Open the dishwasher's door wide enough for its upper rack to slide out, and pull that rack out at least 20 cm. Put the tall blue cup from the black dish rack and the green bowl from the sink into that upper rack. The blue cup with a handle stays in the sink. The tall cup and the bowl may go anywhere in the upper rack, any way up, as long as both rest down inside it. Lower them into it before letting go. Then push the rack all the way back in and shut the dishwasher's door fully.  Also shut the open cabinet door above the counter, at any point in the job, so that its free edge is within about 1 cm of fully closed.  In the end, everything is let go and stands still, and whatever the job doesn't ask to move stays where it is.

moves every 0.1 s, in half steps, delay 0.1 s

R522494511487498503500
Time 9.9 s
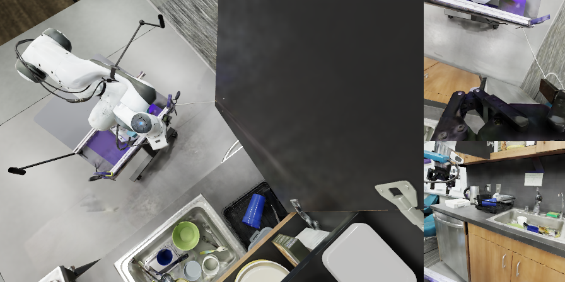C573 R443779352504597525545476586088e340701401

R544490519476496506500
R585480535454492511500
R618470546437490515500
R641460556426488519500
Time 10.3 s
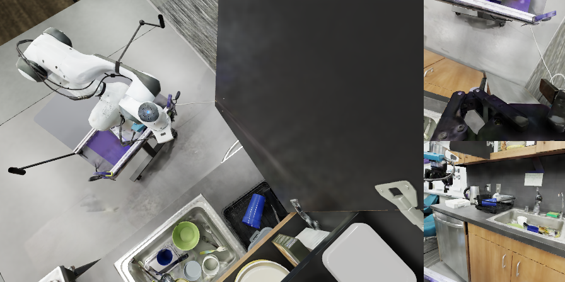C573 R451778356500600509542492590088e344700402

R654458559422488521500
R663456558422488521460
R668456555425488521460
R673448543425488521460
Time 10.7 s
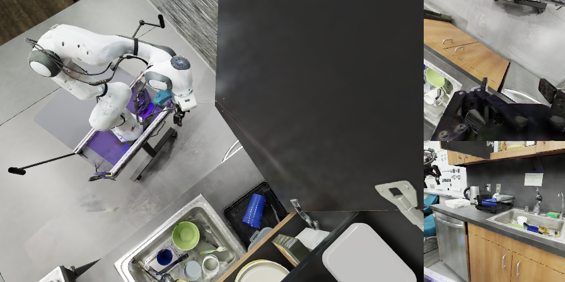C573 R471772366492594466534535588076e358695403

R670440533427490522460
R669422519430492522460
R673410509432494519460
R668394489439496517460
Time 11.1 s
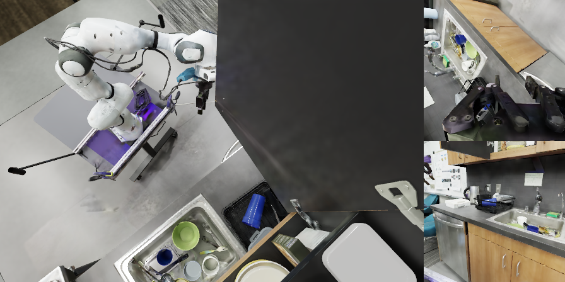C573 R491761370488568428519573565039e384691396

R662390474444498513461
R645390452454500511470
R625394441460502511480
R602390431464502512489
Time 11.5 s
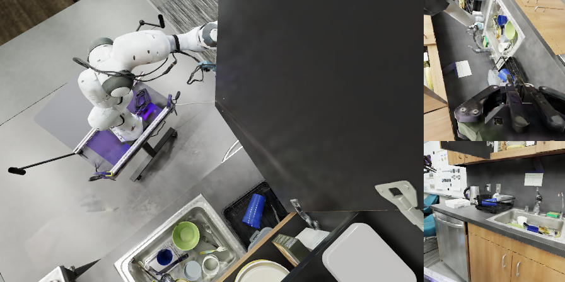C573 R510745365489544411513590542006e409694382

R583376426466500513500
R571364421466500513500
R564358418466498513500
R558358415466498513500
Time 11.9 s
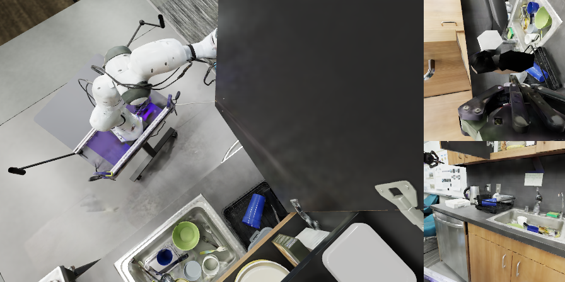C573 R524728353489524404508597523000e421700378

R555362416466498513500
R526384412470498511500
R499404411477496509500
R463434417485494508500
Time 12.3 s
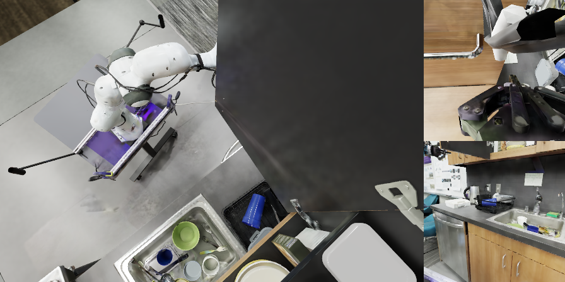C573 R530709340489507401503600507000e423700377

R429448422491494505500
R400464429495494506500
R379478433498494506500
R367488422502494504500
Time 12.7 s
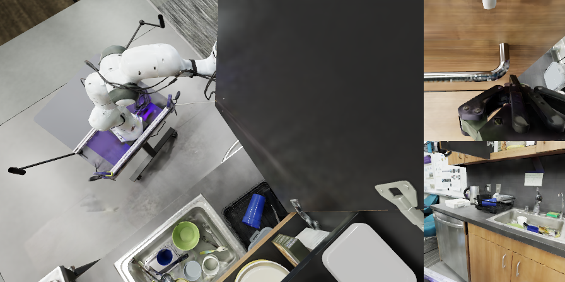C573 R524703327492505400501600505000e411695378

R350492405503496503500
R341492382504498501500
R341492369506498500500
R350496364507498501500
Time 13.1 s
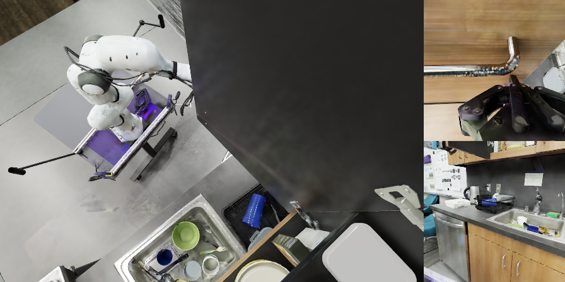C573 R511702315496508400501600508000e394690384

R365500366509496502500
R384502364512494502500
R402504365512492502500
R421506364514492502500
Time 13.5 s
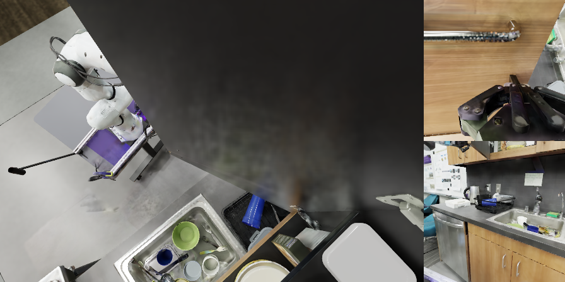C573 R493702291498512401501599512000e380688390

R435504362513492503500
R453504356513492503500
R467502352513492503500
R488498346510492503500
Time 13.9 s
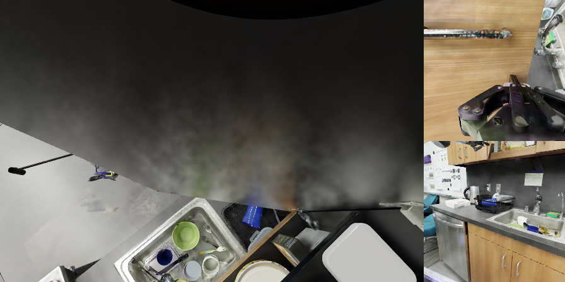C573 R485703272501519402501598519000e377688389

R506494340510492503500
R527492334510492503500
R539492329510492503500
R548492337512492502500
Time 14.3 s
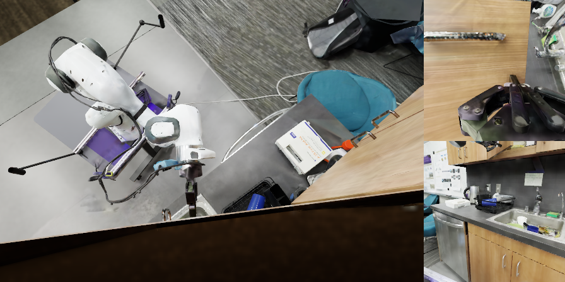C573 R483703249505525403499597525000e383688379

R556494346512492502500
R561492365510492501500
R562492380510492501500
R563492388507492501500
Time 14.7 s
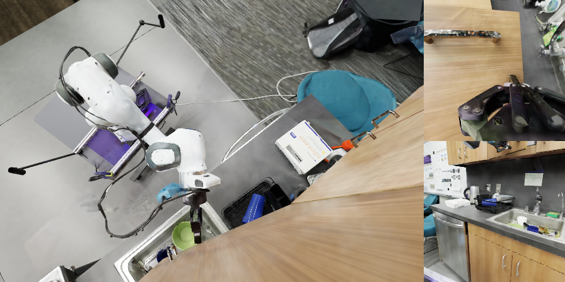C573 R488704231507530405498595530000e393690366

R559492398506494500500
R555490413504494501500
R552486426504494501500
R546484436503494500500
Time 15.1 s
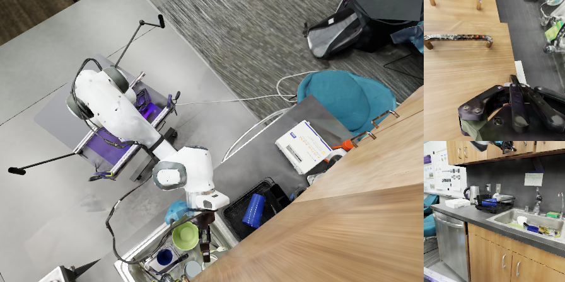C573 R494705220508533406497594533000e401694357

R539484444503494500500
R528486458
R519486471
R512486479
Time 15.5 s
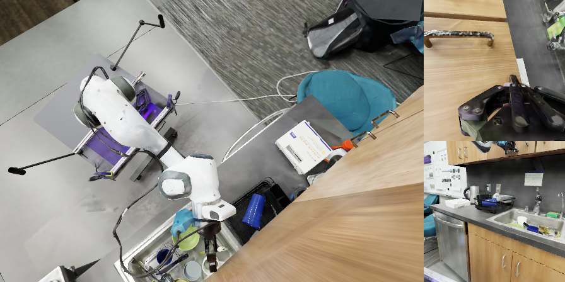C573 R498705215508535407496594534000e405697352

R512486479
R512486479
R512486479
R512486479
R512486479
R512486479
R512486479
R512486479
R512486479
R512486479
R497488500501496498500
R483488520503494500500
R468500567509490502500
R450512612515488504500
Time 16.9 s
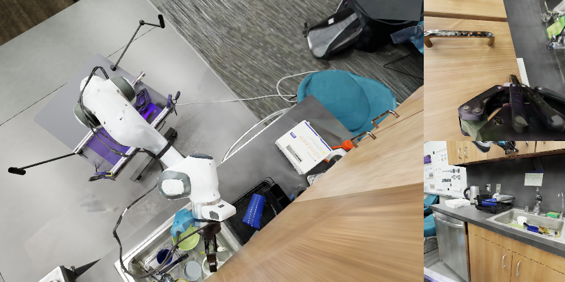C573 R498704215509535407496594535000e404697353

R459540651518486507500
R474562677520486507500
R498586686522486508500
R514602686522486508500
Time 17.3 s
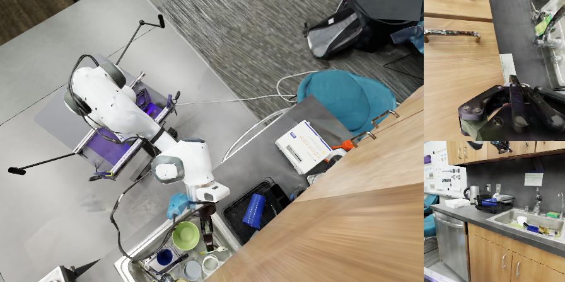C573 R497708232514541410491591540000e397692363

R518608677522490508540
R518608672522492508540
R517602666520494507540
R519598664520494507540
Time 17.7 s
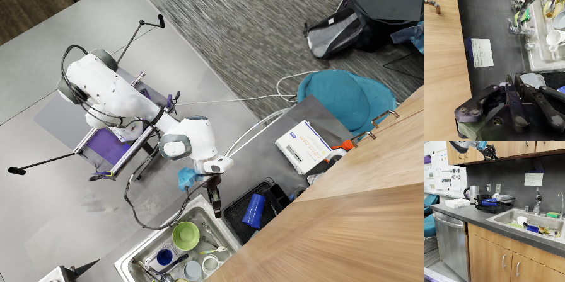C573 R504724257519550416483586548015e391689372

R518594662519496505540
R521594659519496505538
R521592656519496505529
R522592654519496505520
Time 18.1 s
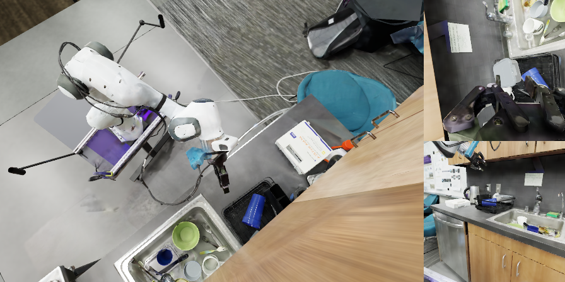C573 R511739281522559422477581554050e389688378

R523590653519496505512
R523588653518496507500
R526588652518496507500
R530590651518494507500
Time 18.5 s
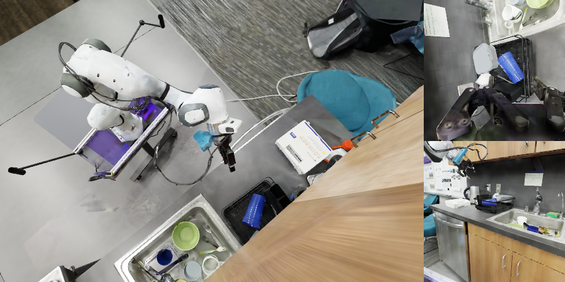C573 R517753304523566429471575560067e389688380

R533592648519494505500
R537594646520496507500
R538596644520496507500
R541594644519496508500
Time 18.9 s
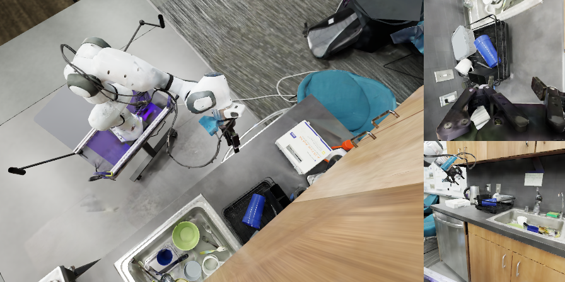C573 R524769330525573437464568564067e394689381

R544594644519496508500
R548592645519496508500
R554590644519496508500
R557590644519496508500
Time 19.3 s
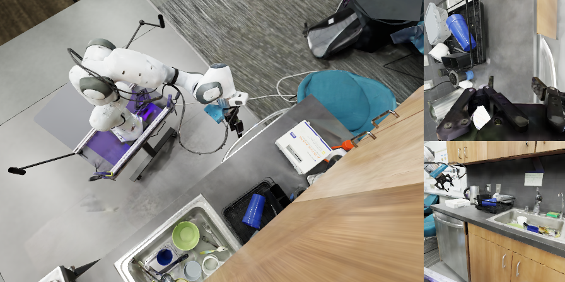C573 R530783353526579445458561567067e402691379

R557592644519496508500
R560594644519496508500
R561606632519496508500
R565616622519496508500
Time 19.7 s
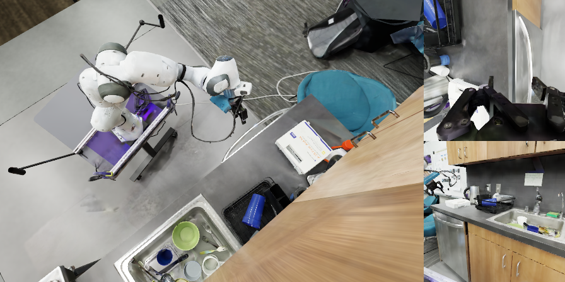C573 R536796372525584453452553570067e412695378

R568636593521496510500
R573650572519494508500
R574656539519492505500
R574660515519492503500
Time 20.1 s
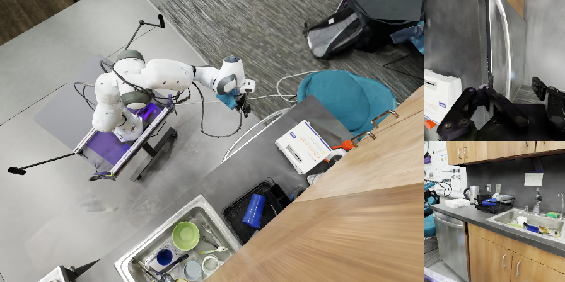C573 R543819388521591464446542573067e429705375

R566640493516494503500
R558618484513494500500
R550582484508494499500
R543554486504492498500
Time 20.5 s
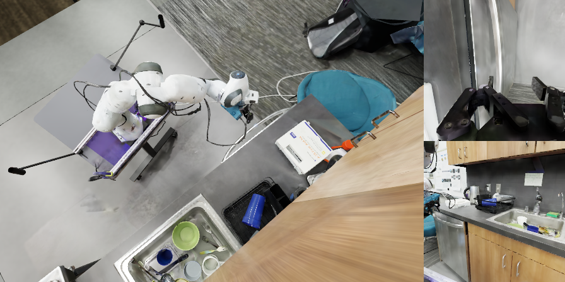C573 R548840387519594472443534575067e440716371

R533526491503494497500
R528506495501494496500
R522496495500496497500
R518492494498496496500
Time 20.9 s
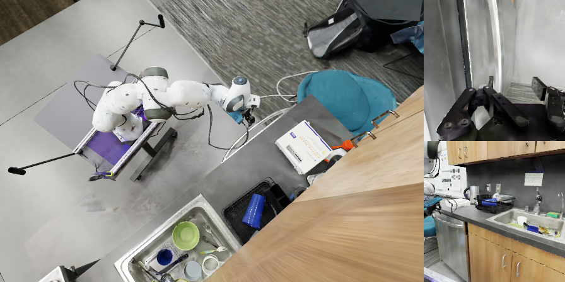C573 R550844386519595473443533575067e443720370

R517492496
R514494496
R511496496
R508498496
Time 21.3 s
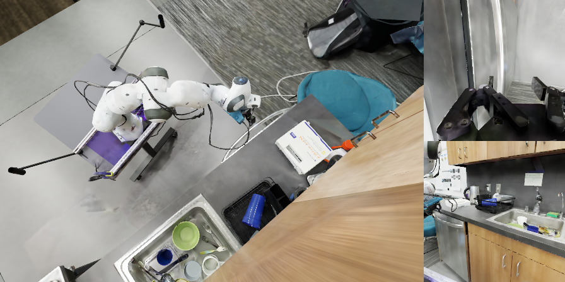C573 R552843386520594473443534575067e444720370

R504500498
hold
hold
hold
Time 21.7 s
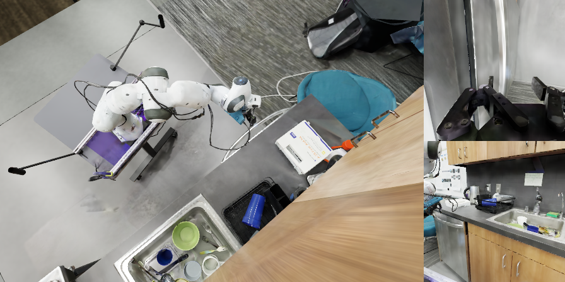C573 R552843386521594473442534574067e444720370

hold
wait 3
R506518492
R512538486
R520562480
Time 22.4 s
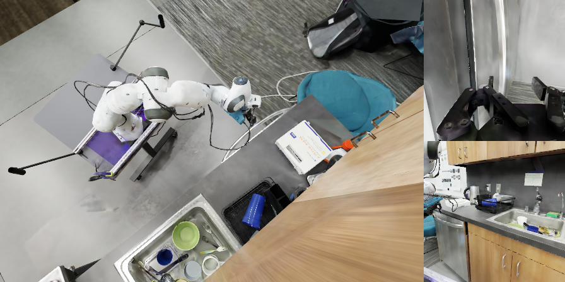C573 R553844385521594473442534574067e444721370

R524582478
R524580481
R523572485
R522558490
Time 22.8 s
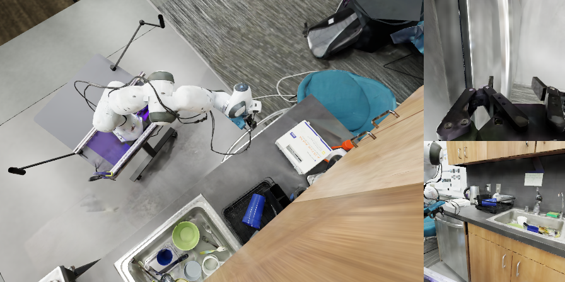C573 R554854381521594473441534573067e448727369

R521544491
R518538491
R516536493
R514534493
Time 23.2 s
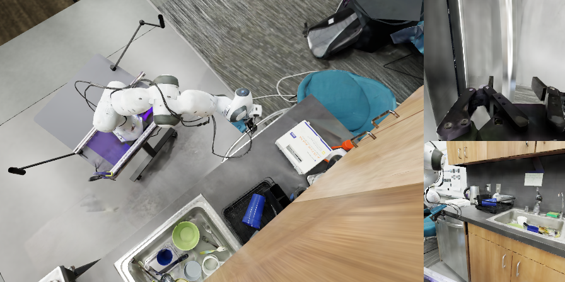C573 R556862380521594473441534573067e451733368

R514532493
R511522496
R508512499
R507504501501502498460
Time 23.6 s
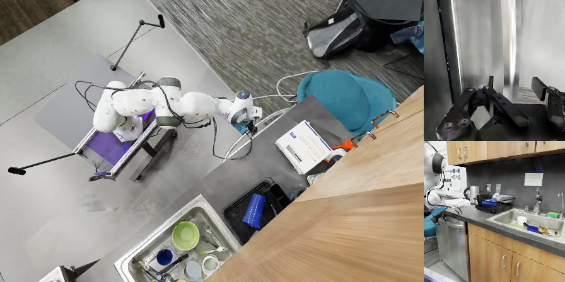C573 R558866378521594473441534573067e453737368

R504500501501502498460
R502498501501502498460
R500500500500502500460
R499502502500502500460
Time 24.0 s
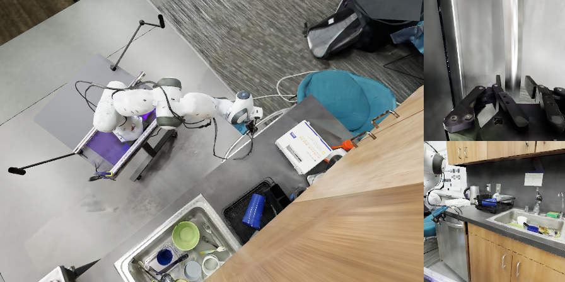C573 R559866378521594473441534573041e453737368

R497502500500502500463
R493504505502502501469
R493504505502502501469
R493504505502502501469
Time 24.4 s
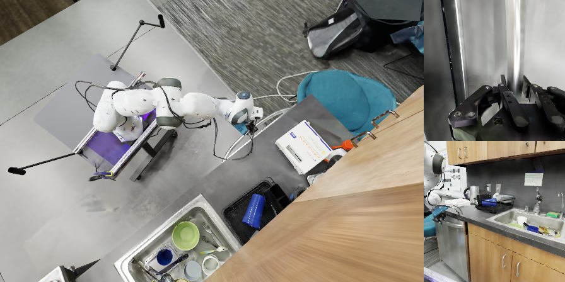C573 R559866378522594473441535573030e453737369

R493504505
R493504505
R493504505
R493504505
R474510531498500496490
R454516555494500492490
R432526584490498487490
R409534612489496485490
R394544630489494485490
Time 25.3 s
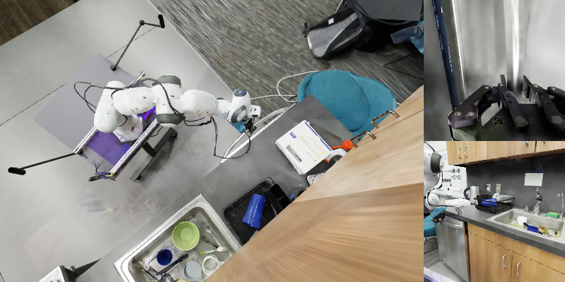C573 R556867382528590466445544571032e453735374

R387550638492494485490
R388556636492492485490
R394558630494492485490
R399562624494492485490
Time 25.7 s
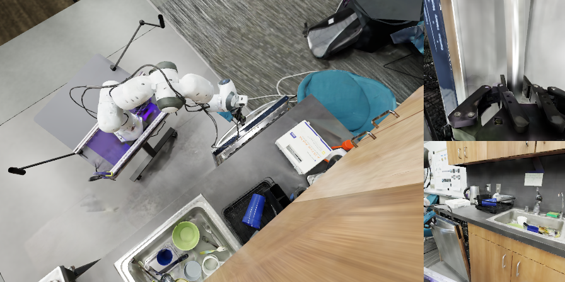C573 R545872396536584460449554567031e452733386

R404564615493492486490
R410566607490494487490
R415566598489494485490
R420568592486494486490
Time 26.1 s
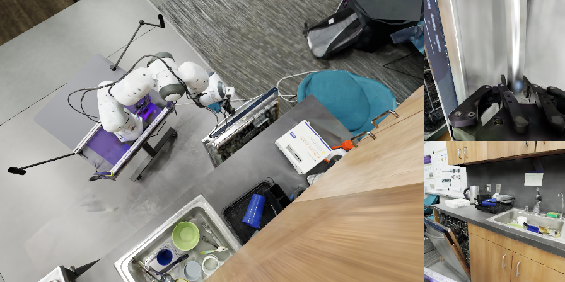C573 R533880412544579457452561562030e450735400

R424568588484494484490
R426570582484496484490
R428572580483496483490
R430576577484496482490
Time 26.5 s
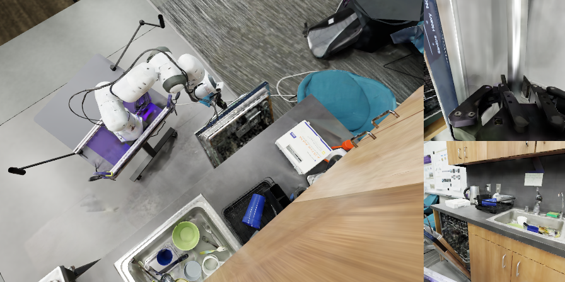C573 R523891425552571453455569557029e449743413

R431580576484496482490
R431582573484496482490
R432586571483496483490
R435588568483496483490
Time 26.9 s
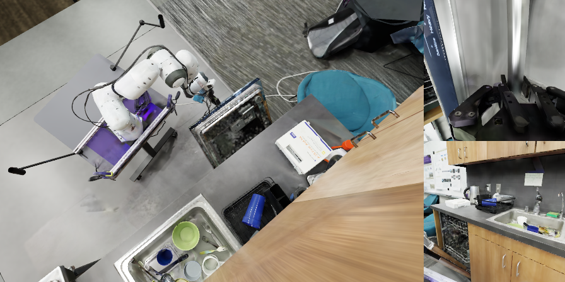C573 R514902436560563450461577550029e445756425

R435592568481496482490
R441588561482498485490
R445582553483500486490
R455564541485502490490
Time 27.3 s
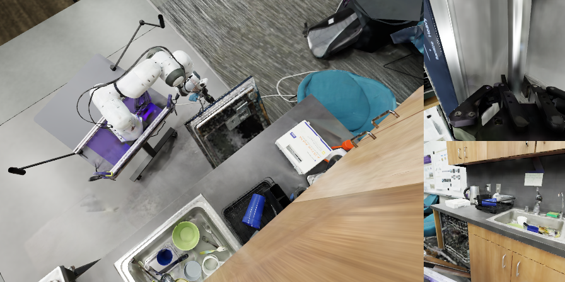C573 R507916446567553449466584543029e440772434

R463548529486504491490
R473526517488506495490
R482508506491508498490
R486496498492508501490
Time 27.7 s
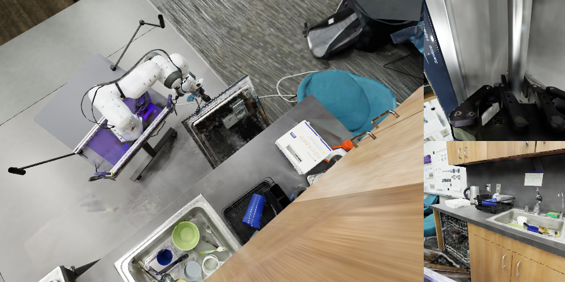C573 R503925451571548449470587539028e435784438

R488488495493508502490
R490486494493508502490
R490486494493508502490
R490486494492506504490
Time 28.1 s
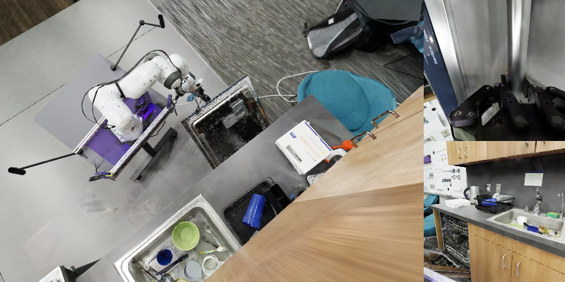C573 R503925452571548448470587540028e434786438

R490486494492506504490
R490486494492506504490
R490486494492506504490
R490486494492504504490
R491486495490504502490
R491486495490504502490
R494492498496502502490
R499500502500500500490
R499500502500500500530
R499500502500500500530
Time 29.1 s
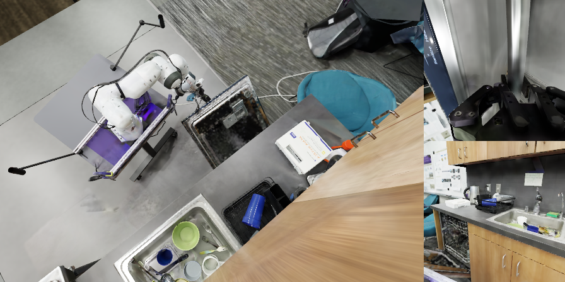C573 R503925452570548448470587540028e434786438

R499500502500500500530
R503496500499498502523
R508492499497498500514
R511492499497500500505
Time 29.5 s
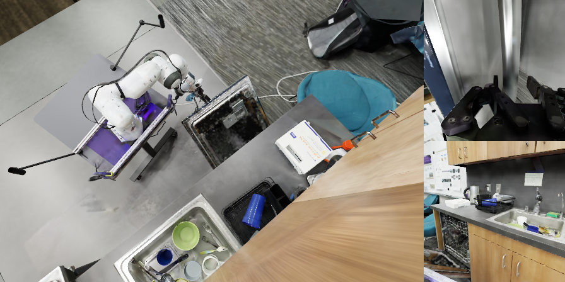C573 R501926452570549448470586541056e434786438

R510492498
R510492498
R507492498
R506494500
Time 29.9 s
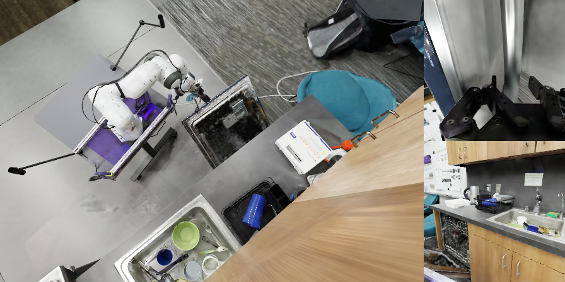C573 R502926452571548448471586541058e434786438

R503496500
hold
hold
R483484514
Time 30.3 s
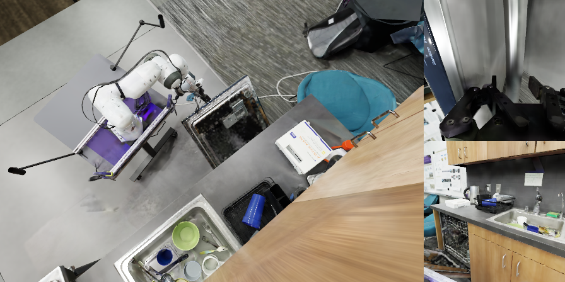C573 R502925452570548448470587540058e434786438

R465470526
R439440545
R414418559
R417378553498498499500
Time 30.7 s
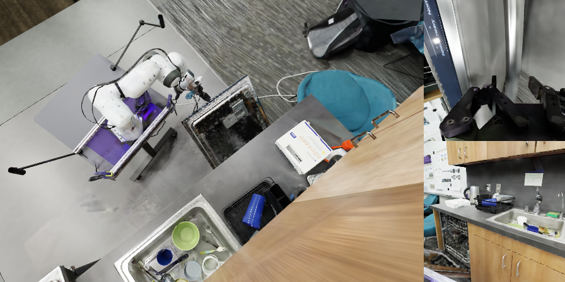C573 R498921457570548447471587540058e432781440

R431346539
R456320512497498497500
R478304489495498496500
R499306455494498498500
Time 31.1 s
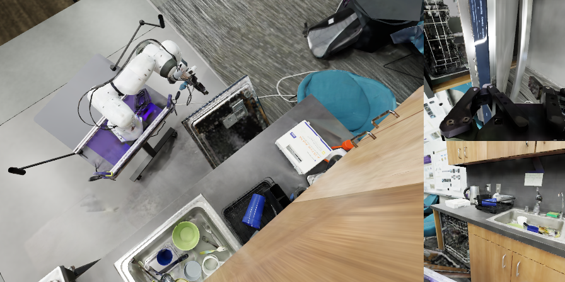C573 R492902465571546447472588539058e429766444

R515312429494498498500
R536346392494498498472
R556376362494498498472
R571422340496496499474
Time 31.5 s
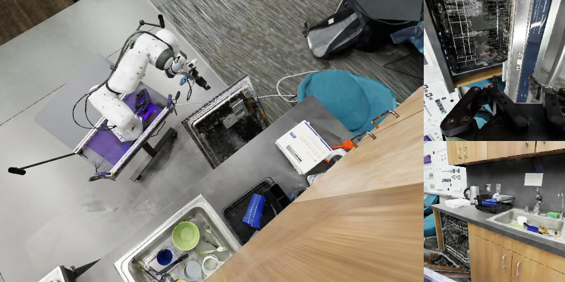C573 R496876457572541445475590535051e429744439

R581458338497492500484
R585486339499492502493
R586500345502492501500
R586506353504492498500
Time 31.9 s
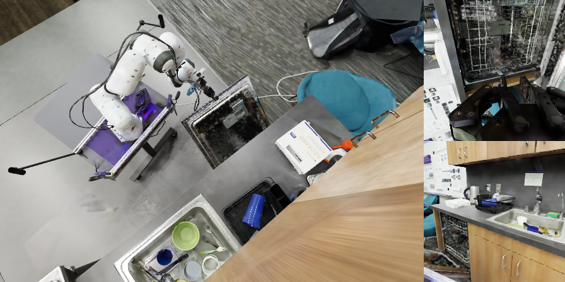C573 R510867432573537442477593529030e434734429

R588506357507492498500
R588506360507492498500
R589508363507492498500
R590510364505492497500
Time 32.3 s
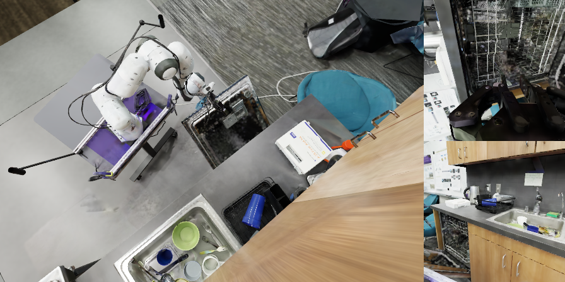C573 R525866408574534442478594527030e440733420

R595514365504494498500
R604526373504494498500
R616538380504492498500
R623554394505492497500
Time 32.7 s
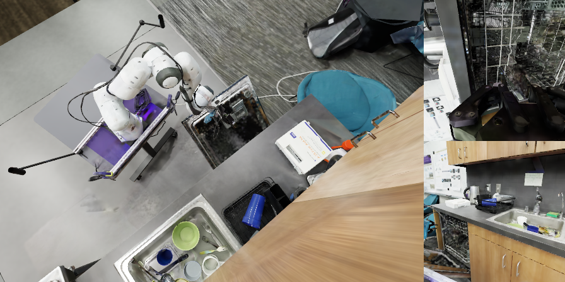C573 R541864382574531441480595524030e447736410

R625568404505492497500
R617574426505492497500
R607576444504492498500
R585568467504490501500
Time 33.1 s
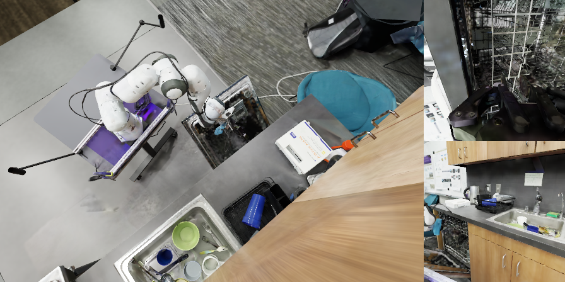C573 R557868366575529440482596523030e453744402

R567560483504490501500
R544548498503490503500
R529540506505490504500
R517534511503492505500
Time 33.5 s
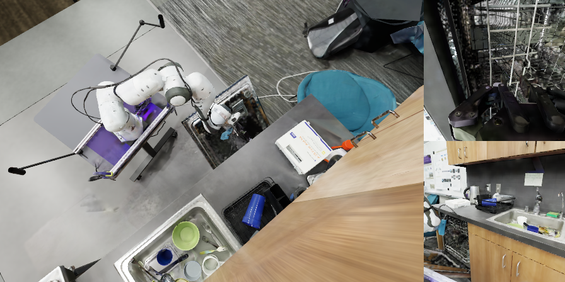C573 R564872362576528441483596523030e456751399

R511530512503492505500
R508528509503492505500
R506528508505492504500
R503524505505494504500
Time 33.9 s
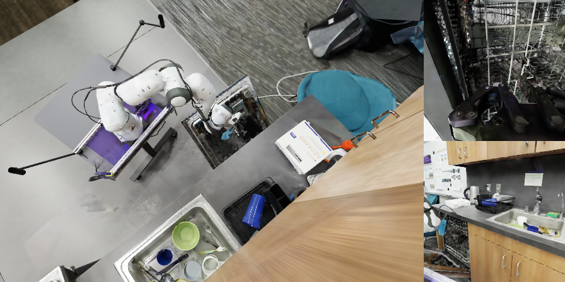C573 R565873363577529442482596523030e457753399

R503518503
R502510501
R502504504
R502500504
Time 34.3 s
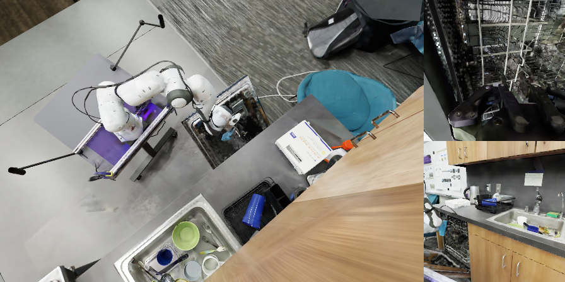C573 R566876363577530444480595523030e457754398

R499498504
hold
hold
hold
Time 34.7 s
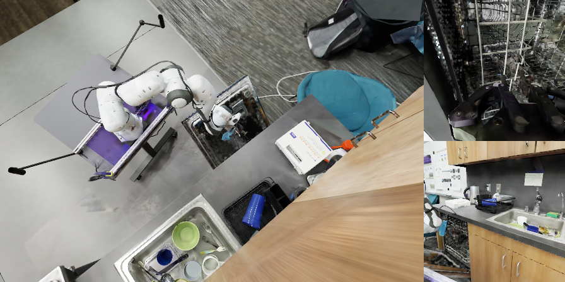C573 R566876364577530444480595525030e457755398

R497498497
R497498497
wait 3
R515502489
R532506474
R551512461
R564522455
R562528460
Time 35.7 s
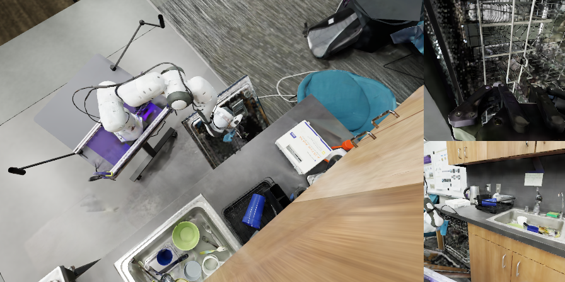C573 R570875359577530444482595526030e458757395

R557530469
R548530480495496503500
R544528488495496503500
R542526491495496503500
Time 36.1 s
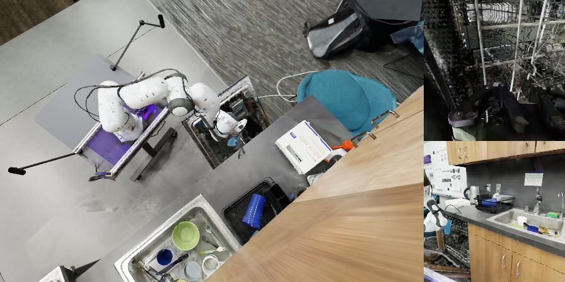C573 R575878354577530443482595526030e460762391

R543524489495496503500
R540522489
R539522488
R529520493
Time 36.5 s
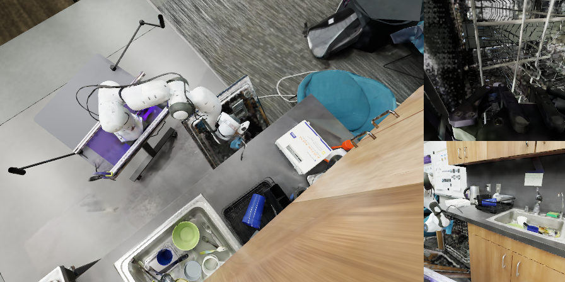C573 R580879351577529444482595525030e460767389

R521516500
R515514504
R511512509
R509510511497498503470
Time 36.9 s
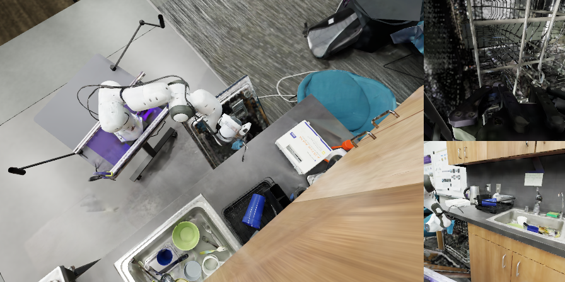C573 R582880350577529444482595525030e461770387

R508510509499498504470
R506508505499500504472
R504506501499500502482
R501504498499502502491
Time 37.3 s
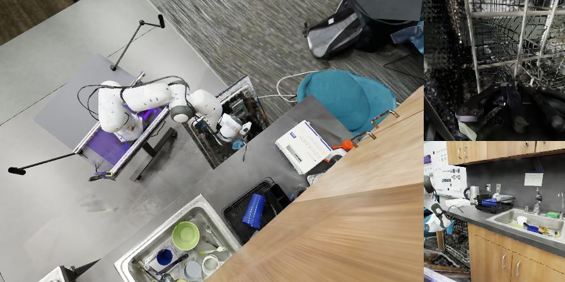C573 R583881351578530445481595524008e461771387

R500500500500500500492
R500500500500500500492
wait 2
R485500518
R469500540503500503492
R444500570
R418500604506500505492
R395500631508500506492
R381500651511500509492
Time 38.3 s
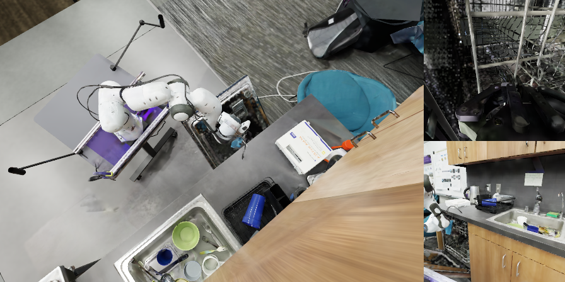C573 R578881357577530444480595524008e460767391

R374500660512500507492
R371500663514500509492
R371500660515498507492
R372500659515498507492
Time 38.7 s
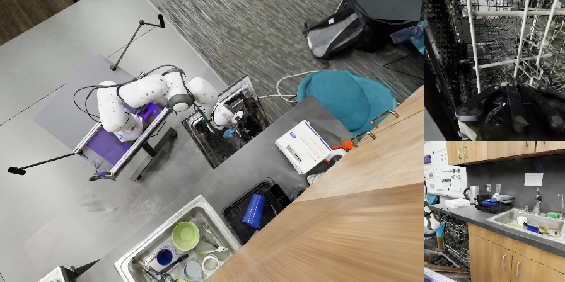C573 R567881371576534444478594527008e458759398

R375500656515498507492
R376500651515498507492
R385500641513498506492
R394498630512496505492
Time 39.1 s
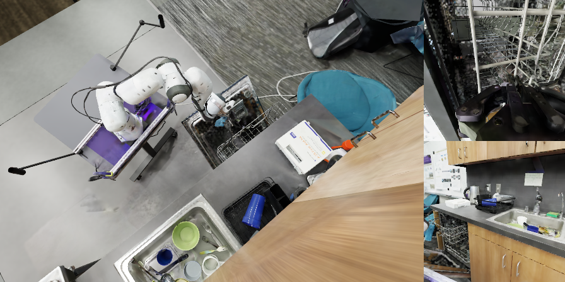C573 R553881389574539445475592530008e455752405

R407498610510496503491
R420498595510498503491
R433498577509498502491
R443498565509498502491
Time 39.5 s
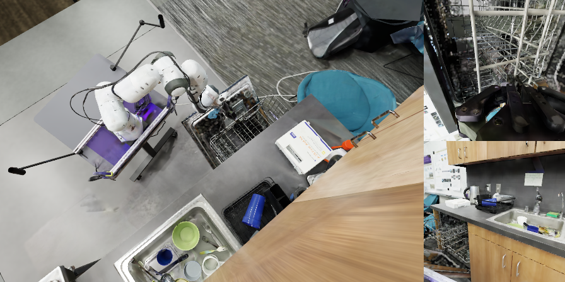C573 R543882402573542446472590533008e452747410

R456498546507498501491
R466498534506498500491
R483498514
R493498499
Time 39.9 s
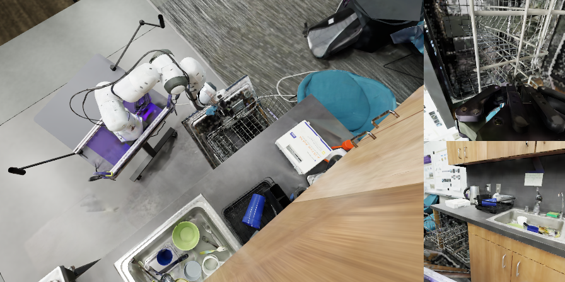C573 R540882407573544447471589534008e451746411

R494498498
R493498499
R493498499
R493498499
R493498499
R493498499
R493498499
R493498499
R493498499
R493498499
R493498499
R493498499
R493498499
R493498499503500497516
R493498499503500497516
R493498499503500497516
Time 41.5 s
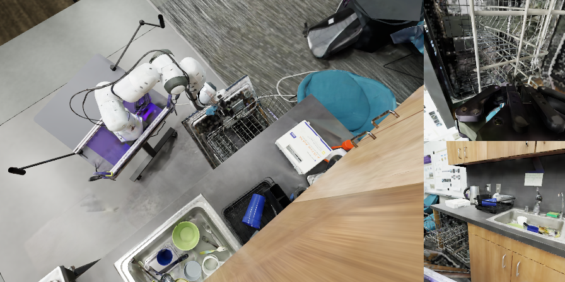C573 R540882407573544447471589534012e451746411

R494496498503500497508
R493496496
R494496495
R494496495
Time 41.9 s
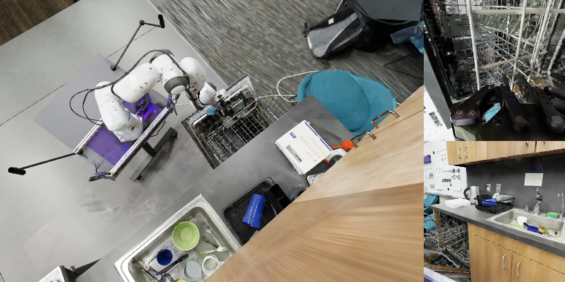C573 R540882407573544448471589536024e451746412

R495494496
R495494496
R498494499
R498494499
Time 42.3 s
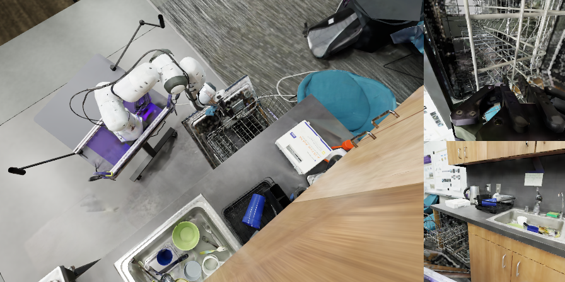C573 R539882407573544448472589536024e450746412

R481482513
R463470526
R440432534508502509500
R424398538513508519500
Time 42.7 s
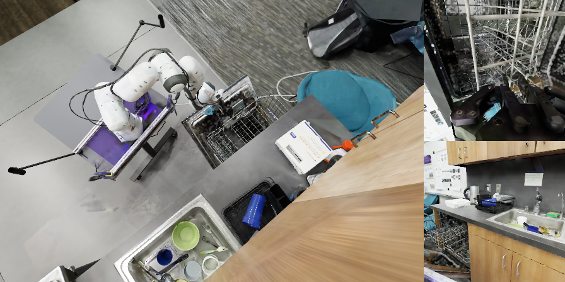C573 R536881410574544449471589536024e448741412

R430356512524516536500
R443324487534520552500
R460306454538518561500
R471300429541514563500
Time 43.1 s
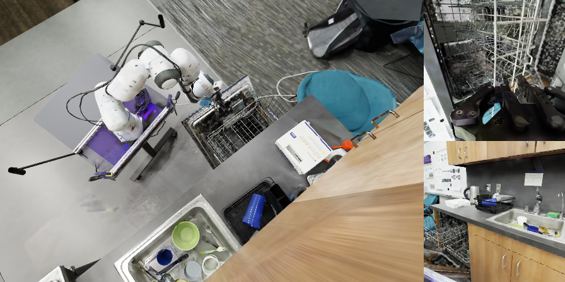C573 R529865413562561451461579548024e442725407

R476312407538508558540
R474328400534502552540
R479350391528496544540
R484366385523490538540
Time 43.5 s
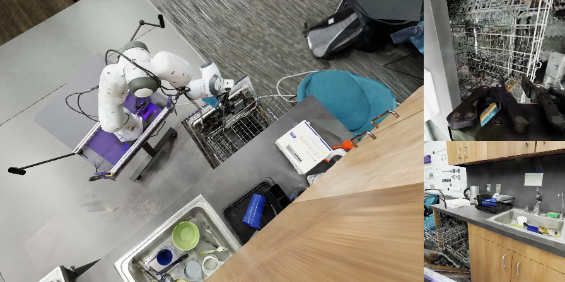C573 R528837399539584461447555565040e427704388

R493384374520486530540
R501398365516482521535
R509410356513478516526
R514418353511476512517
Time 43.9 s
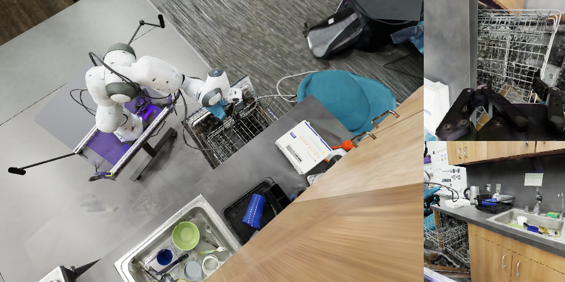C573 R528819378527591470438541567075e415696379

R518422351511474509508
R522422352510474506500
R531420351509474505500
R536418348509474505500
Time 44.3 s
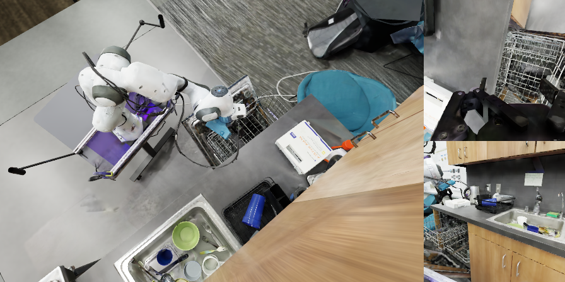C573 R529807350526594476429535561088e409694374

R538418346508474506500
R538420346508474509500
R540422346509474508500
R546426345511474509500
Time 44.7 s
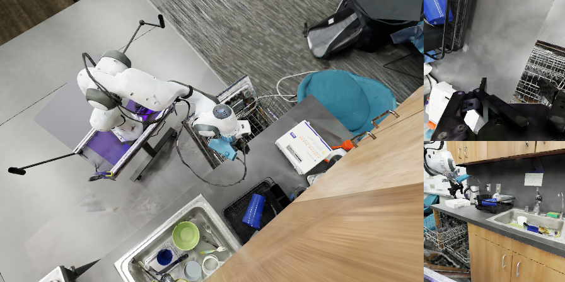C573 R531796329526594479423533555088e408694370

R551438342514474509500
R557448336514474509500
R563464331515472507500
R569476328515472507500
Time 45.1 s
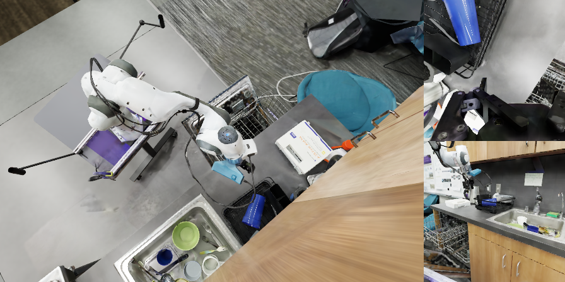C573 R533785304523596483417528548088e412697362

R570492332515472504500
R574504337515474504500
R571514359514476502500
R567516379516478500500
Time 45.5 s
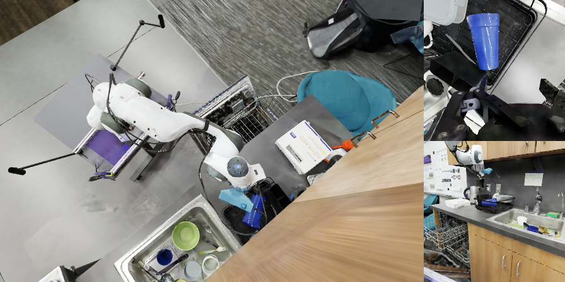C573 R537782279519597488412523541088e422707350

R560516410514482499500
R552510432513484497500
R542506459512486495500
R534502479511488493500
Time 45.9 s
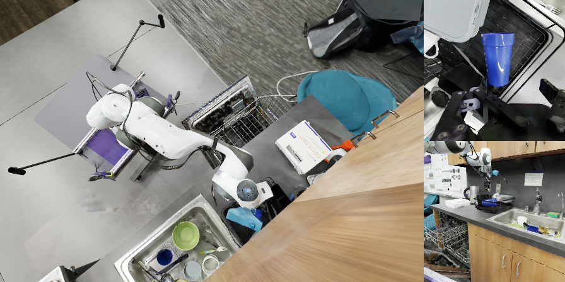C573 R542785266517598491409519537088e431721340

R525500492511490493500
R518498500509492495500
R516498503509492495500
R513498506509492495500
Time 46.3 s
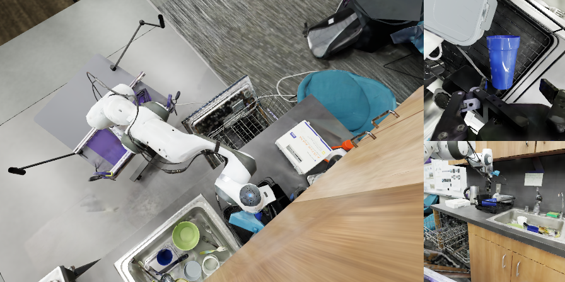C573 R544785263517598492409519536088e434726337

R514498502508492494500
R511494499505496494500
R507490495
R501490496
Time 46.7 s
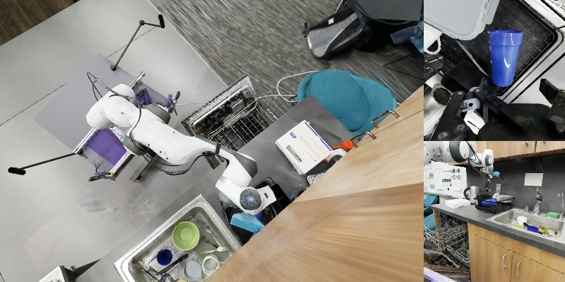C573 R545786264519598496408520534088e435728336

R500492500
R499496502
hold
hold
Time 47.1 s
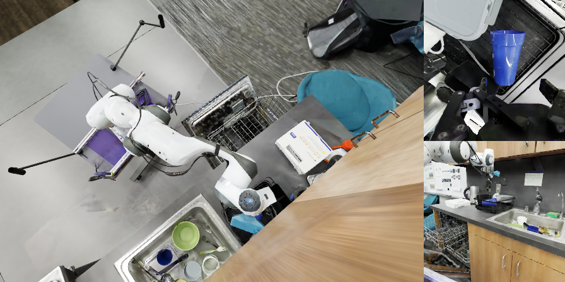C573 R546784263521598496408521534088e435729336

hold
hold
hold
hold
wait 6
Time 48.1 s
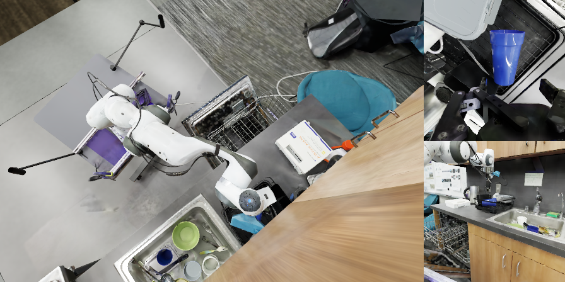C573 R546785264520598497408520534088e435729336

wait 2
R504520498
R511544496503500503500
R519578493
R529602490505502504500
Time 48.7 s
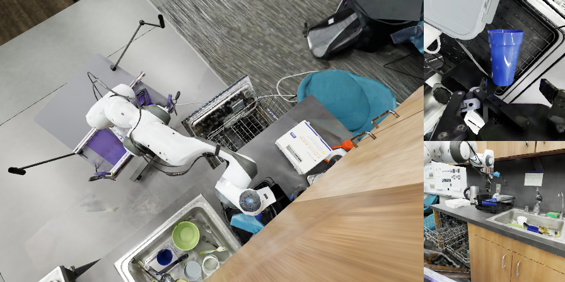C573 R545789264519598498408518534088e435731335

R536612488
R543610486
R543592483
R540574484497502495500
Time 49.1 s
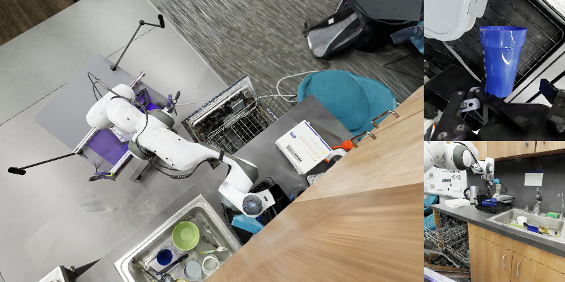C573 R547803265516599501407514534088e438736334

R535558483495502493500
R533550483495502493500
R530544483494502495500
R528542485495502496500
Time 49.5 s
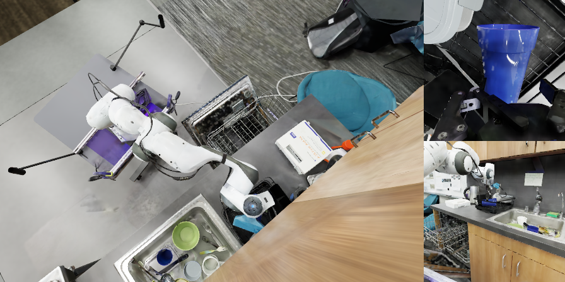C573 R549813264516599501407515535088e440742333

R527530486495502496500
R526520485495502496500
R523512485495502496460
R520508485495502496460
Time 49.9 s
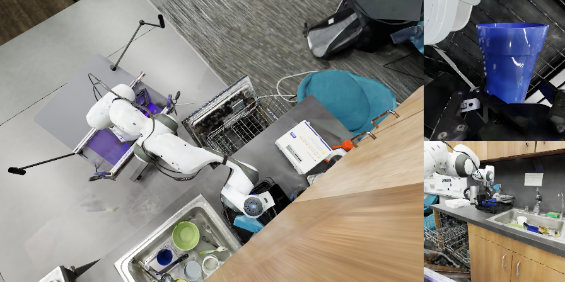C573 R550816264517599501407515534087e441744332

R519508487495502496460
R517508486495502496460
R516508487495502496460
R515508489497502497460
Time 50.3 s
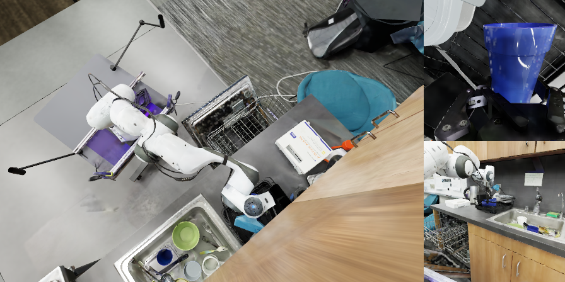C573 R551816264517598501408516534072e441745332

R511508491497502497460
R506508492
R504508495
R503508497
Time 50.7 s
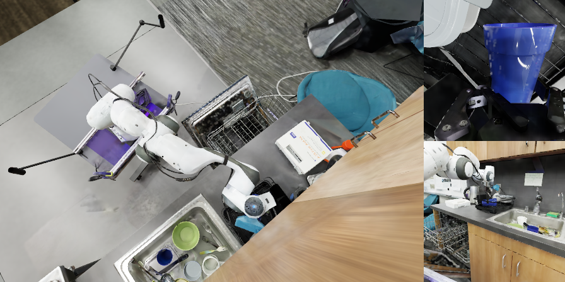C573 R552816263518598500408517535072e442747332

R501508496
R497488497
R494468498
R486432498
R479396500
R469368518496500499490
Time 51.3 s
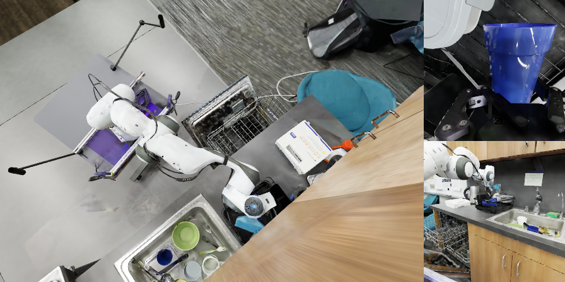C573 R552814262519598499408518535072e441745332

R458354538496500499490
R448372556496500499490
R443394567496500499490
R445424566
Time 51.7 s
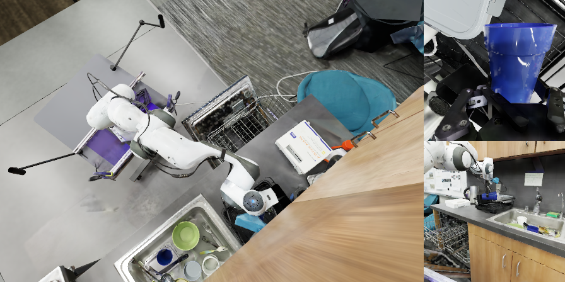C573 R552798264522597495409522534072e438735335

R449446561497500500490
R455466548
R464476537
R470482527
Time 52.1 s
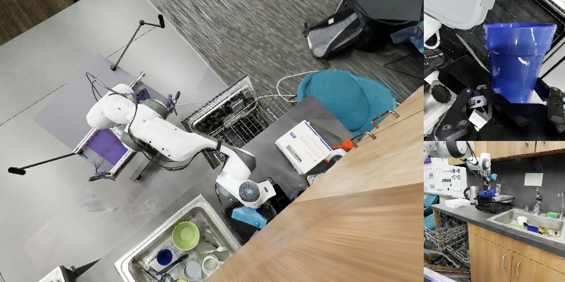C573 R548791269523597494409523534072e433724339

R475480521
R477478518
R480476515
R480478515
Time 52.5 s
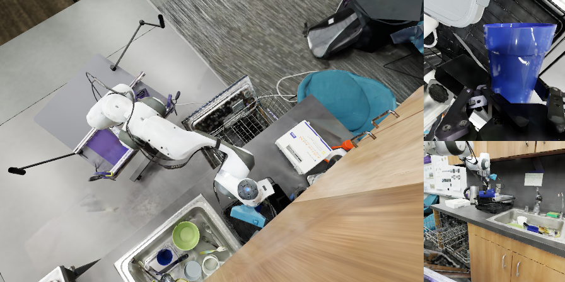C573 R547791271523597493409523534072e432721340

R481486513
R487496513
R494506508
R499510504
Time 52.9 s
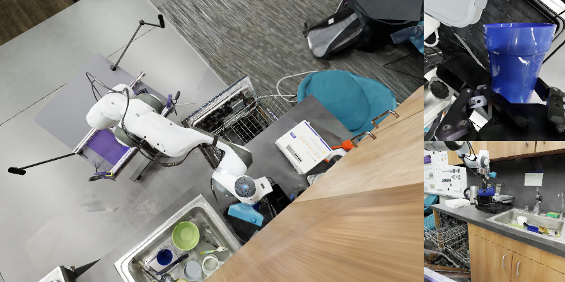C573 R545788272522597493409523534072e430717342

R503510500
R505506497
R505500497
R508498496
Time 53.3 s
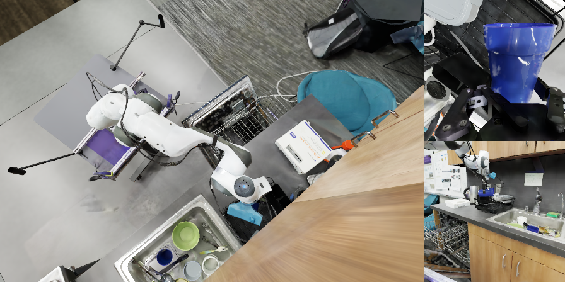C573 R544789273522597494409523534072e429717342

R507498495
R505498497
R507498495
R505498497
R505500497
R505502497
R504504498
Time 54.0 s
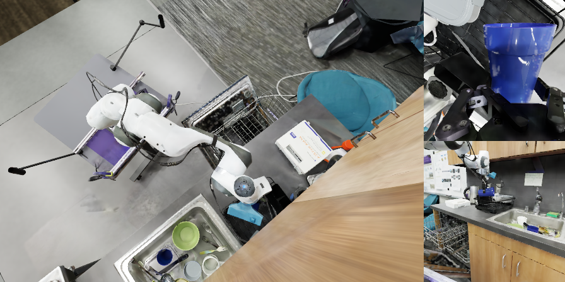C573 R544789272523597493409524534072e429717342

R503504500
hold
hold
hold
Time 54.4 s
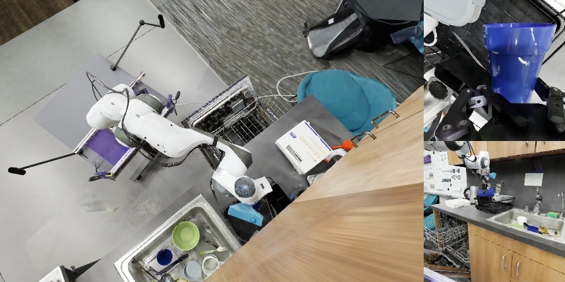C573 R545789272523597494409524534072e430718342

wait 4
R495500527502510501490
R492500553503520500490
R488502602504540501490
R478502641507556501490
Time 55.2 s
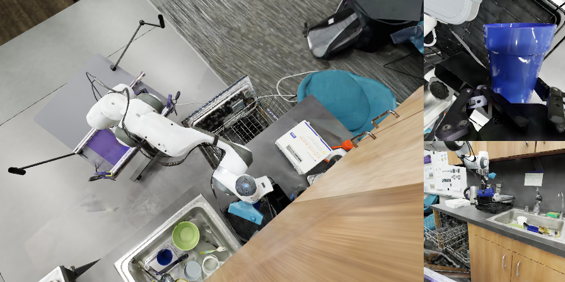C573 R546790275522597494411523540072e430717343

R470502670507570501490
R458502681504578501490
R448510681503582503490
R443518677503582503490
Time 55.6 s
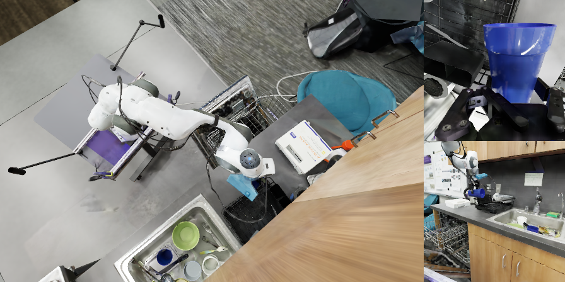C573 R548791301519598494429518568072e427709354

R444528670503584500490
R446536664503584500490
R450546659504584498490
R456554656504584498490
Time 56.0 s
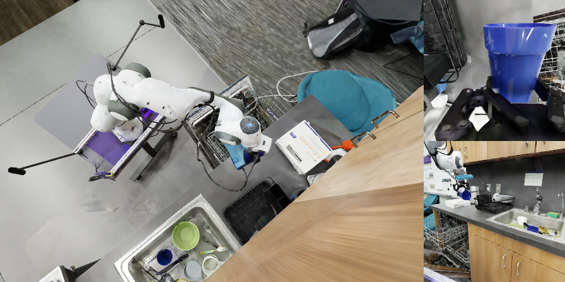C573 R545795329514599492463513592072e423702365

R461564653503584497490
R465570648503584497490
R470584632503582497490
R475596617505582497490
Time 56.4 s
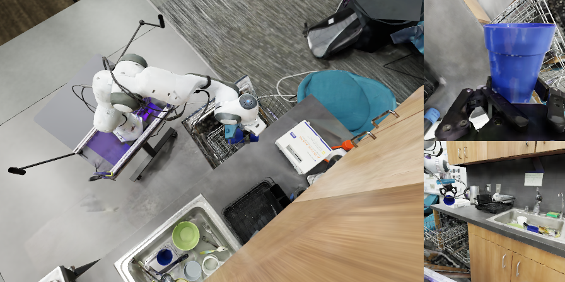C573 R542804356509599492504508600072e423701373

R481616588505582497490
R486636567505584497490
R491652539504582498490
R492662522504580498490
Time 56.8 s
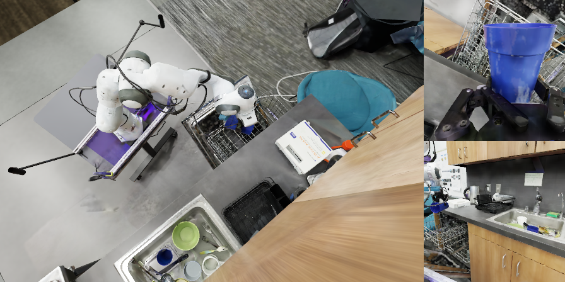C573 R539820373505600493545504589072e428704377

R495662506505570497490
R497658497505562497490
R498644493504542495490
R501630493501526496490
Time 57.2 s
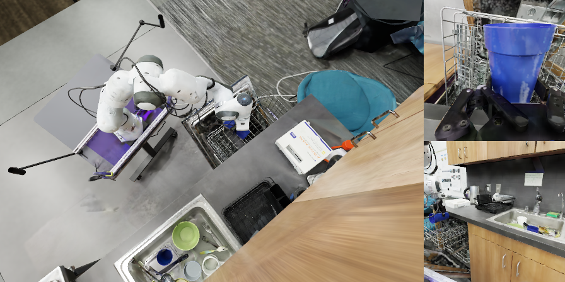C573 R538845375502600494572502569072e438713379

R504612495501512496490
R505600497500506497490
R508584496
R509574495
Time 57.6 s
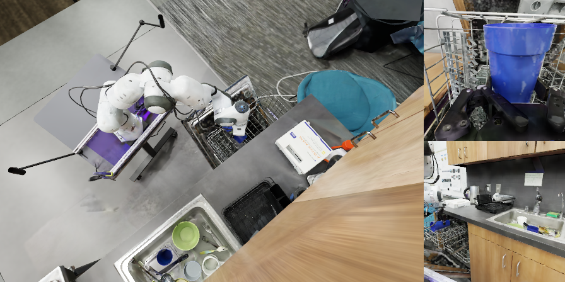C573 R537862375502600495577502564072e446722379

R509568495
R507566495
R507560495
R505556497
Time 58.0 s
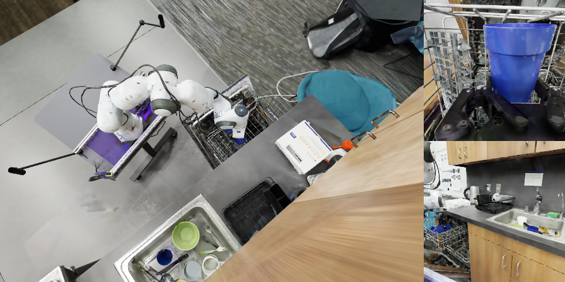C573 R538872375502600495577502564072e450729379

R505548497
R504542495
R504538495
R504538495
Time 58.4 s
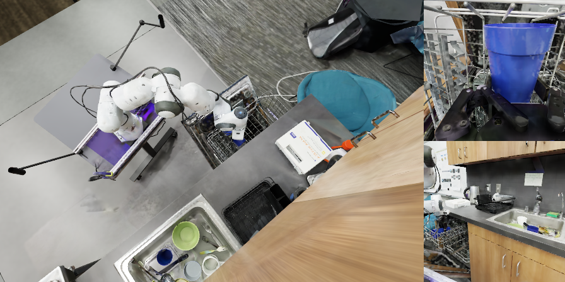C573 R538880375502600495577502564072e453735379

R504538498
R506540500
R506540500
R504540498
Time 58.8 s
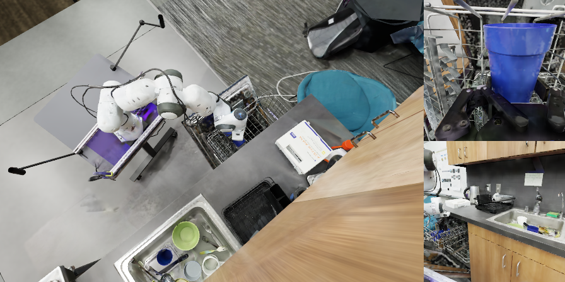C573 R538886376502600495577502564072e455738379

R505528497
R505516494
R505506494
R504500493
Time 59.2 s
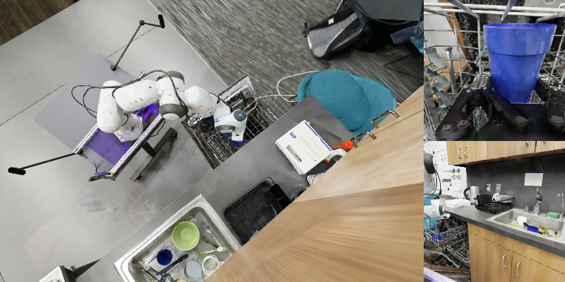C573 R538889376502600495577502564072e456741380

R502500494
R500500494
hold
R496502499
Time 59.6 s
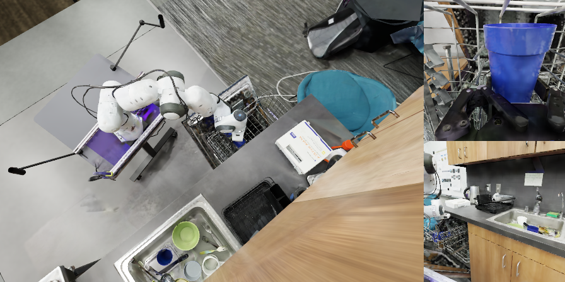C573 R539889376503600495578501563072e456742380

R494502500
R494500500
R494500500
R494498500
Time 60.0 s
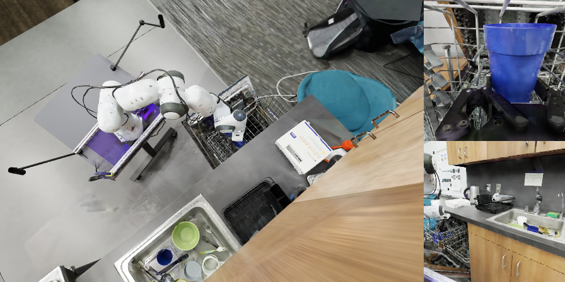C573 R539889376503600494578501563072e456742381

R496498499
R497496500
R497496500
R500496500
R499496502
R496498499
R493500499
R493500499499500502514
R494500500499500502509
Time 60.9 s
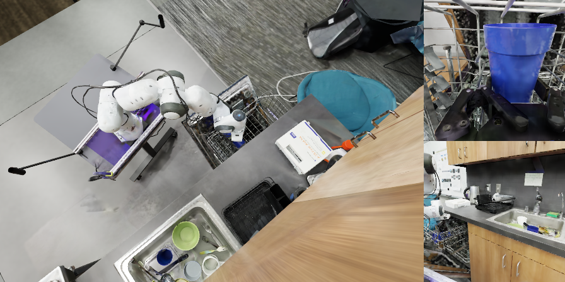C573 R538890376503600494578501563072e456742381

R497498500500500500509
R496498499
R494500495
R494498495
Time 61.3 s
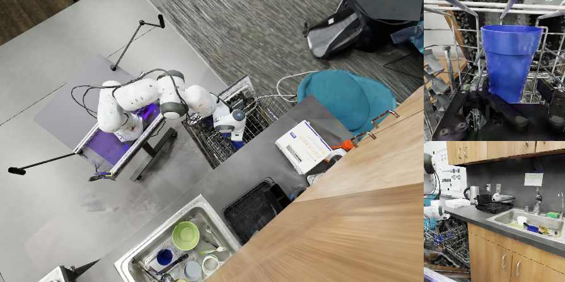C573 R538890376504600494577501563081e456742381

R494498495
R494498495
R494500495
R494500495
R494500495
R494474495
R495448496
R494410495
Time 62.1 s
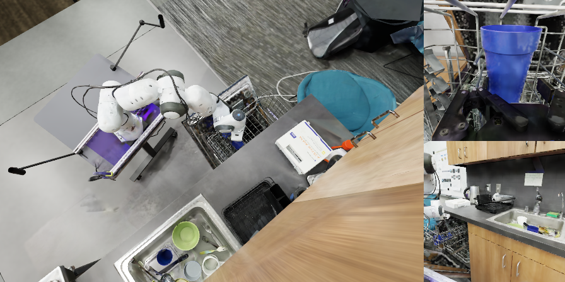C573 R539888376504600495578500563081e455739381

R493382496
R488356498499492504500
R487340500499484507500
R491324508500466506500
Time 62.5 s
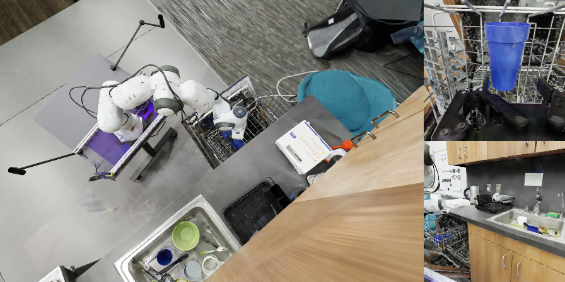C573 R539874374505600494578500563081e450730381

R494314510502450507500
R489312501502438507500
R485312490502432507500
R472324458502424507463
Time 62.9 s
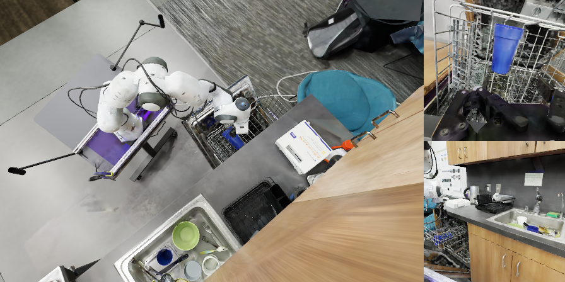C573 R538847374503600496563501577081e439715379

R463336432500420506463
R450368398500418506465
R439396376500420506475
R431430361503424505484
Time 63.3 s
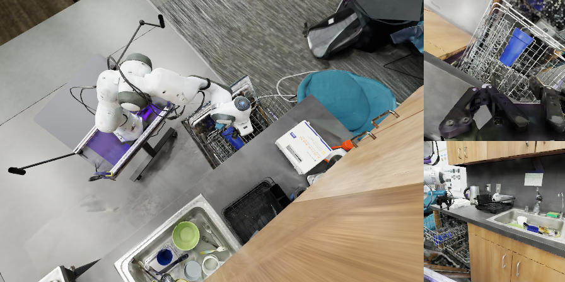C573 R532824362502600496531503595055e426703374

R431454356503428505494
R432470354505430504500
R435474354505432504500
R437474354503434503500
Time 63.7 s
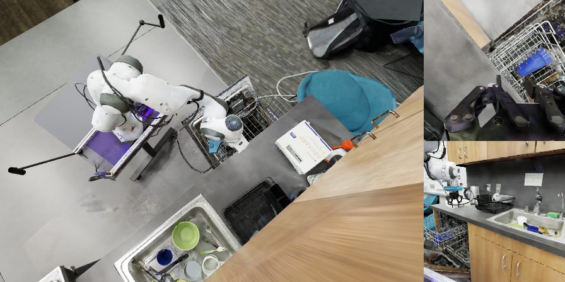C573 R519817338500600497498503600044e417698368

R440472351503434503500
R441470349503434503500
R443470347503434503500
R445470344503434503500
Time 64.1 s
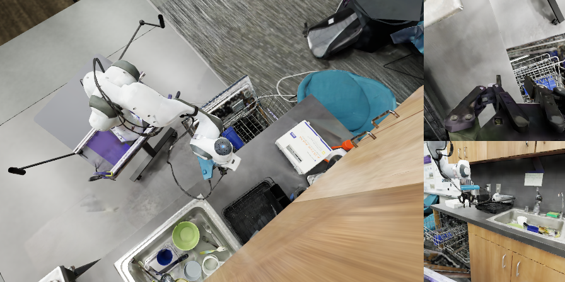C573 R506815314498600498468501595044e412696363

R451470341504436501500
R456470338504436501500
R460472333504434501500
R468482327503434503500
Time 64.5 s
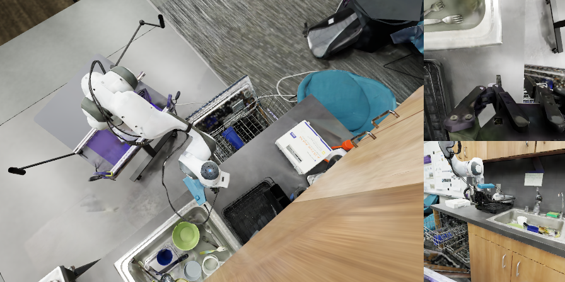C573 R492812291496600498441499581044e409697358

R474494322503434503500
R482508316505434504500
R487520309505432504500
R495530310503434505500
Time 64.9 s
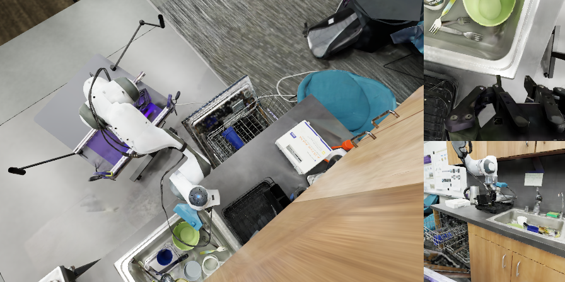C573 R482810267495600498420497559044e409700350

R501536313502438504500
R509538333502446504500
R515536351502452504500
R521530382500462503500
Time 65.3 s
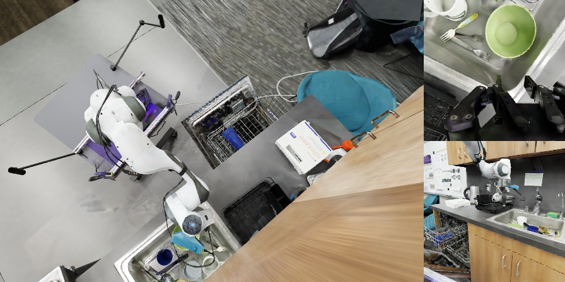C573 R476814245495600498407496536044e413708337

R524522406500468503500
R527514434499478502500
R527506455499484502500
R527502468499490502500
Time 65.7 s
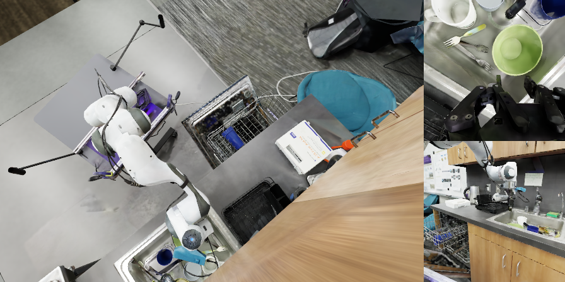C573 R475818234494600498403495524044e415716330

R525500474499492502500
R521500475499492502500
R519500477499492502500
R519498474497494500500
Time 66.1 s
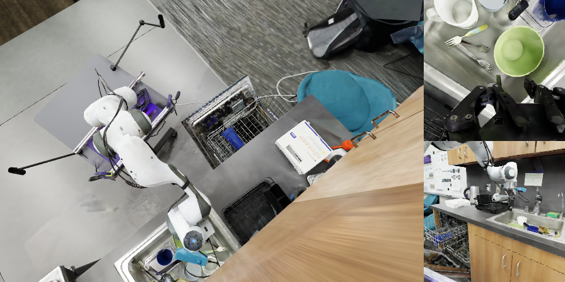C573 R476819234494600499403494522044e416717329

R519492474
R515484476
R511480483
R506482492
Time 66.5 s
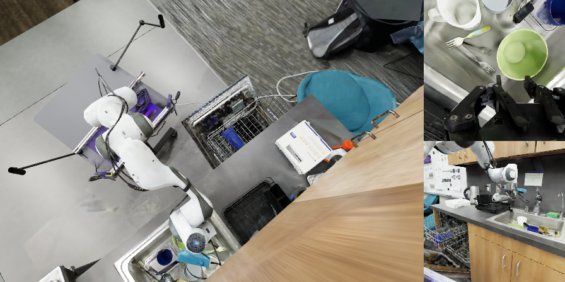C573 R478820231493600498402494520044e417720327

R503488500
R500496503
R498500506
R498502506
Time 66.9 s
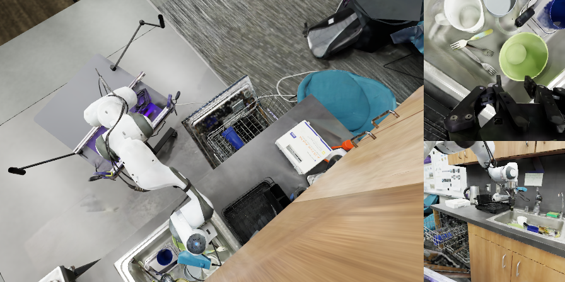C573 R479818230494600497402495520044e417720327

R496502505
R496502505
R496502505
R496502505
R496500505
R497498503
R499498502
R499496502
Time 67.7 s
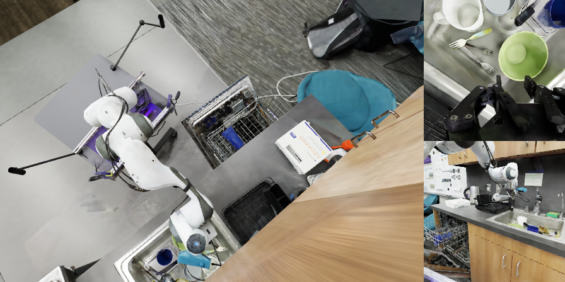C573 R479819230494600498402494520044e417720326

R499496502
R501520496
R505546488
R510582479
R514612468
R514628465
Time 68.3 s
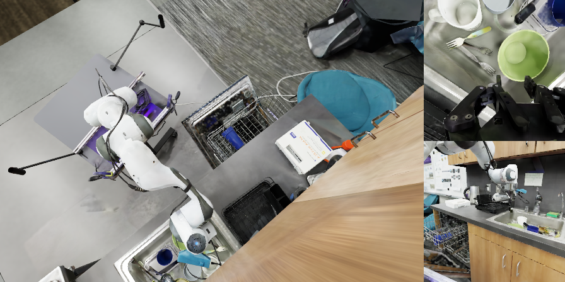C573 R478823231493600499402494520044e418722326

R512630463
R513610466
R511590468
R513570469
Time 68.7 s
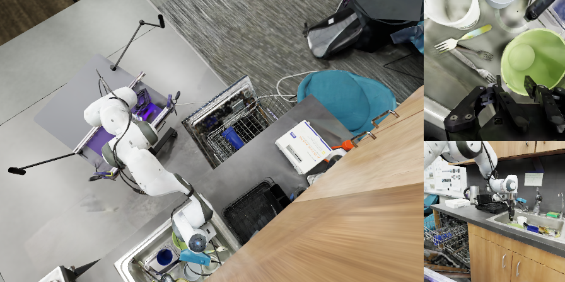C573 R478841230493600499402493520044e420729322

R512558471
R512552471
R510552472
R510552472
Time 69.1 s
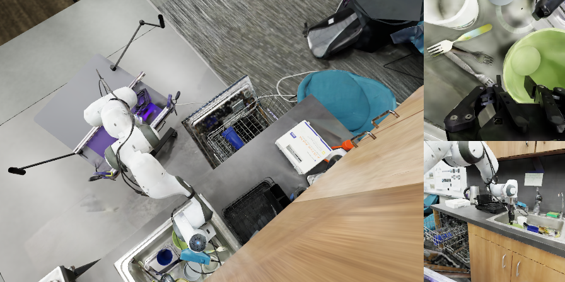C573 R478848229493600499402493520044e421733320

R509552474
R511540475
R512528476
R513518475497500497460
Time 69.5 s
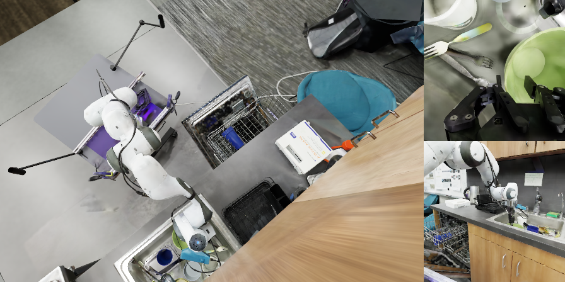C573 R477854229493600499402493520044e422736318

R513512475497500497460
R511510478497500497460
R507510485498500499467
R504508493500500500477
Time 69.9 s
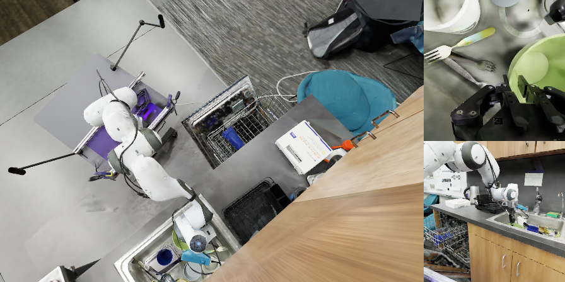C573 R479855226494600498402494520014e422739317

R501504498500500500486
R500504503500500500490
R500506506502500501490
R500506506502500501490
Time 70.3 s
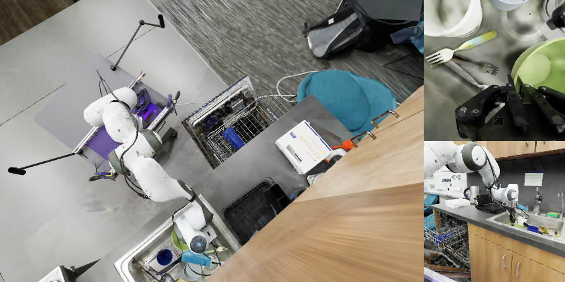C573 R479855225494600497402494520009e422740317

R500506506
R500504506
R500504506
R499504504
R499482504
R499460504
R500422506
R500384506
R499348507500502500491
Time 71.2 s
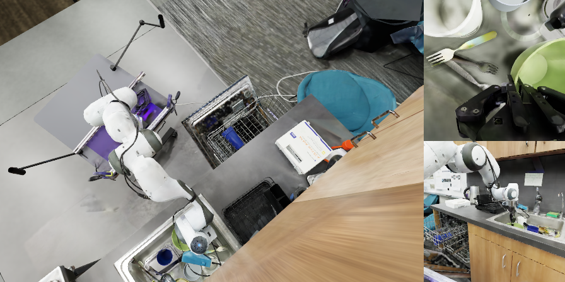C573 R479852225493600497402494520008e422739317

R497324510500502500492
R492314519502502501492
R491316529
R490340544
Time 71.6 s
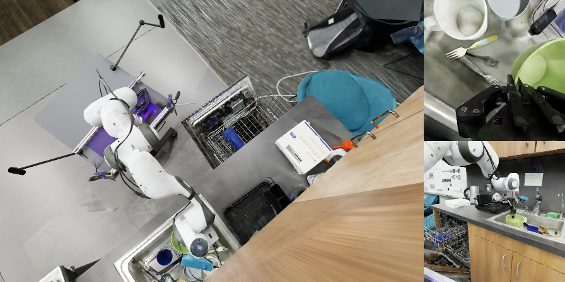C573 R481833224494600497402495520007e420731321

R491364555
R489398556
R487424557
R484448547
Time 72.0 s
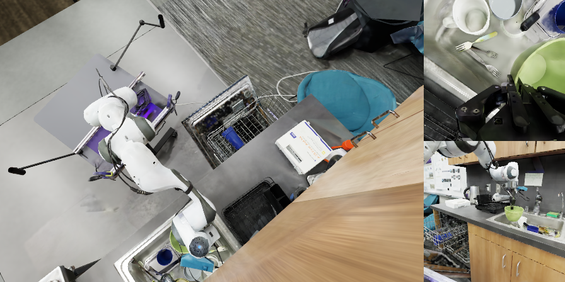C573 R482816228495600497402495519007e418723325

R482462537
R480468530
R479470525
R481468523
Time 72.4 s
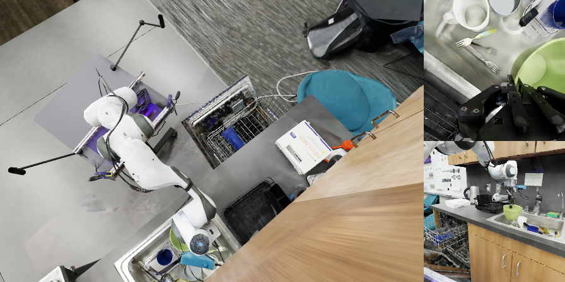C573 R482815230494600498402495519007e417721326

R482466521
R483468520
R486472517
R491482511
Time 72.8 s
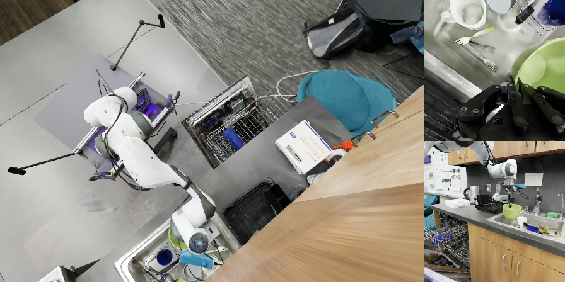C573 R481812232494600498402494520007e417719328

R495494503
hold
R501508496
R502508494
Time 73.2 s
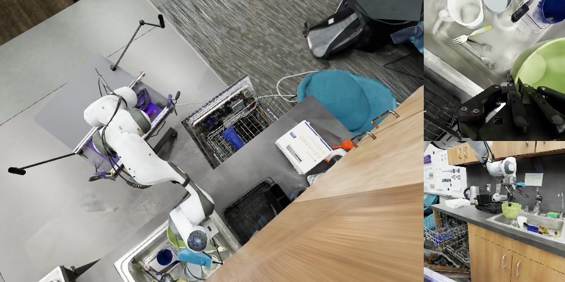C573 R479810234493600498402494521007e416716330

R506504492
R506502492
R506502492
R506502492
R505502491
R505502491
R507502516500506497492
R511502543500514497492
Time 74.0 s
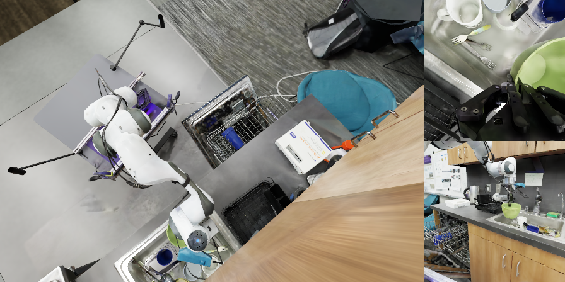C573 R479810234493600498402493521007e416716330

R513500594501530498492
R512498641503540497492
R509490680505548497492
R502484703505554497492
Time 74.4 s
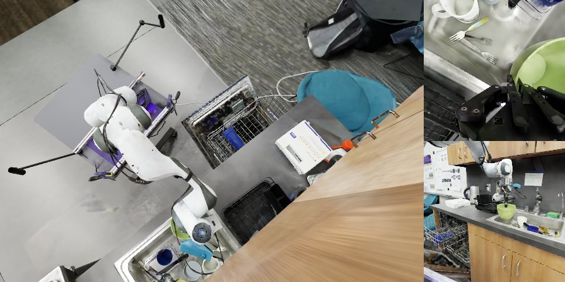C573 R483812243492600499406493534007e416713334

R496482716507558495492
R492484718505560494492
R495486718506560492492
R499490716506562492492
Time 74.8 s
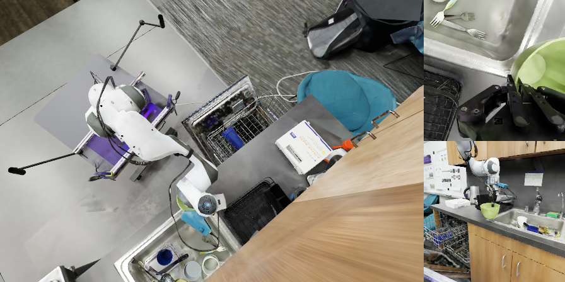C573 R487811270492600502419492558007e413703347

R510492712506562492492
R518494706506562492492
R532496699506562492492
R540498692506562492492
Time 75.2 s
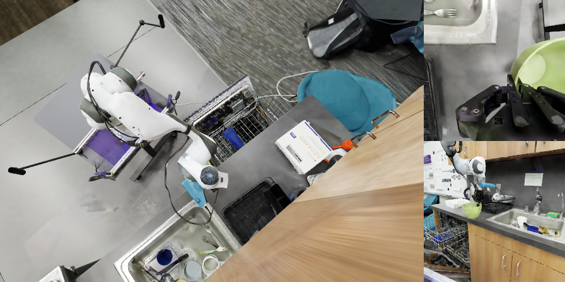C573 R492811299494600506440492580007e408696359

R552498684507564495492
R561500679507564495492
R573502671507564495492
R581504665507562495492
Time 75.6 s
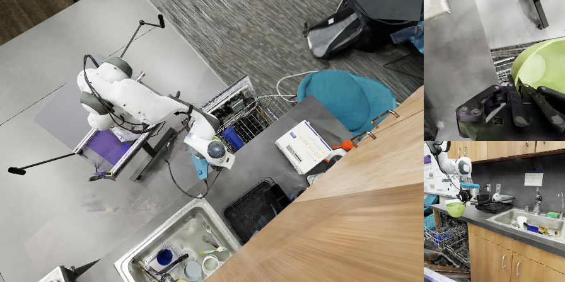C573 R502811325498600509467491594007e406694366

R590506657507562495492
R598510650509562495492
R608514648509562495492
R616516645511560496492
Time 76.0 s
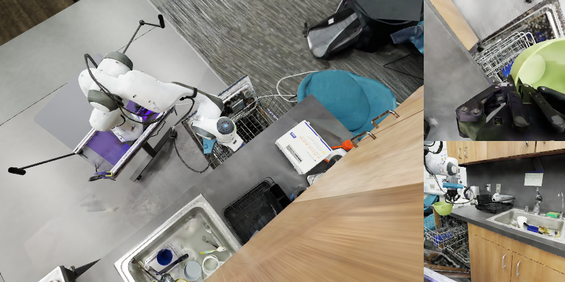C573 R516812349503600509496491599007e410695370

R620516643510560498492
R625516641510560498492
R623526637508562499492
R624536632508564499492
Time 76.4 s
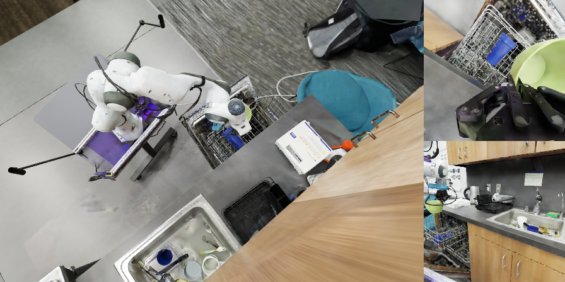C573 R532813371508599512525487596007e419699372

R614566619507568501492
R609594607506572500492
R588628579506572500492
R571652559506572500492
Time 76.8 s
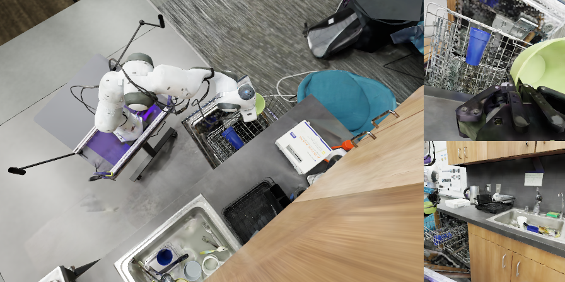C573 R547822391512599512556483581007e432707376

R548666530506566500492
R532670511504562498492
R523660498503550500492
R519650493503542500492
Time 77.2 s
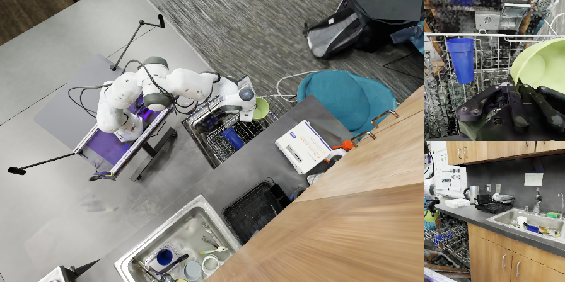C573 R553847397516598509579482559007e444720381

R521628491503528500493
R525614489503518497492
R523598491503510497492
R522590492503506497492
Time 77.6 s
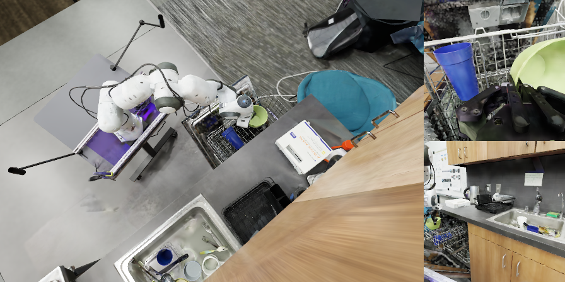C573 R554869395517598507586482548007e452734383

R518580497504506498492
R516572500504504498492
R512558502
R512544502
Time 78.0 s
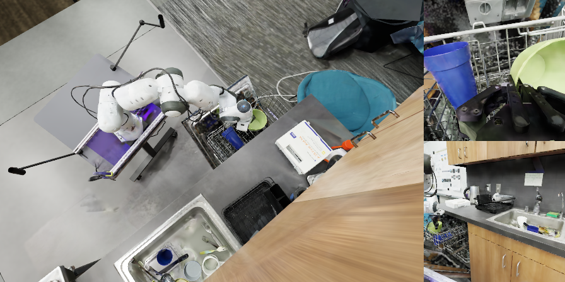C573 R555879394517598507586482547007e456742383

R509526502
R509510502
R506502502
hold
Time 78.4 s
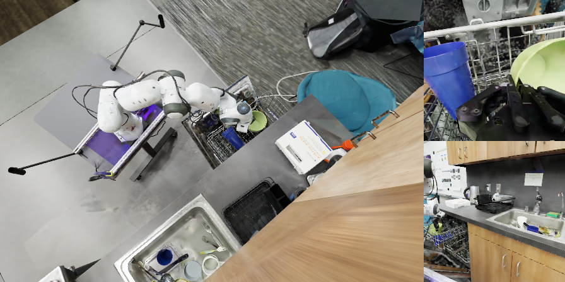C573 R556884394517598507586481547007e457746383

hold
hold
hold
hold
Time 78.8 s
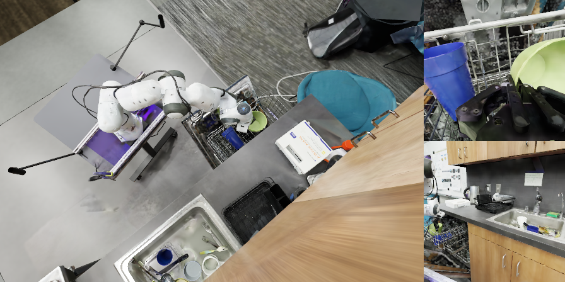C573 R556884394517598507587481545007e457746383

hold
hold
R502500501500498500514
R502500501500500500514
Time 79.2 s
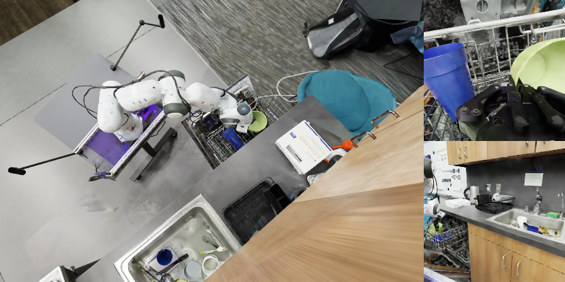C573 R556884394518598508587481545007e457746383

R502500501500500500513
R497502500500500500505
R494502500
R494504500
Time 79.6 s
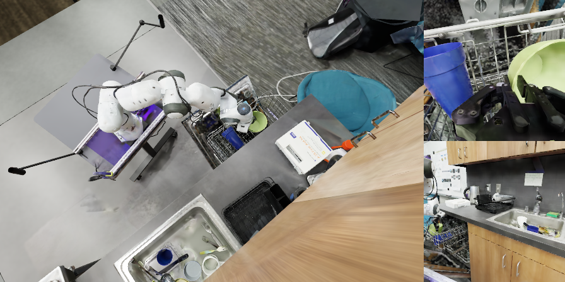C573 R557883395518598508587480545020e457746384

R496502499
R496502499
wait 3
R493474496
R488450495
R478410495497492503500
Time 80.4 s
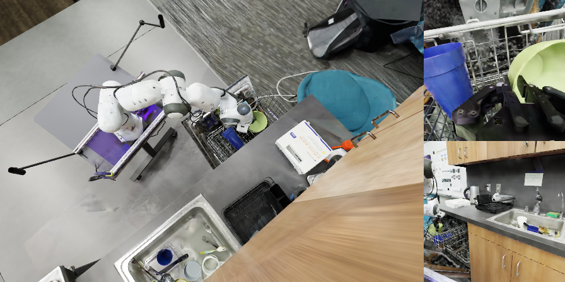C573 R557883395518598508587480545020e457745384

R467376493495484506500
R454370496491462514500
R443376499486444520500
R434394504479432525500
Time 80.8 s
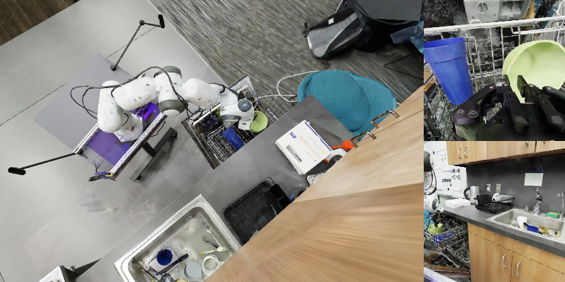C573 R556868395516598508580482558020e453736384

R432412506475426523500
R426428511469424524500
R425438515466424521500
R418448523459426518500
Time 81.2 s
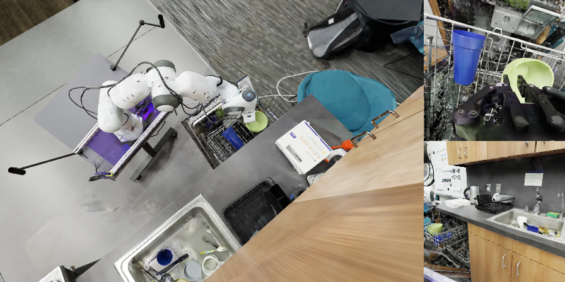C573 R549857399505600501553497584020e448727386

R413452529455428517500
R405460533447432513500
R399464533444434511500
R398470535442436506479
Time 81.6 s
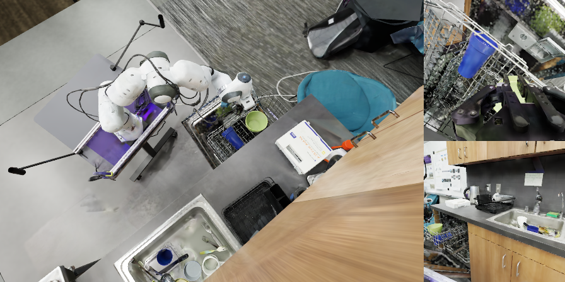C573 R538854408503598481519518597020e443721394

R399472533441438502479
R407480527440442497482
R414488522441444492491
R430506512442444485500
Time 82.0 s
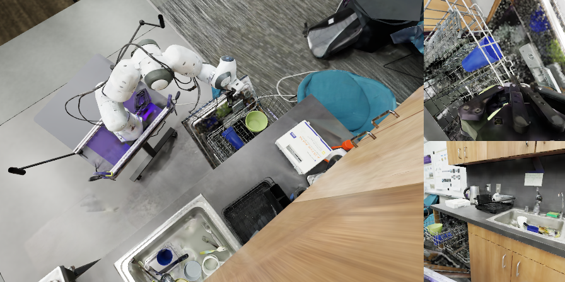C573 R526854417510592461489540591000e438718404

R442522506444444479500
R463548495446444471500
R479572490450444463500
R500596484457444458500
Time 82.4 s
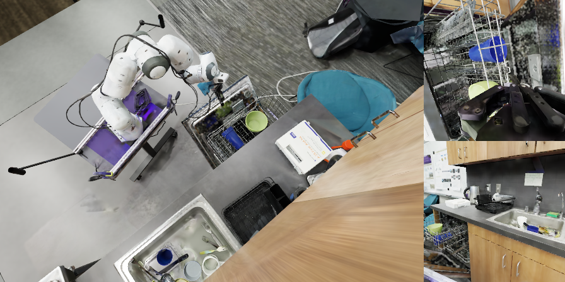C573 R516860421532577445467564570000e432719416

R514614483462446455500
R541602467469454459500
R561584452474460463500
R584546443482474469500
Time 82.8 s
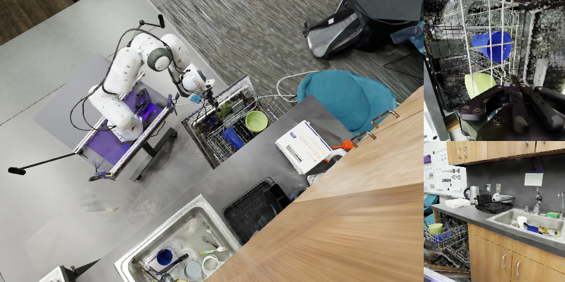C573 R512877417558559443463581547000e432732429

R597516440488484474500
R592494452494490479500
R582484462496494483500
R568484468499494486500
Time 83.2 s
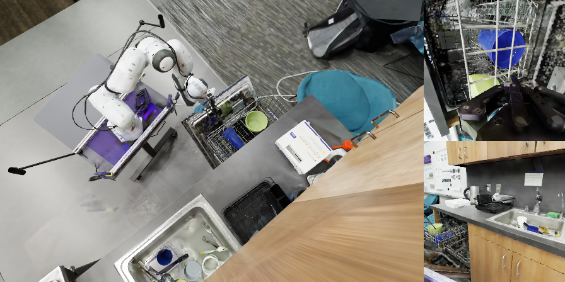C573 R521882407566550444467587537000e435742433

R560488472500494487500
R562492466499494489500
R563494459499496489500
R581494437497496487500
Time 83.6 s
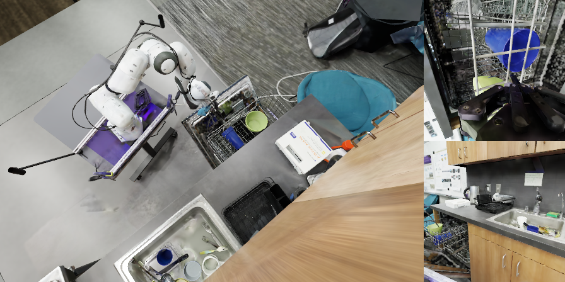C573 R526881402567547443468588535000e437743431

R598494415496496486500
R618494390496496486500
R631494375494496485500
R637492367494498485500
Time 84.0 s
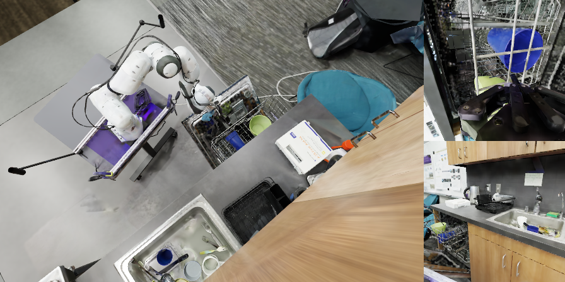C573 R536881389569544442470590532000e442748426

R637492367494496485500
R635492370494496485500
R634492375493494484500
R625492385494494485500
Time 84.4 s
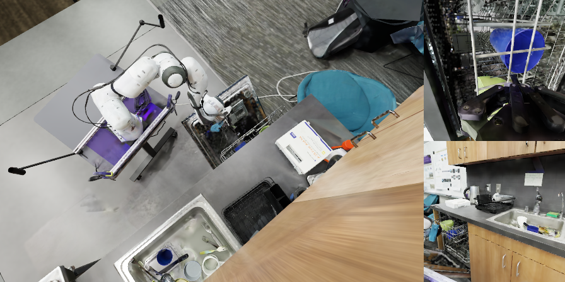C573 R548881373569540440473592530000e449754419

R617492395494494485500
R603492414495494488500
R592492428495494488500
R579492446495492491500
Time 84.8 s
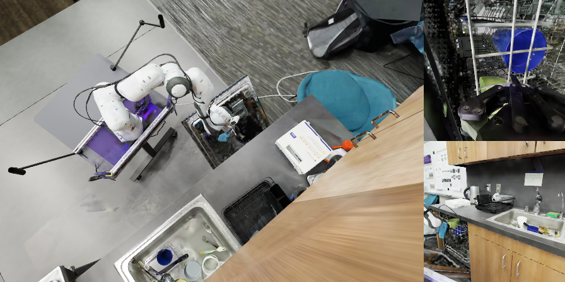C573 R560881358570535438477593528000e454761410

R570492457495492493500
R561492468497492495500
R555492475497492495500
R549490479497492495500
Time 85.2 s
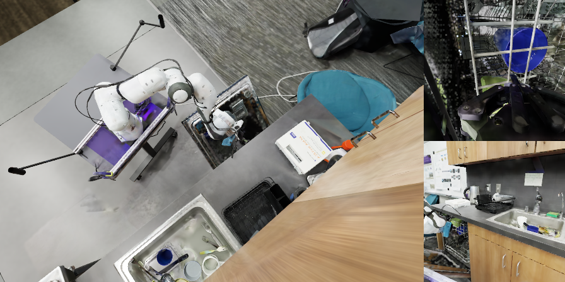C573 R566881352571533438479594526000e456765406

R546490479497492495500
R546490479497492495500
R545490478495492496500
R541490482497492497500
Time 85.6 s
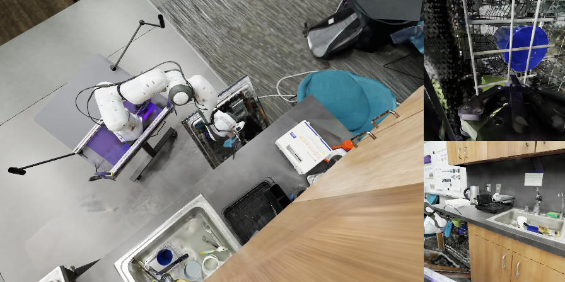C573 R568882349571532438480595526000e457767404

R537490487497492497500
R533490489498492496500
R530488492498492496500
R529488493498492496500
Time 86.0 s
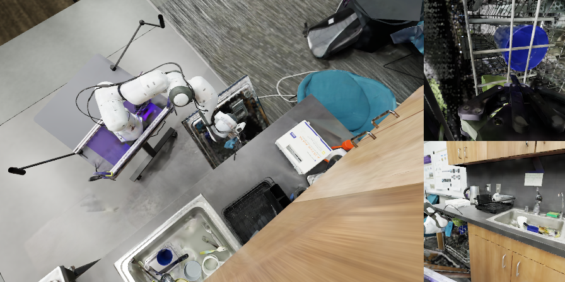C573 R569882348572532438480595525000e457768403

R529488493498492496500
R526490491500494497500
R522490492
R518492494
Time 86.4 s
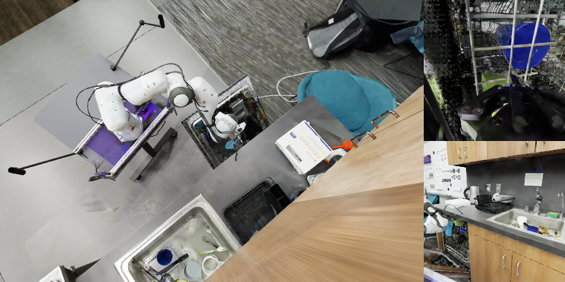C573 R571881348573531439479595524000e458768402

R513494497
R509494495
R508494494
R506494492
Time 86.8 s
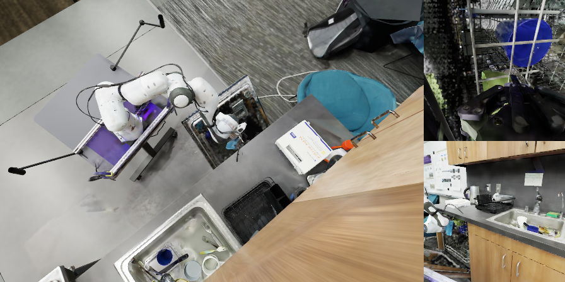C573 R572881348574531440479595524000e458768402

R506494492
R506494492
R506494492
R506494492
R506494492
R506494492
R506494492
R491494511
R476494532
R445492569
R416490607
R385480641
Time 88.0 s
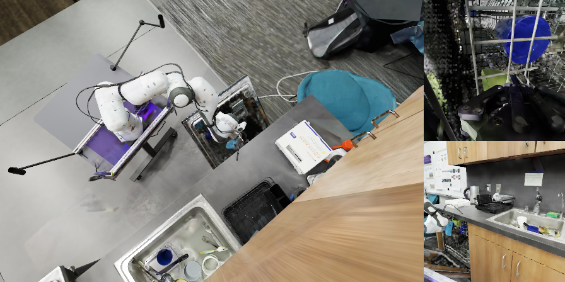C573 R571881351574531441479595524000e457767404

R362468656502504501500
R348456657503508503500
R341448649505510504500
R338444641503510505540
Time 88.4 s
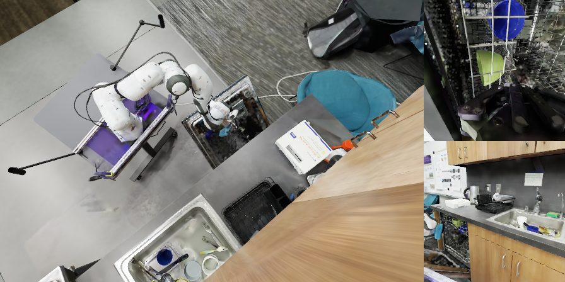C573 R560881375576532444479595525000e452760416

R336444634502510507540
R334444630499510507540
R335446628498508509540
R337446627498508509540
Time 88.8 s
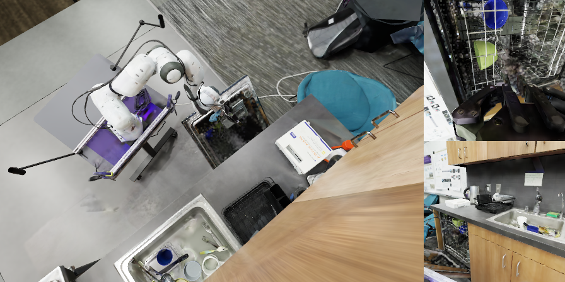C573 R544876397576534444480593530024e444748425

R338446625497506510538
R339450623495506509529
R340454622495506509521
R340466622494506510512
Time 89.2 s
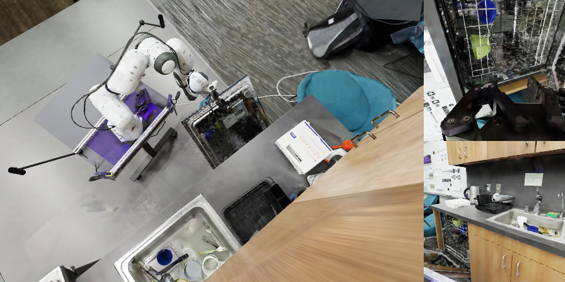C573 R527872420575537445478592533059e435740431

R340476619494504510500
R343490616492504509500
R345500613492504509500
R353524609492504509500
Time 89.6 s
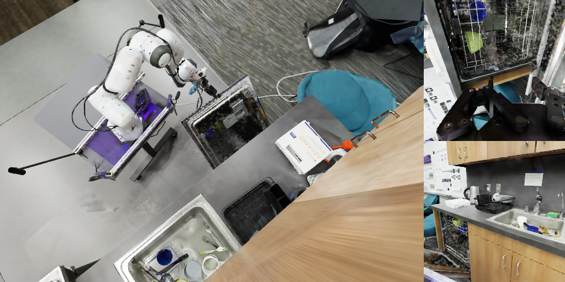C573 R509871442573541446476590536067e428737437

R363544607492504509500
R384582585491504508500
R399614567491504508500
R424642535489506507500
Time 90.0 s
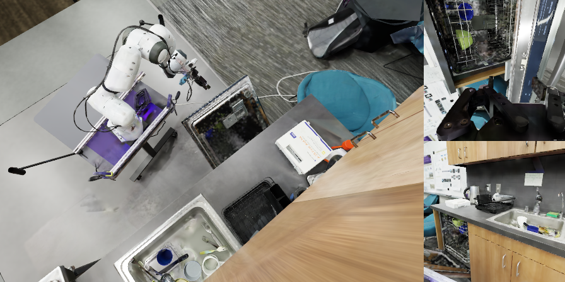C573 R494877460573545448473588538067e422742443

R442658516491506505500
R460660498492506504500
R471660488495506503500
R489640475495506503500
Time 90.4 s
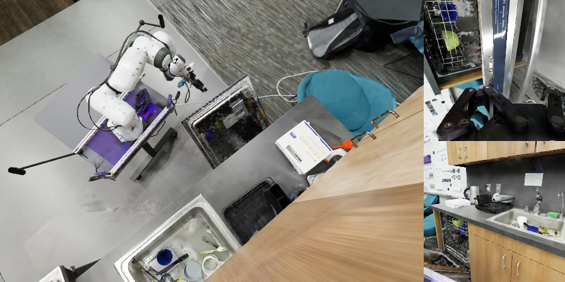C573 R489898464571546447471588538067e423760448

R508624465496504502500
R522596458
R529574456
R524552462
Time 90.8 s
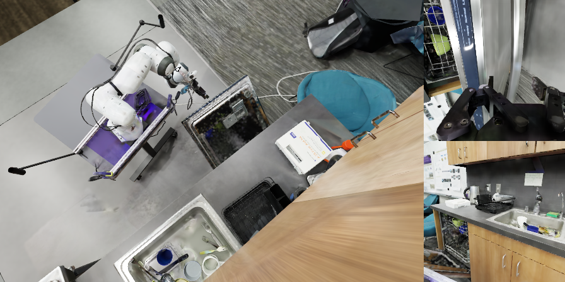C573 R493915459570545445472588538067e424777447

R517538470
R509530476
R505526478496498505500
R500526479495498506500
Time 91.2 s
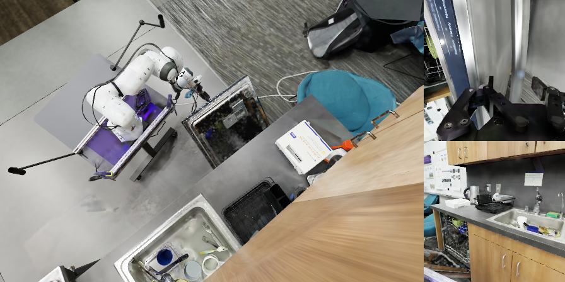C573 R501920454570546445473588539067e427783445

R498526477495498506500
R493518481493498505500
R487512487493498505500
R483508486492498506460
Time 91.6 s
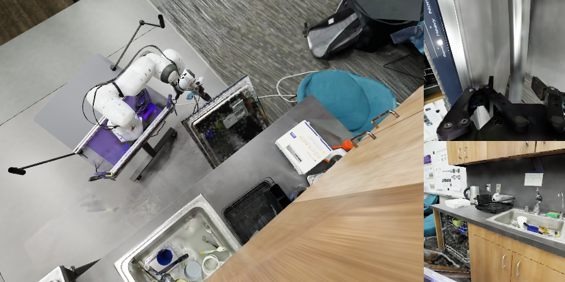C573 R503923453570546446473588540067e428785444

R483506486492498506460
R482506485492498506460
R481508482492498506460
R477508484492498506460
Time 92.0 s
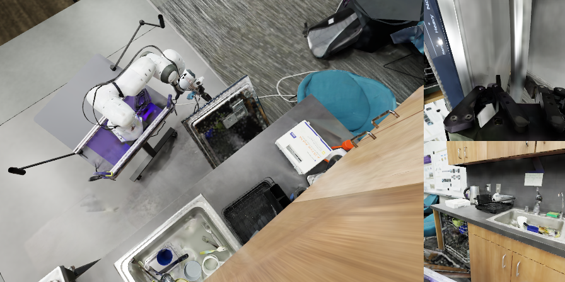C573 R503923453570546446473588540041e428786443

R478504486492498504463
R483496486493500502471
R483496486493500502471
R483496486493500502471
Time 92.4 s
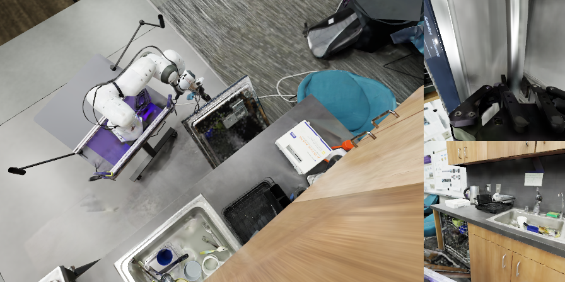C573 R503924453570547446471587539029e428786443

R483496486493502502490
R483496486494502500490
R483496486
R483496486
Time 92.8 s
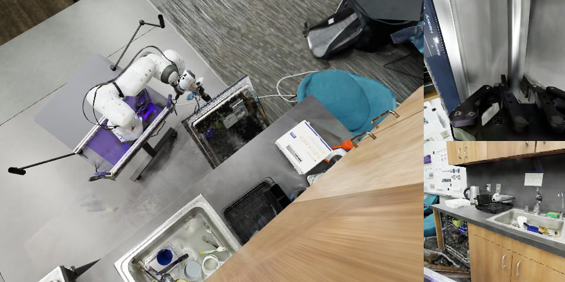C573 R503924453570547446470588538029e428785443

R483496486
R483496486
R483496486
R483496486
R483496486
R483496486
R483496486
R483496486
R483496486
R483496486
R483496486
R483496486
R483496486
R492476475499504504490
R501456462502504507490
R518424442508506512490
R531394422511510517490
R547372404516512521490
R557360391518512523490
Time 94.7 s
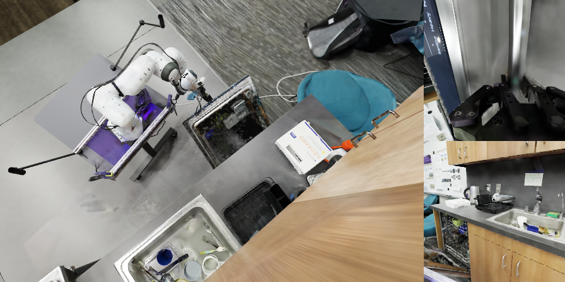C573 R505919450567552448466585541028e431777442

R564358384518512523490
R567360379518510523490
R572370377516508521490
R573376376516508521490
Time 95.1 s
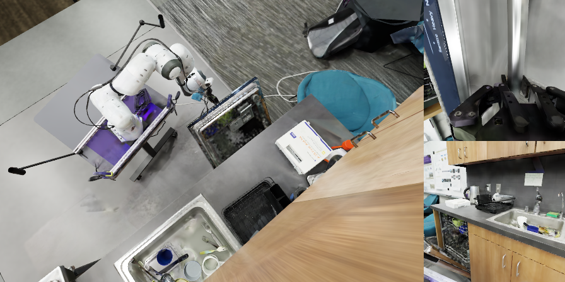C573 R514902438558565451459575551028e439755433

R574386374515508520490
R575394373515506520490
R578402372515506520490
R580410371513508522490
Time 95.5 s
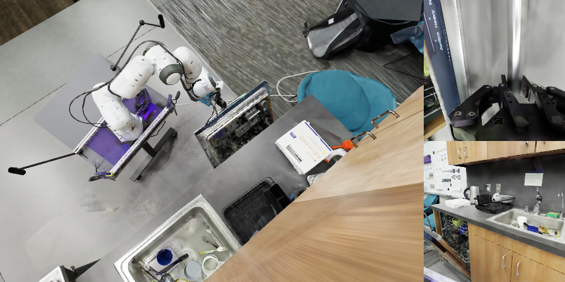C573 R525888424549575457453565559029e445740418

R580418371513508522490
R580426374513508522490
R577438377515506523490
R575446380515506523490
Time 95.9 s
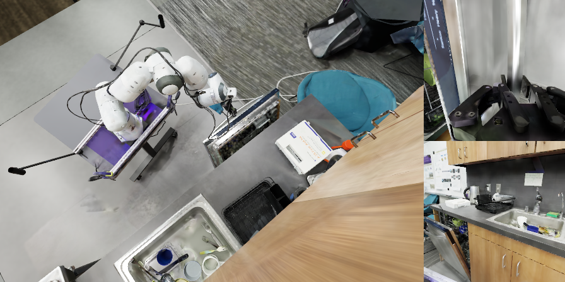C573 R537876407540583462448555565030e448732402

R571456387515506523490
R567464392515506523490
R555474410513506519490
R544482422509506518490
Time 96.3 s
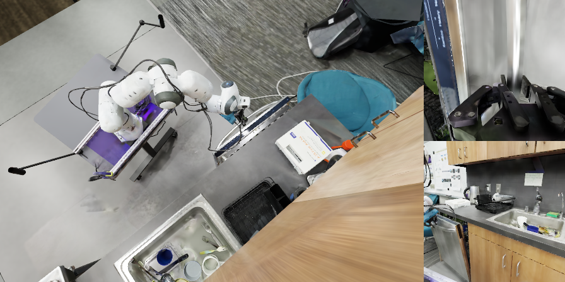C573 R550868391531590469444544570030e451731387

R533490439506506515490
R524494450504506517490
R518498460504506514490
R513500466503506513490
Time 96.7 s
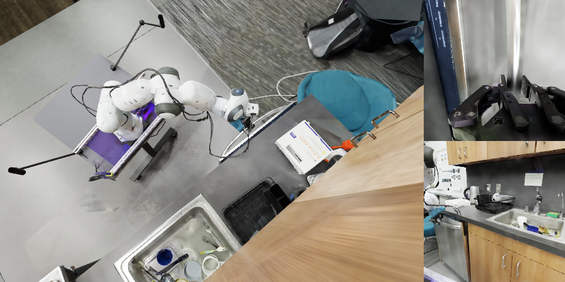C573 R557865382526593473442538572030e452733378

R509500471503504513490
R508502472501504511490
R501504480502504510490
R499504486501504508490
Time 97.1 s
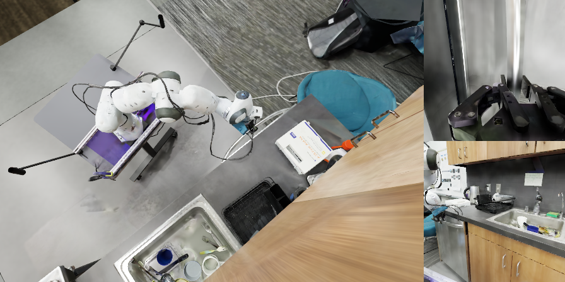C573 R559864379523594474441535573030e453735375

R500504484499504507490
R500504484500504506490
R500504484500504506490
R500504484500504506490
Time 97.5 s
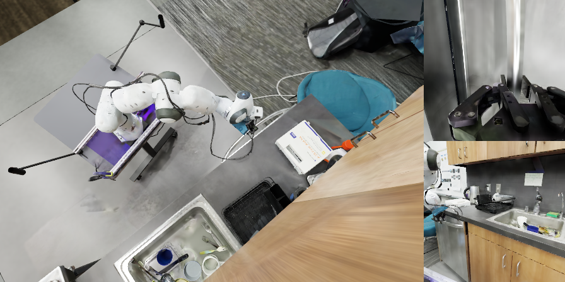C573 R559864379522594474441534573030e453735374

R500504484
R500504484
R500504484
R500504484
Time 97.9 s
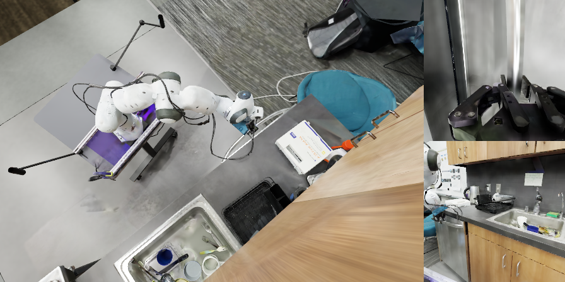C573 R559864379521594474441533573030e453735374

R500504484
R500504484
R500504484
R498502493500502500490
R494502500500500500490
R494502500500500500528
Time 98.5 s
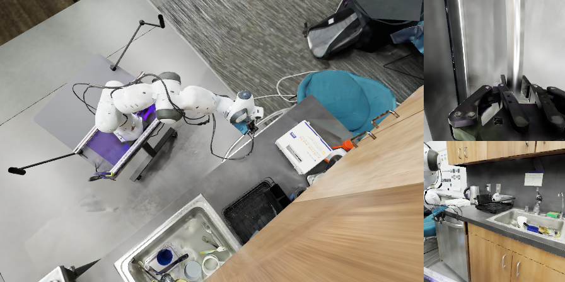C573 R559864379521594474441533573030e453735374

R494502500500500500528
R494502500500500500528
R505494504501500496521
R515484507502500494513
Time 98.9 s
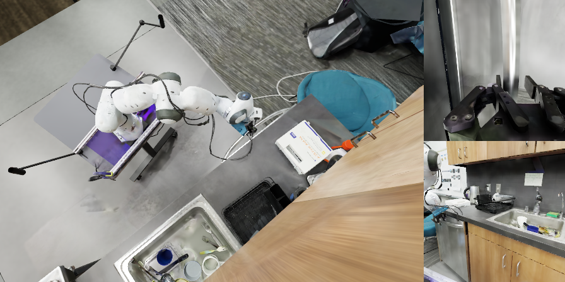C573 R556867378518595474440532573050e453735374

R518480507501500493500
R518482507501500493500
R516484506
R510490503
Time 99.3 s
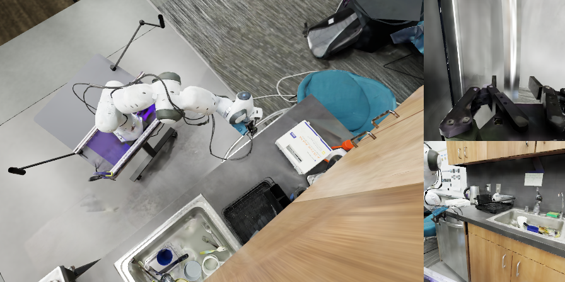C573 R557866378520595474440532573058e453735374

R506496502
hold
hold
hold
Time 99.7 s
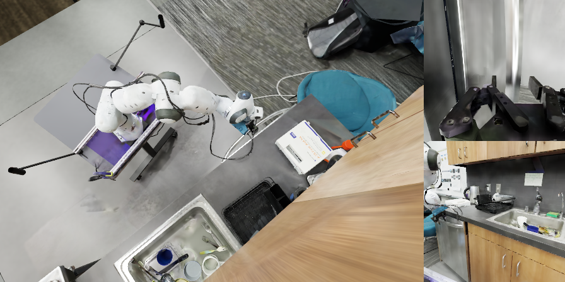C573 R558864379521595475440533573058e453735374

R495478506
R490454512
R479418522
R466394529
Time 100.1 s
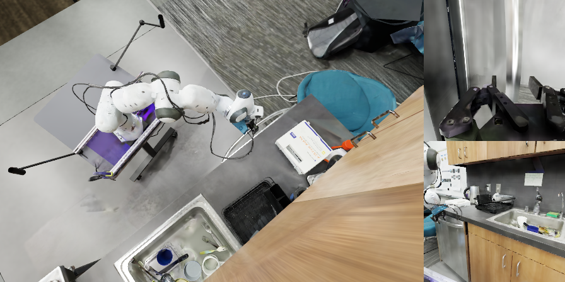C573 R559862380522594474441534573058e452733375

R443376543
R424368554499502507500
R416380557499502510500
R413394555499502510500
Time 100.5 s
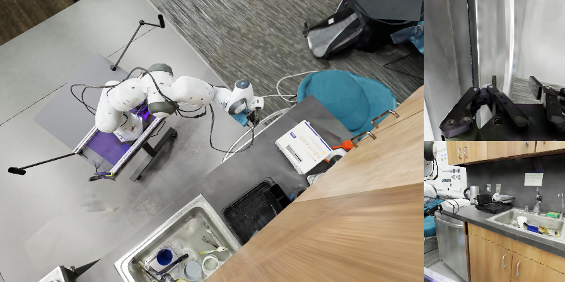C573 R558845386525593474441536572058e446723377

R421424541499502510500
R432446529501504508500
R446472515501504508500
R459490505502504510500
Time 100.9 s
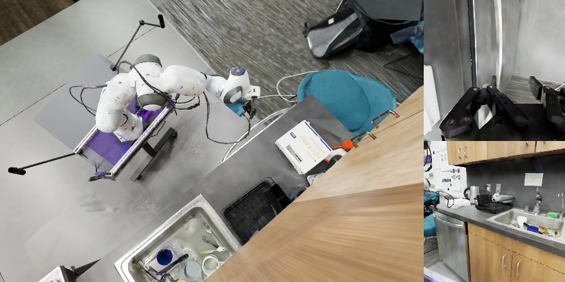C573 R551832393525593474441536572058e438713379

R467500501502504510500
R473502501502502510500
R475502502501502508500
R476502501502502507500
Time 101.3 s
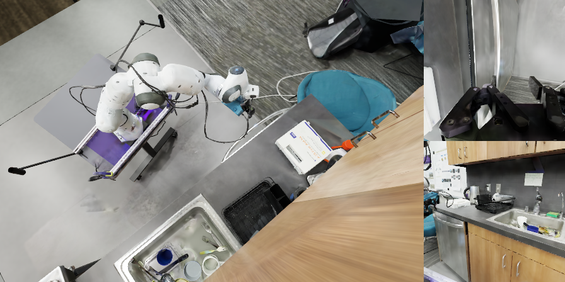C573 R549832393524594474441535573058e437711379

R480500502502500507500
R484496500
R491496498
R497496497
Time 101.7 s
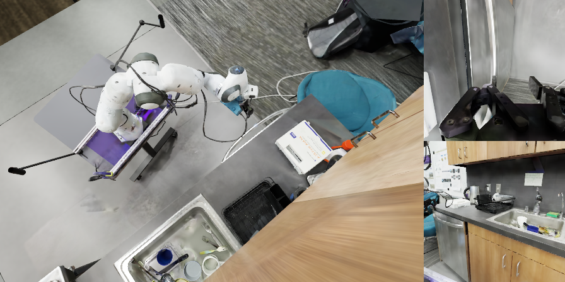C573 R547832394521594474441533574058e436711379

hold
hold
hold
hold
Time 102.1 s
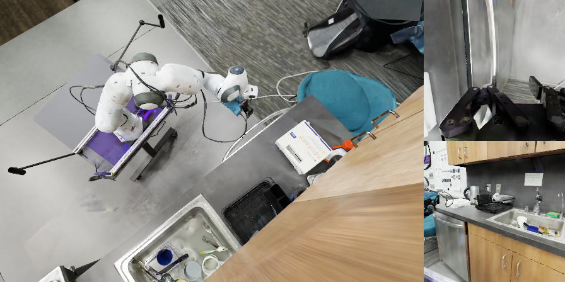C573 R546831393520594474440533573058e436710379

hold
hold
hold
hold
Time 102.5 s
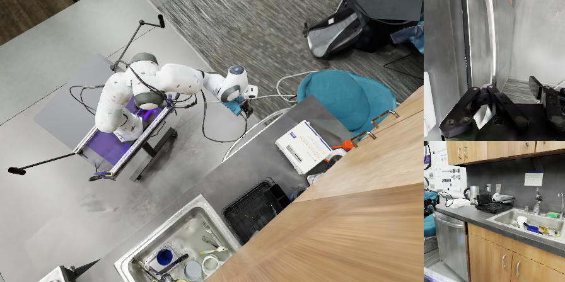C573 R546831393520594474440533573058e436710379

hold
hold
hold
hold
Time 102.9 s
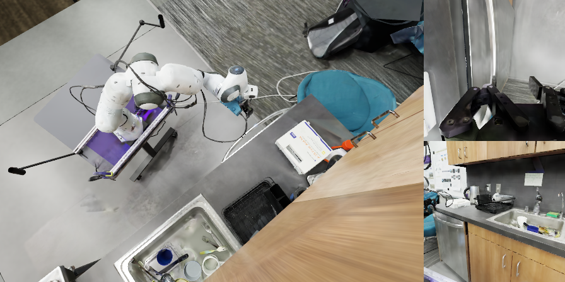C573 R546831393520594474440533573058e436710379

hold
hold
hold
hold
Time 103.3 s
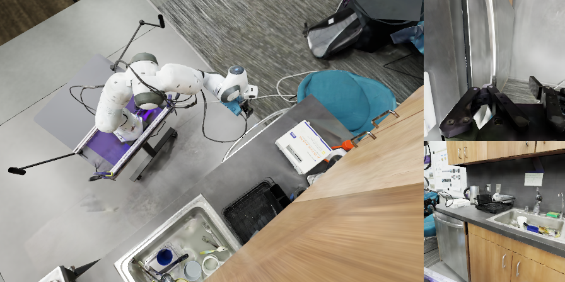C573 R546831393520594474440533573058e436710379

done
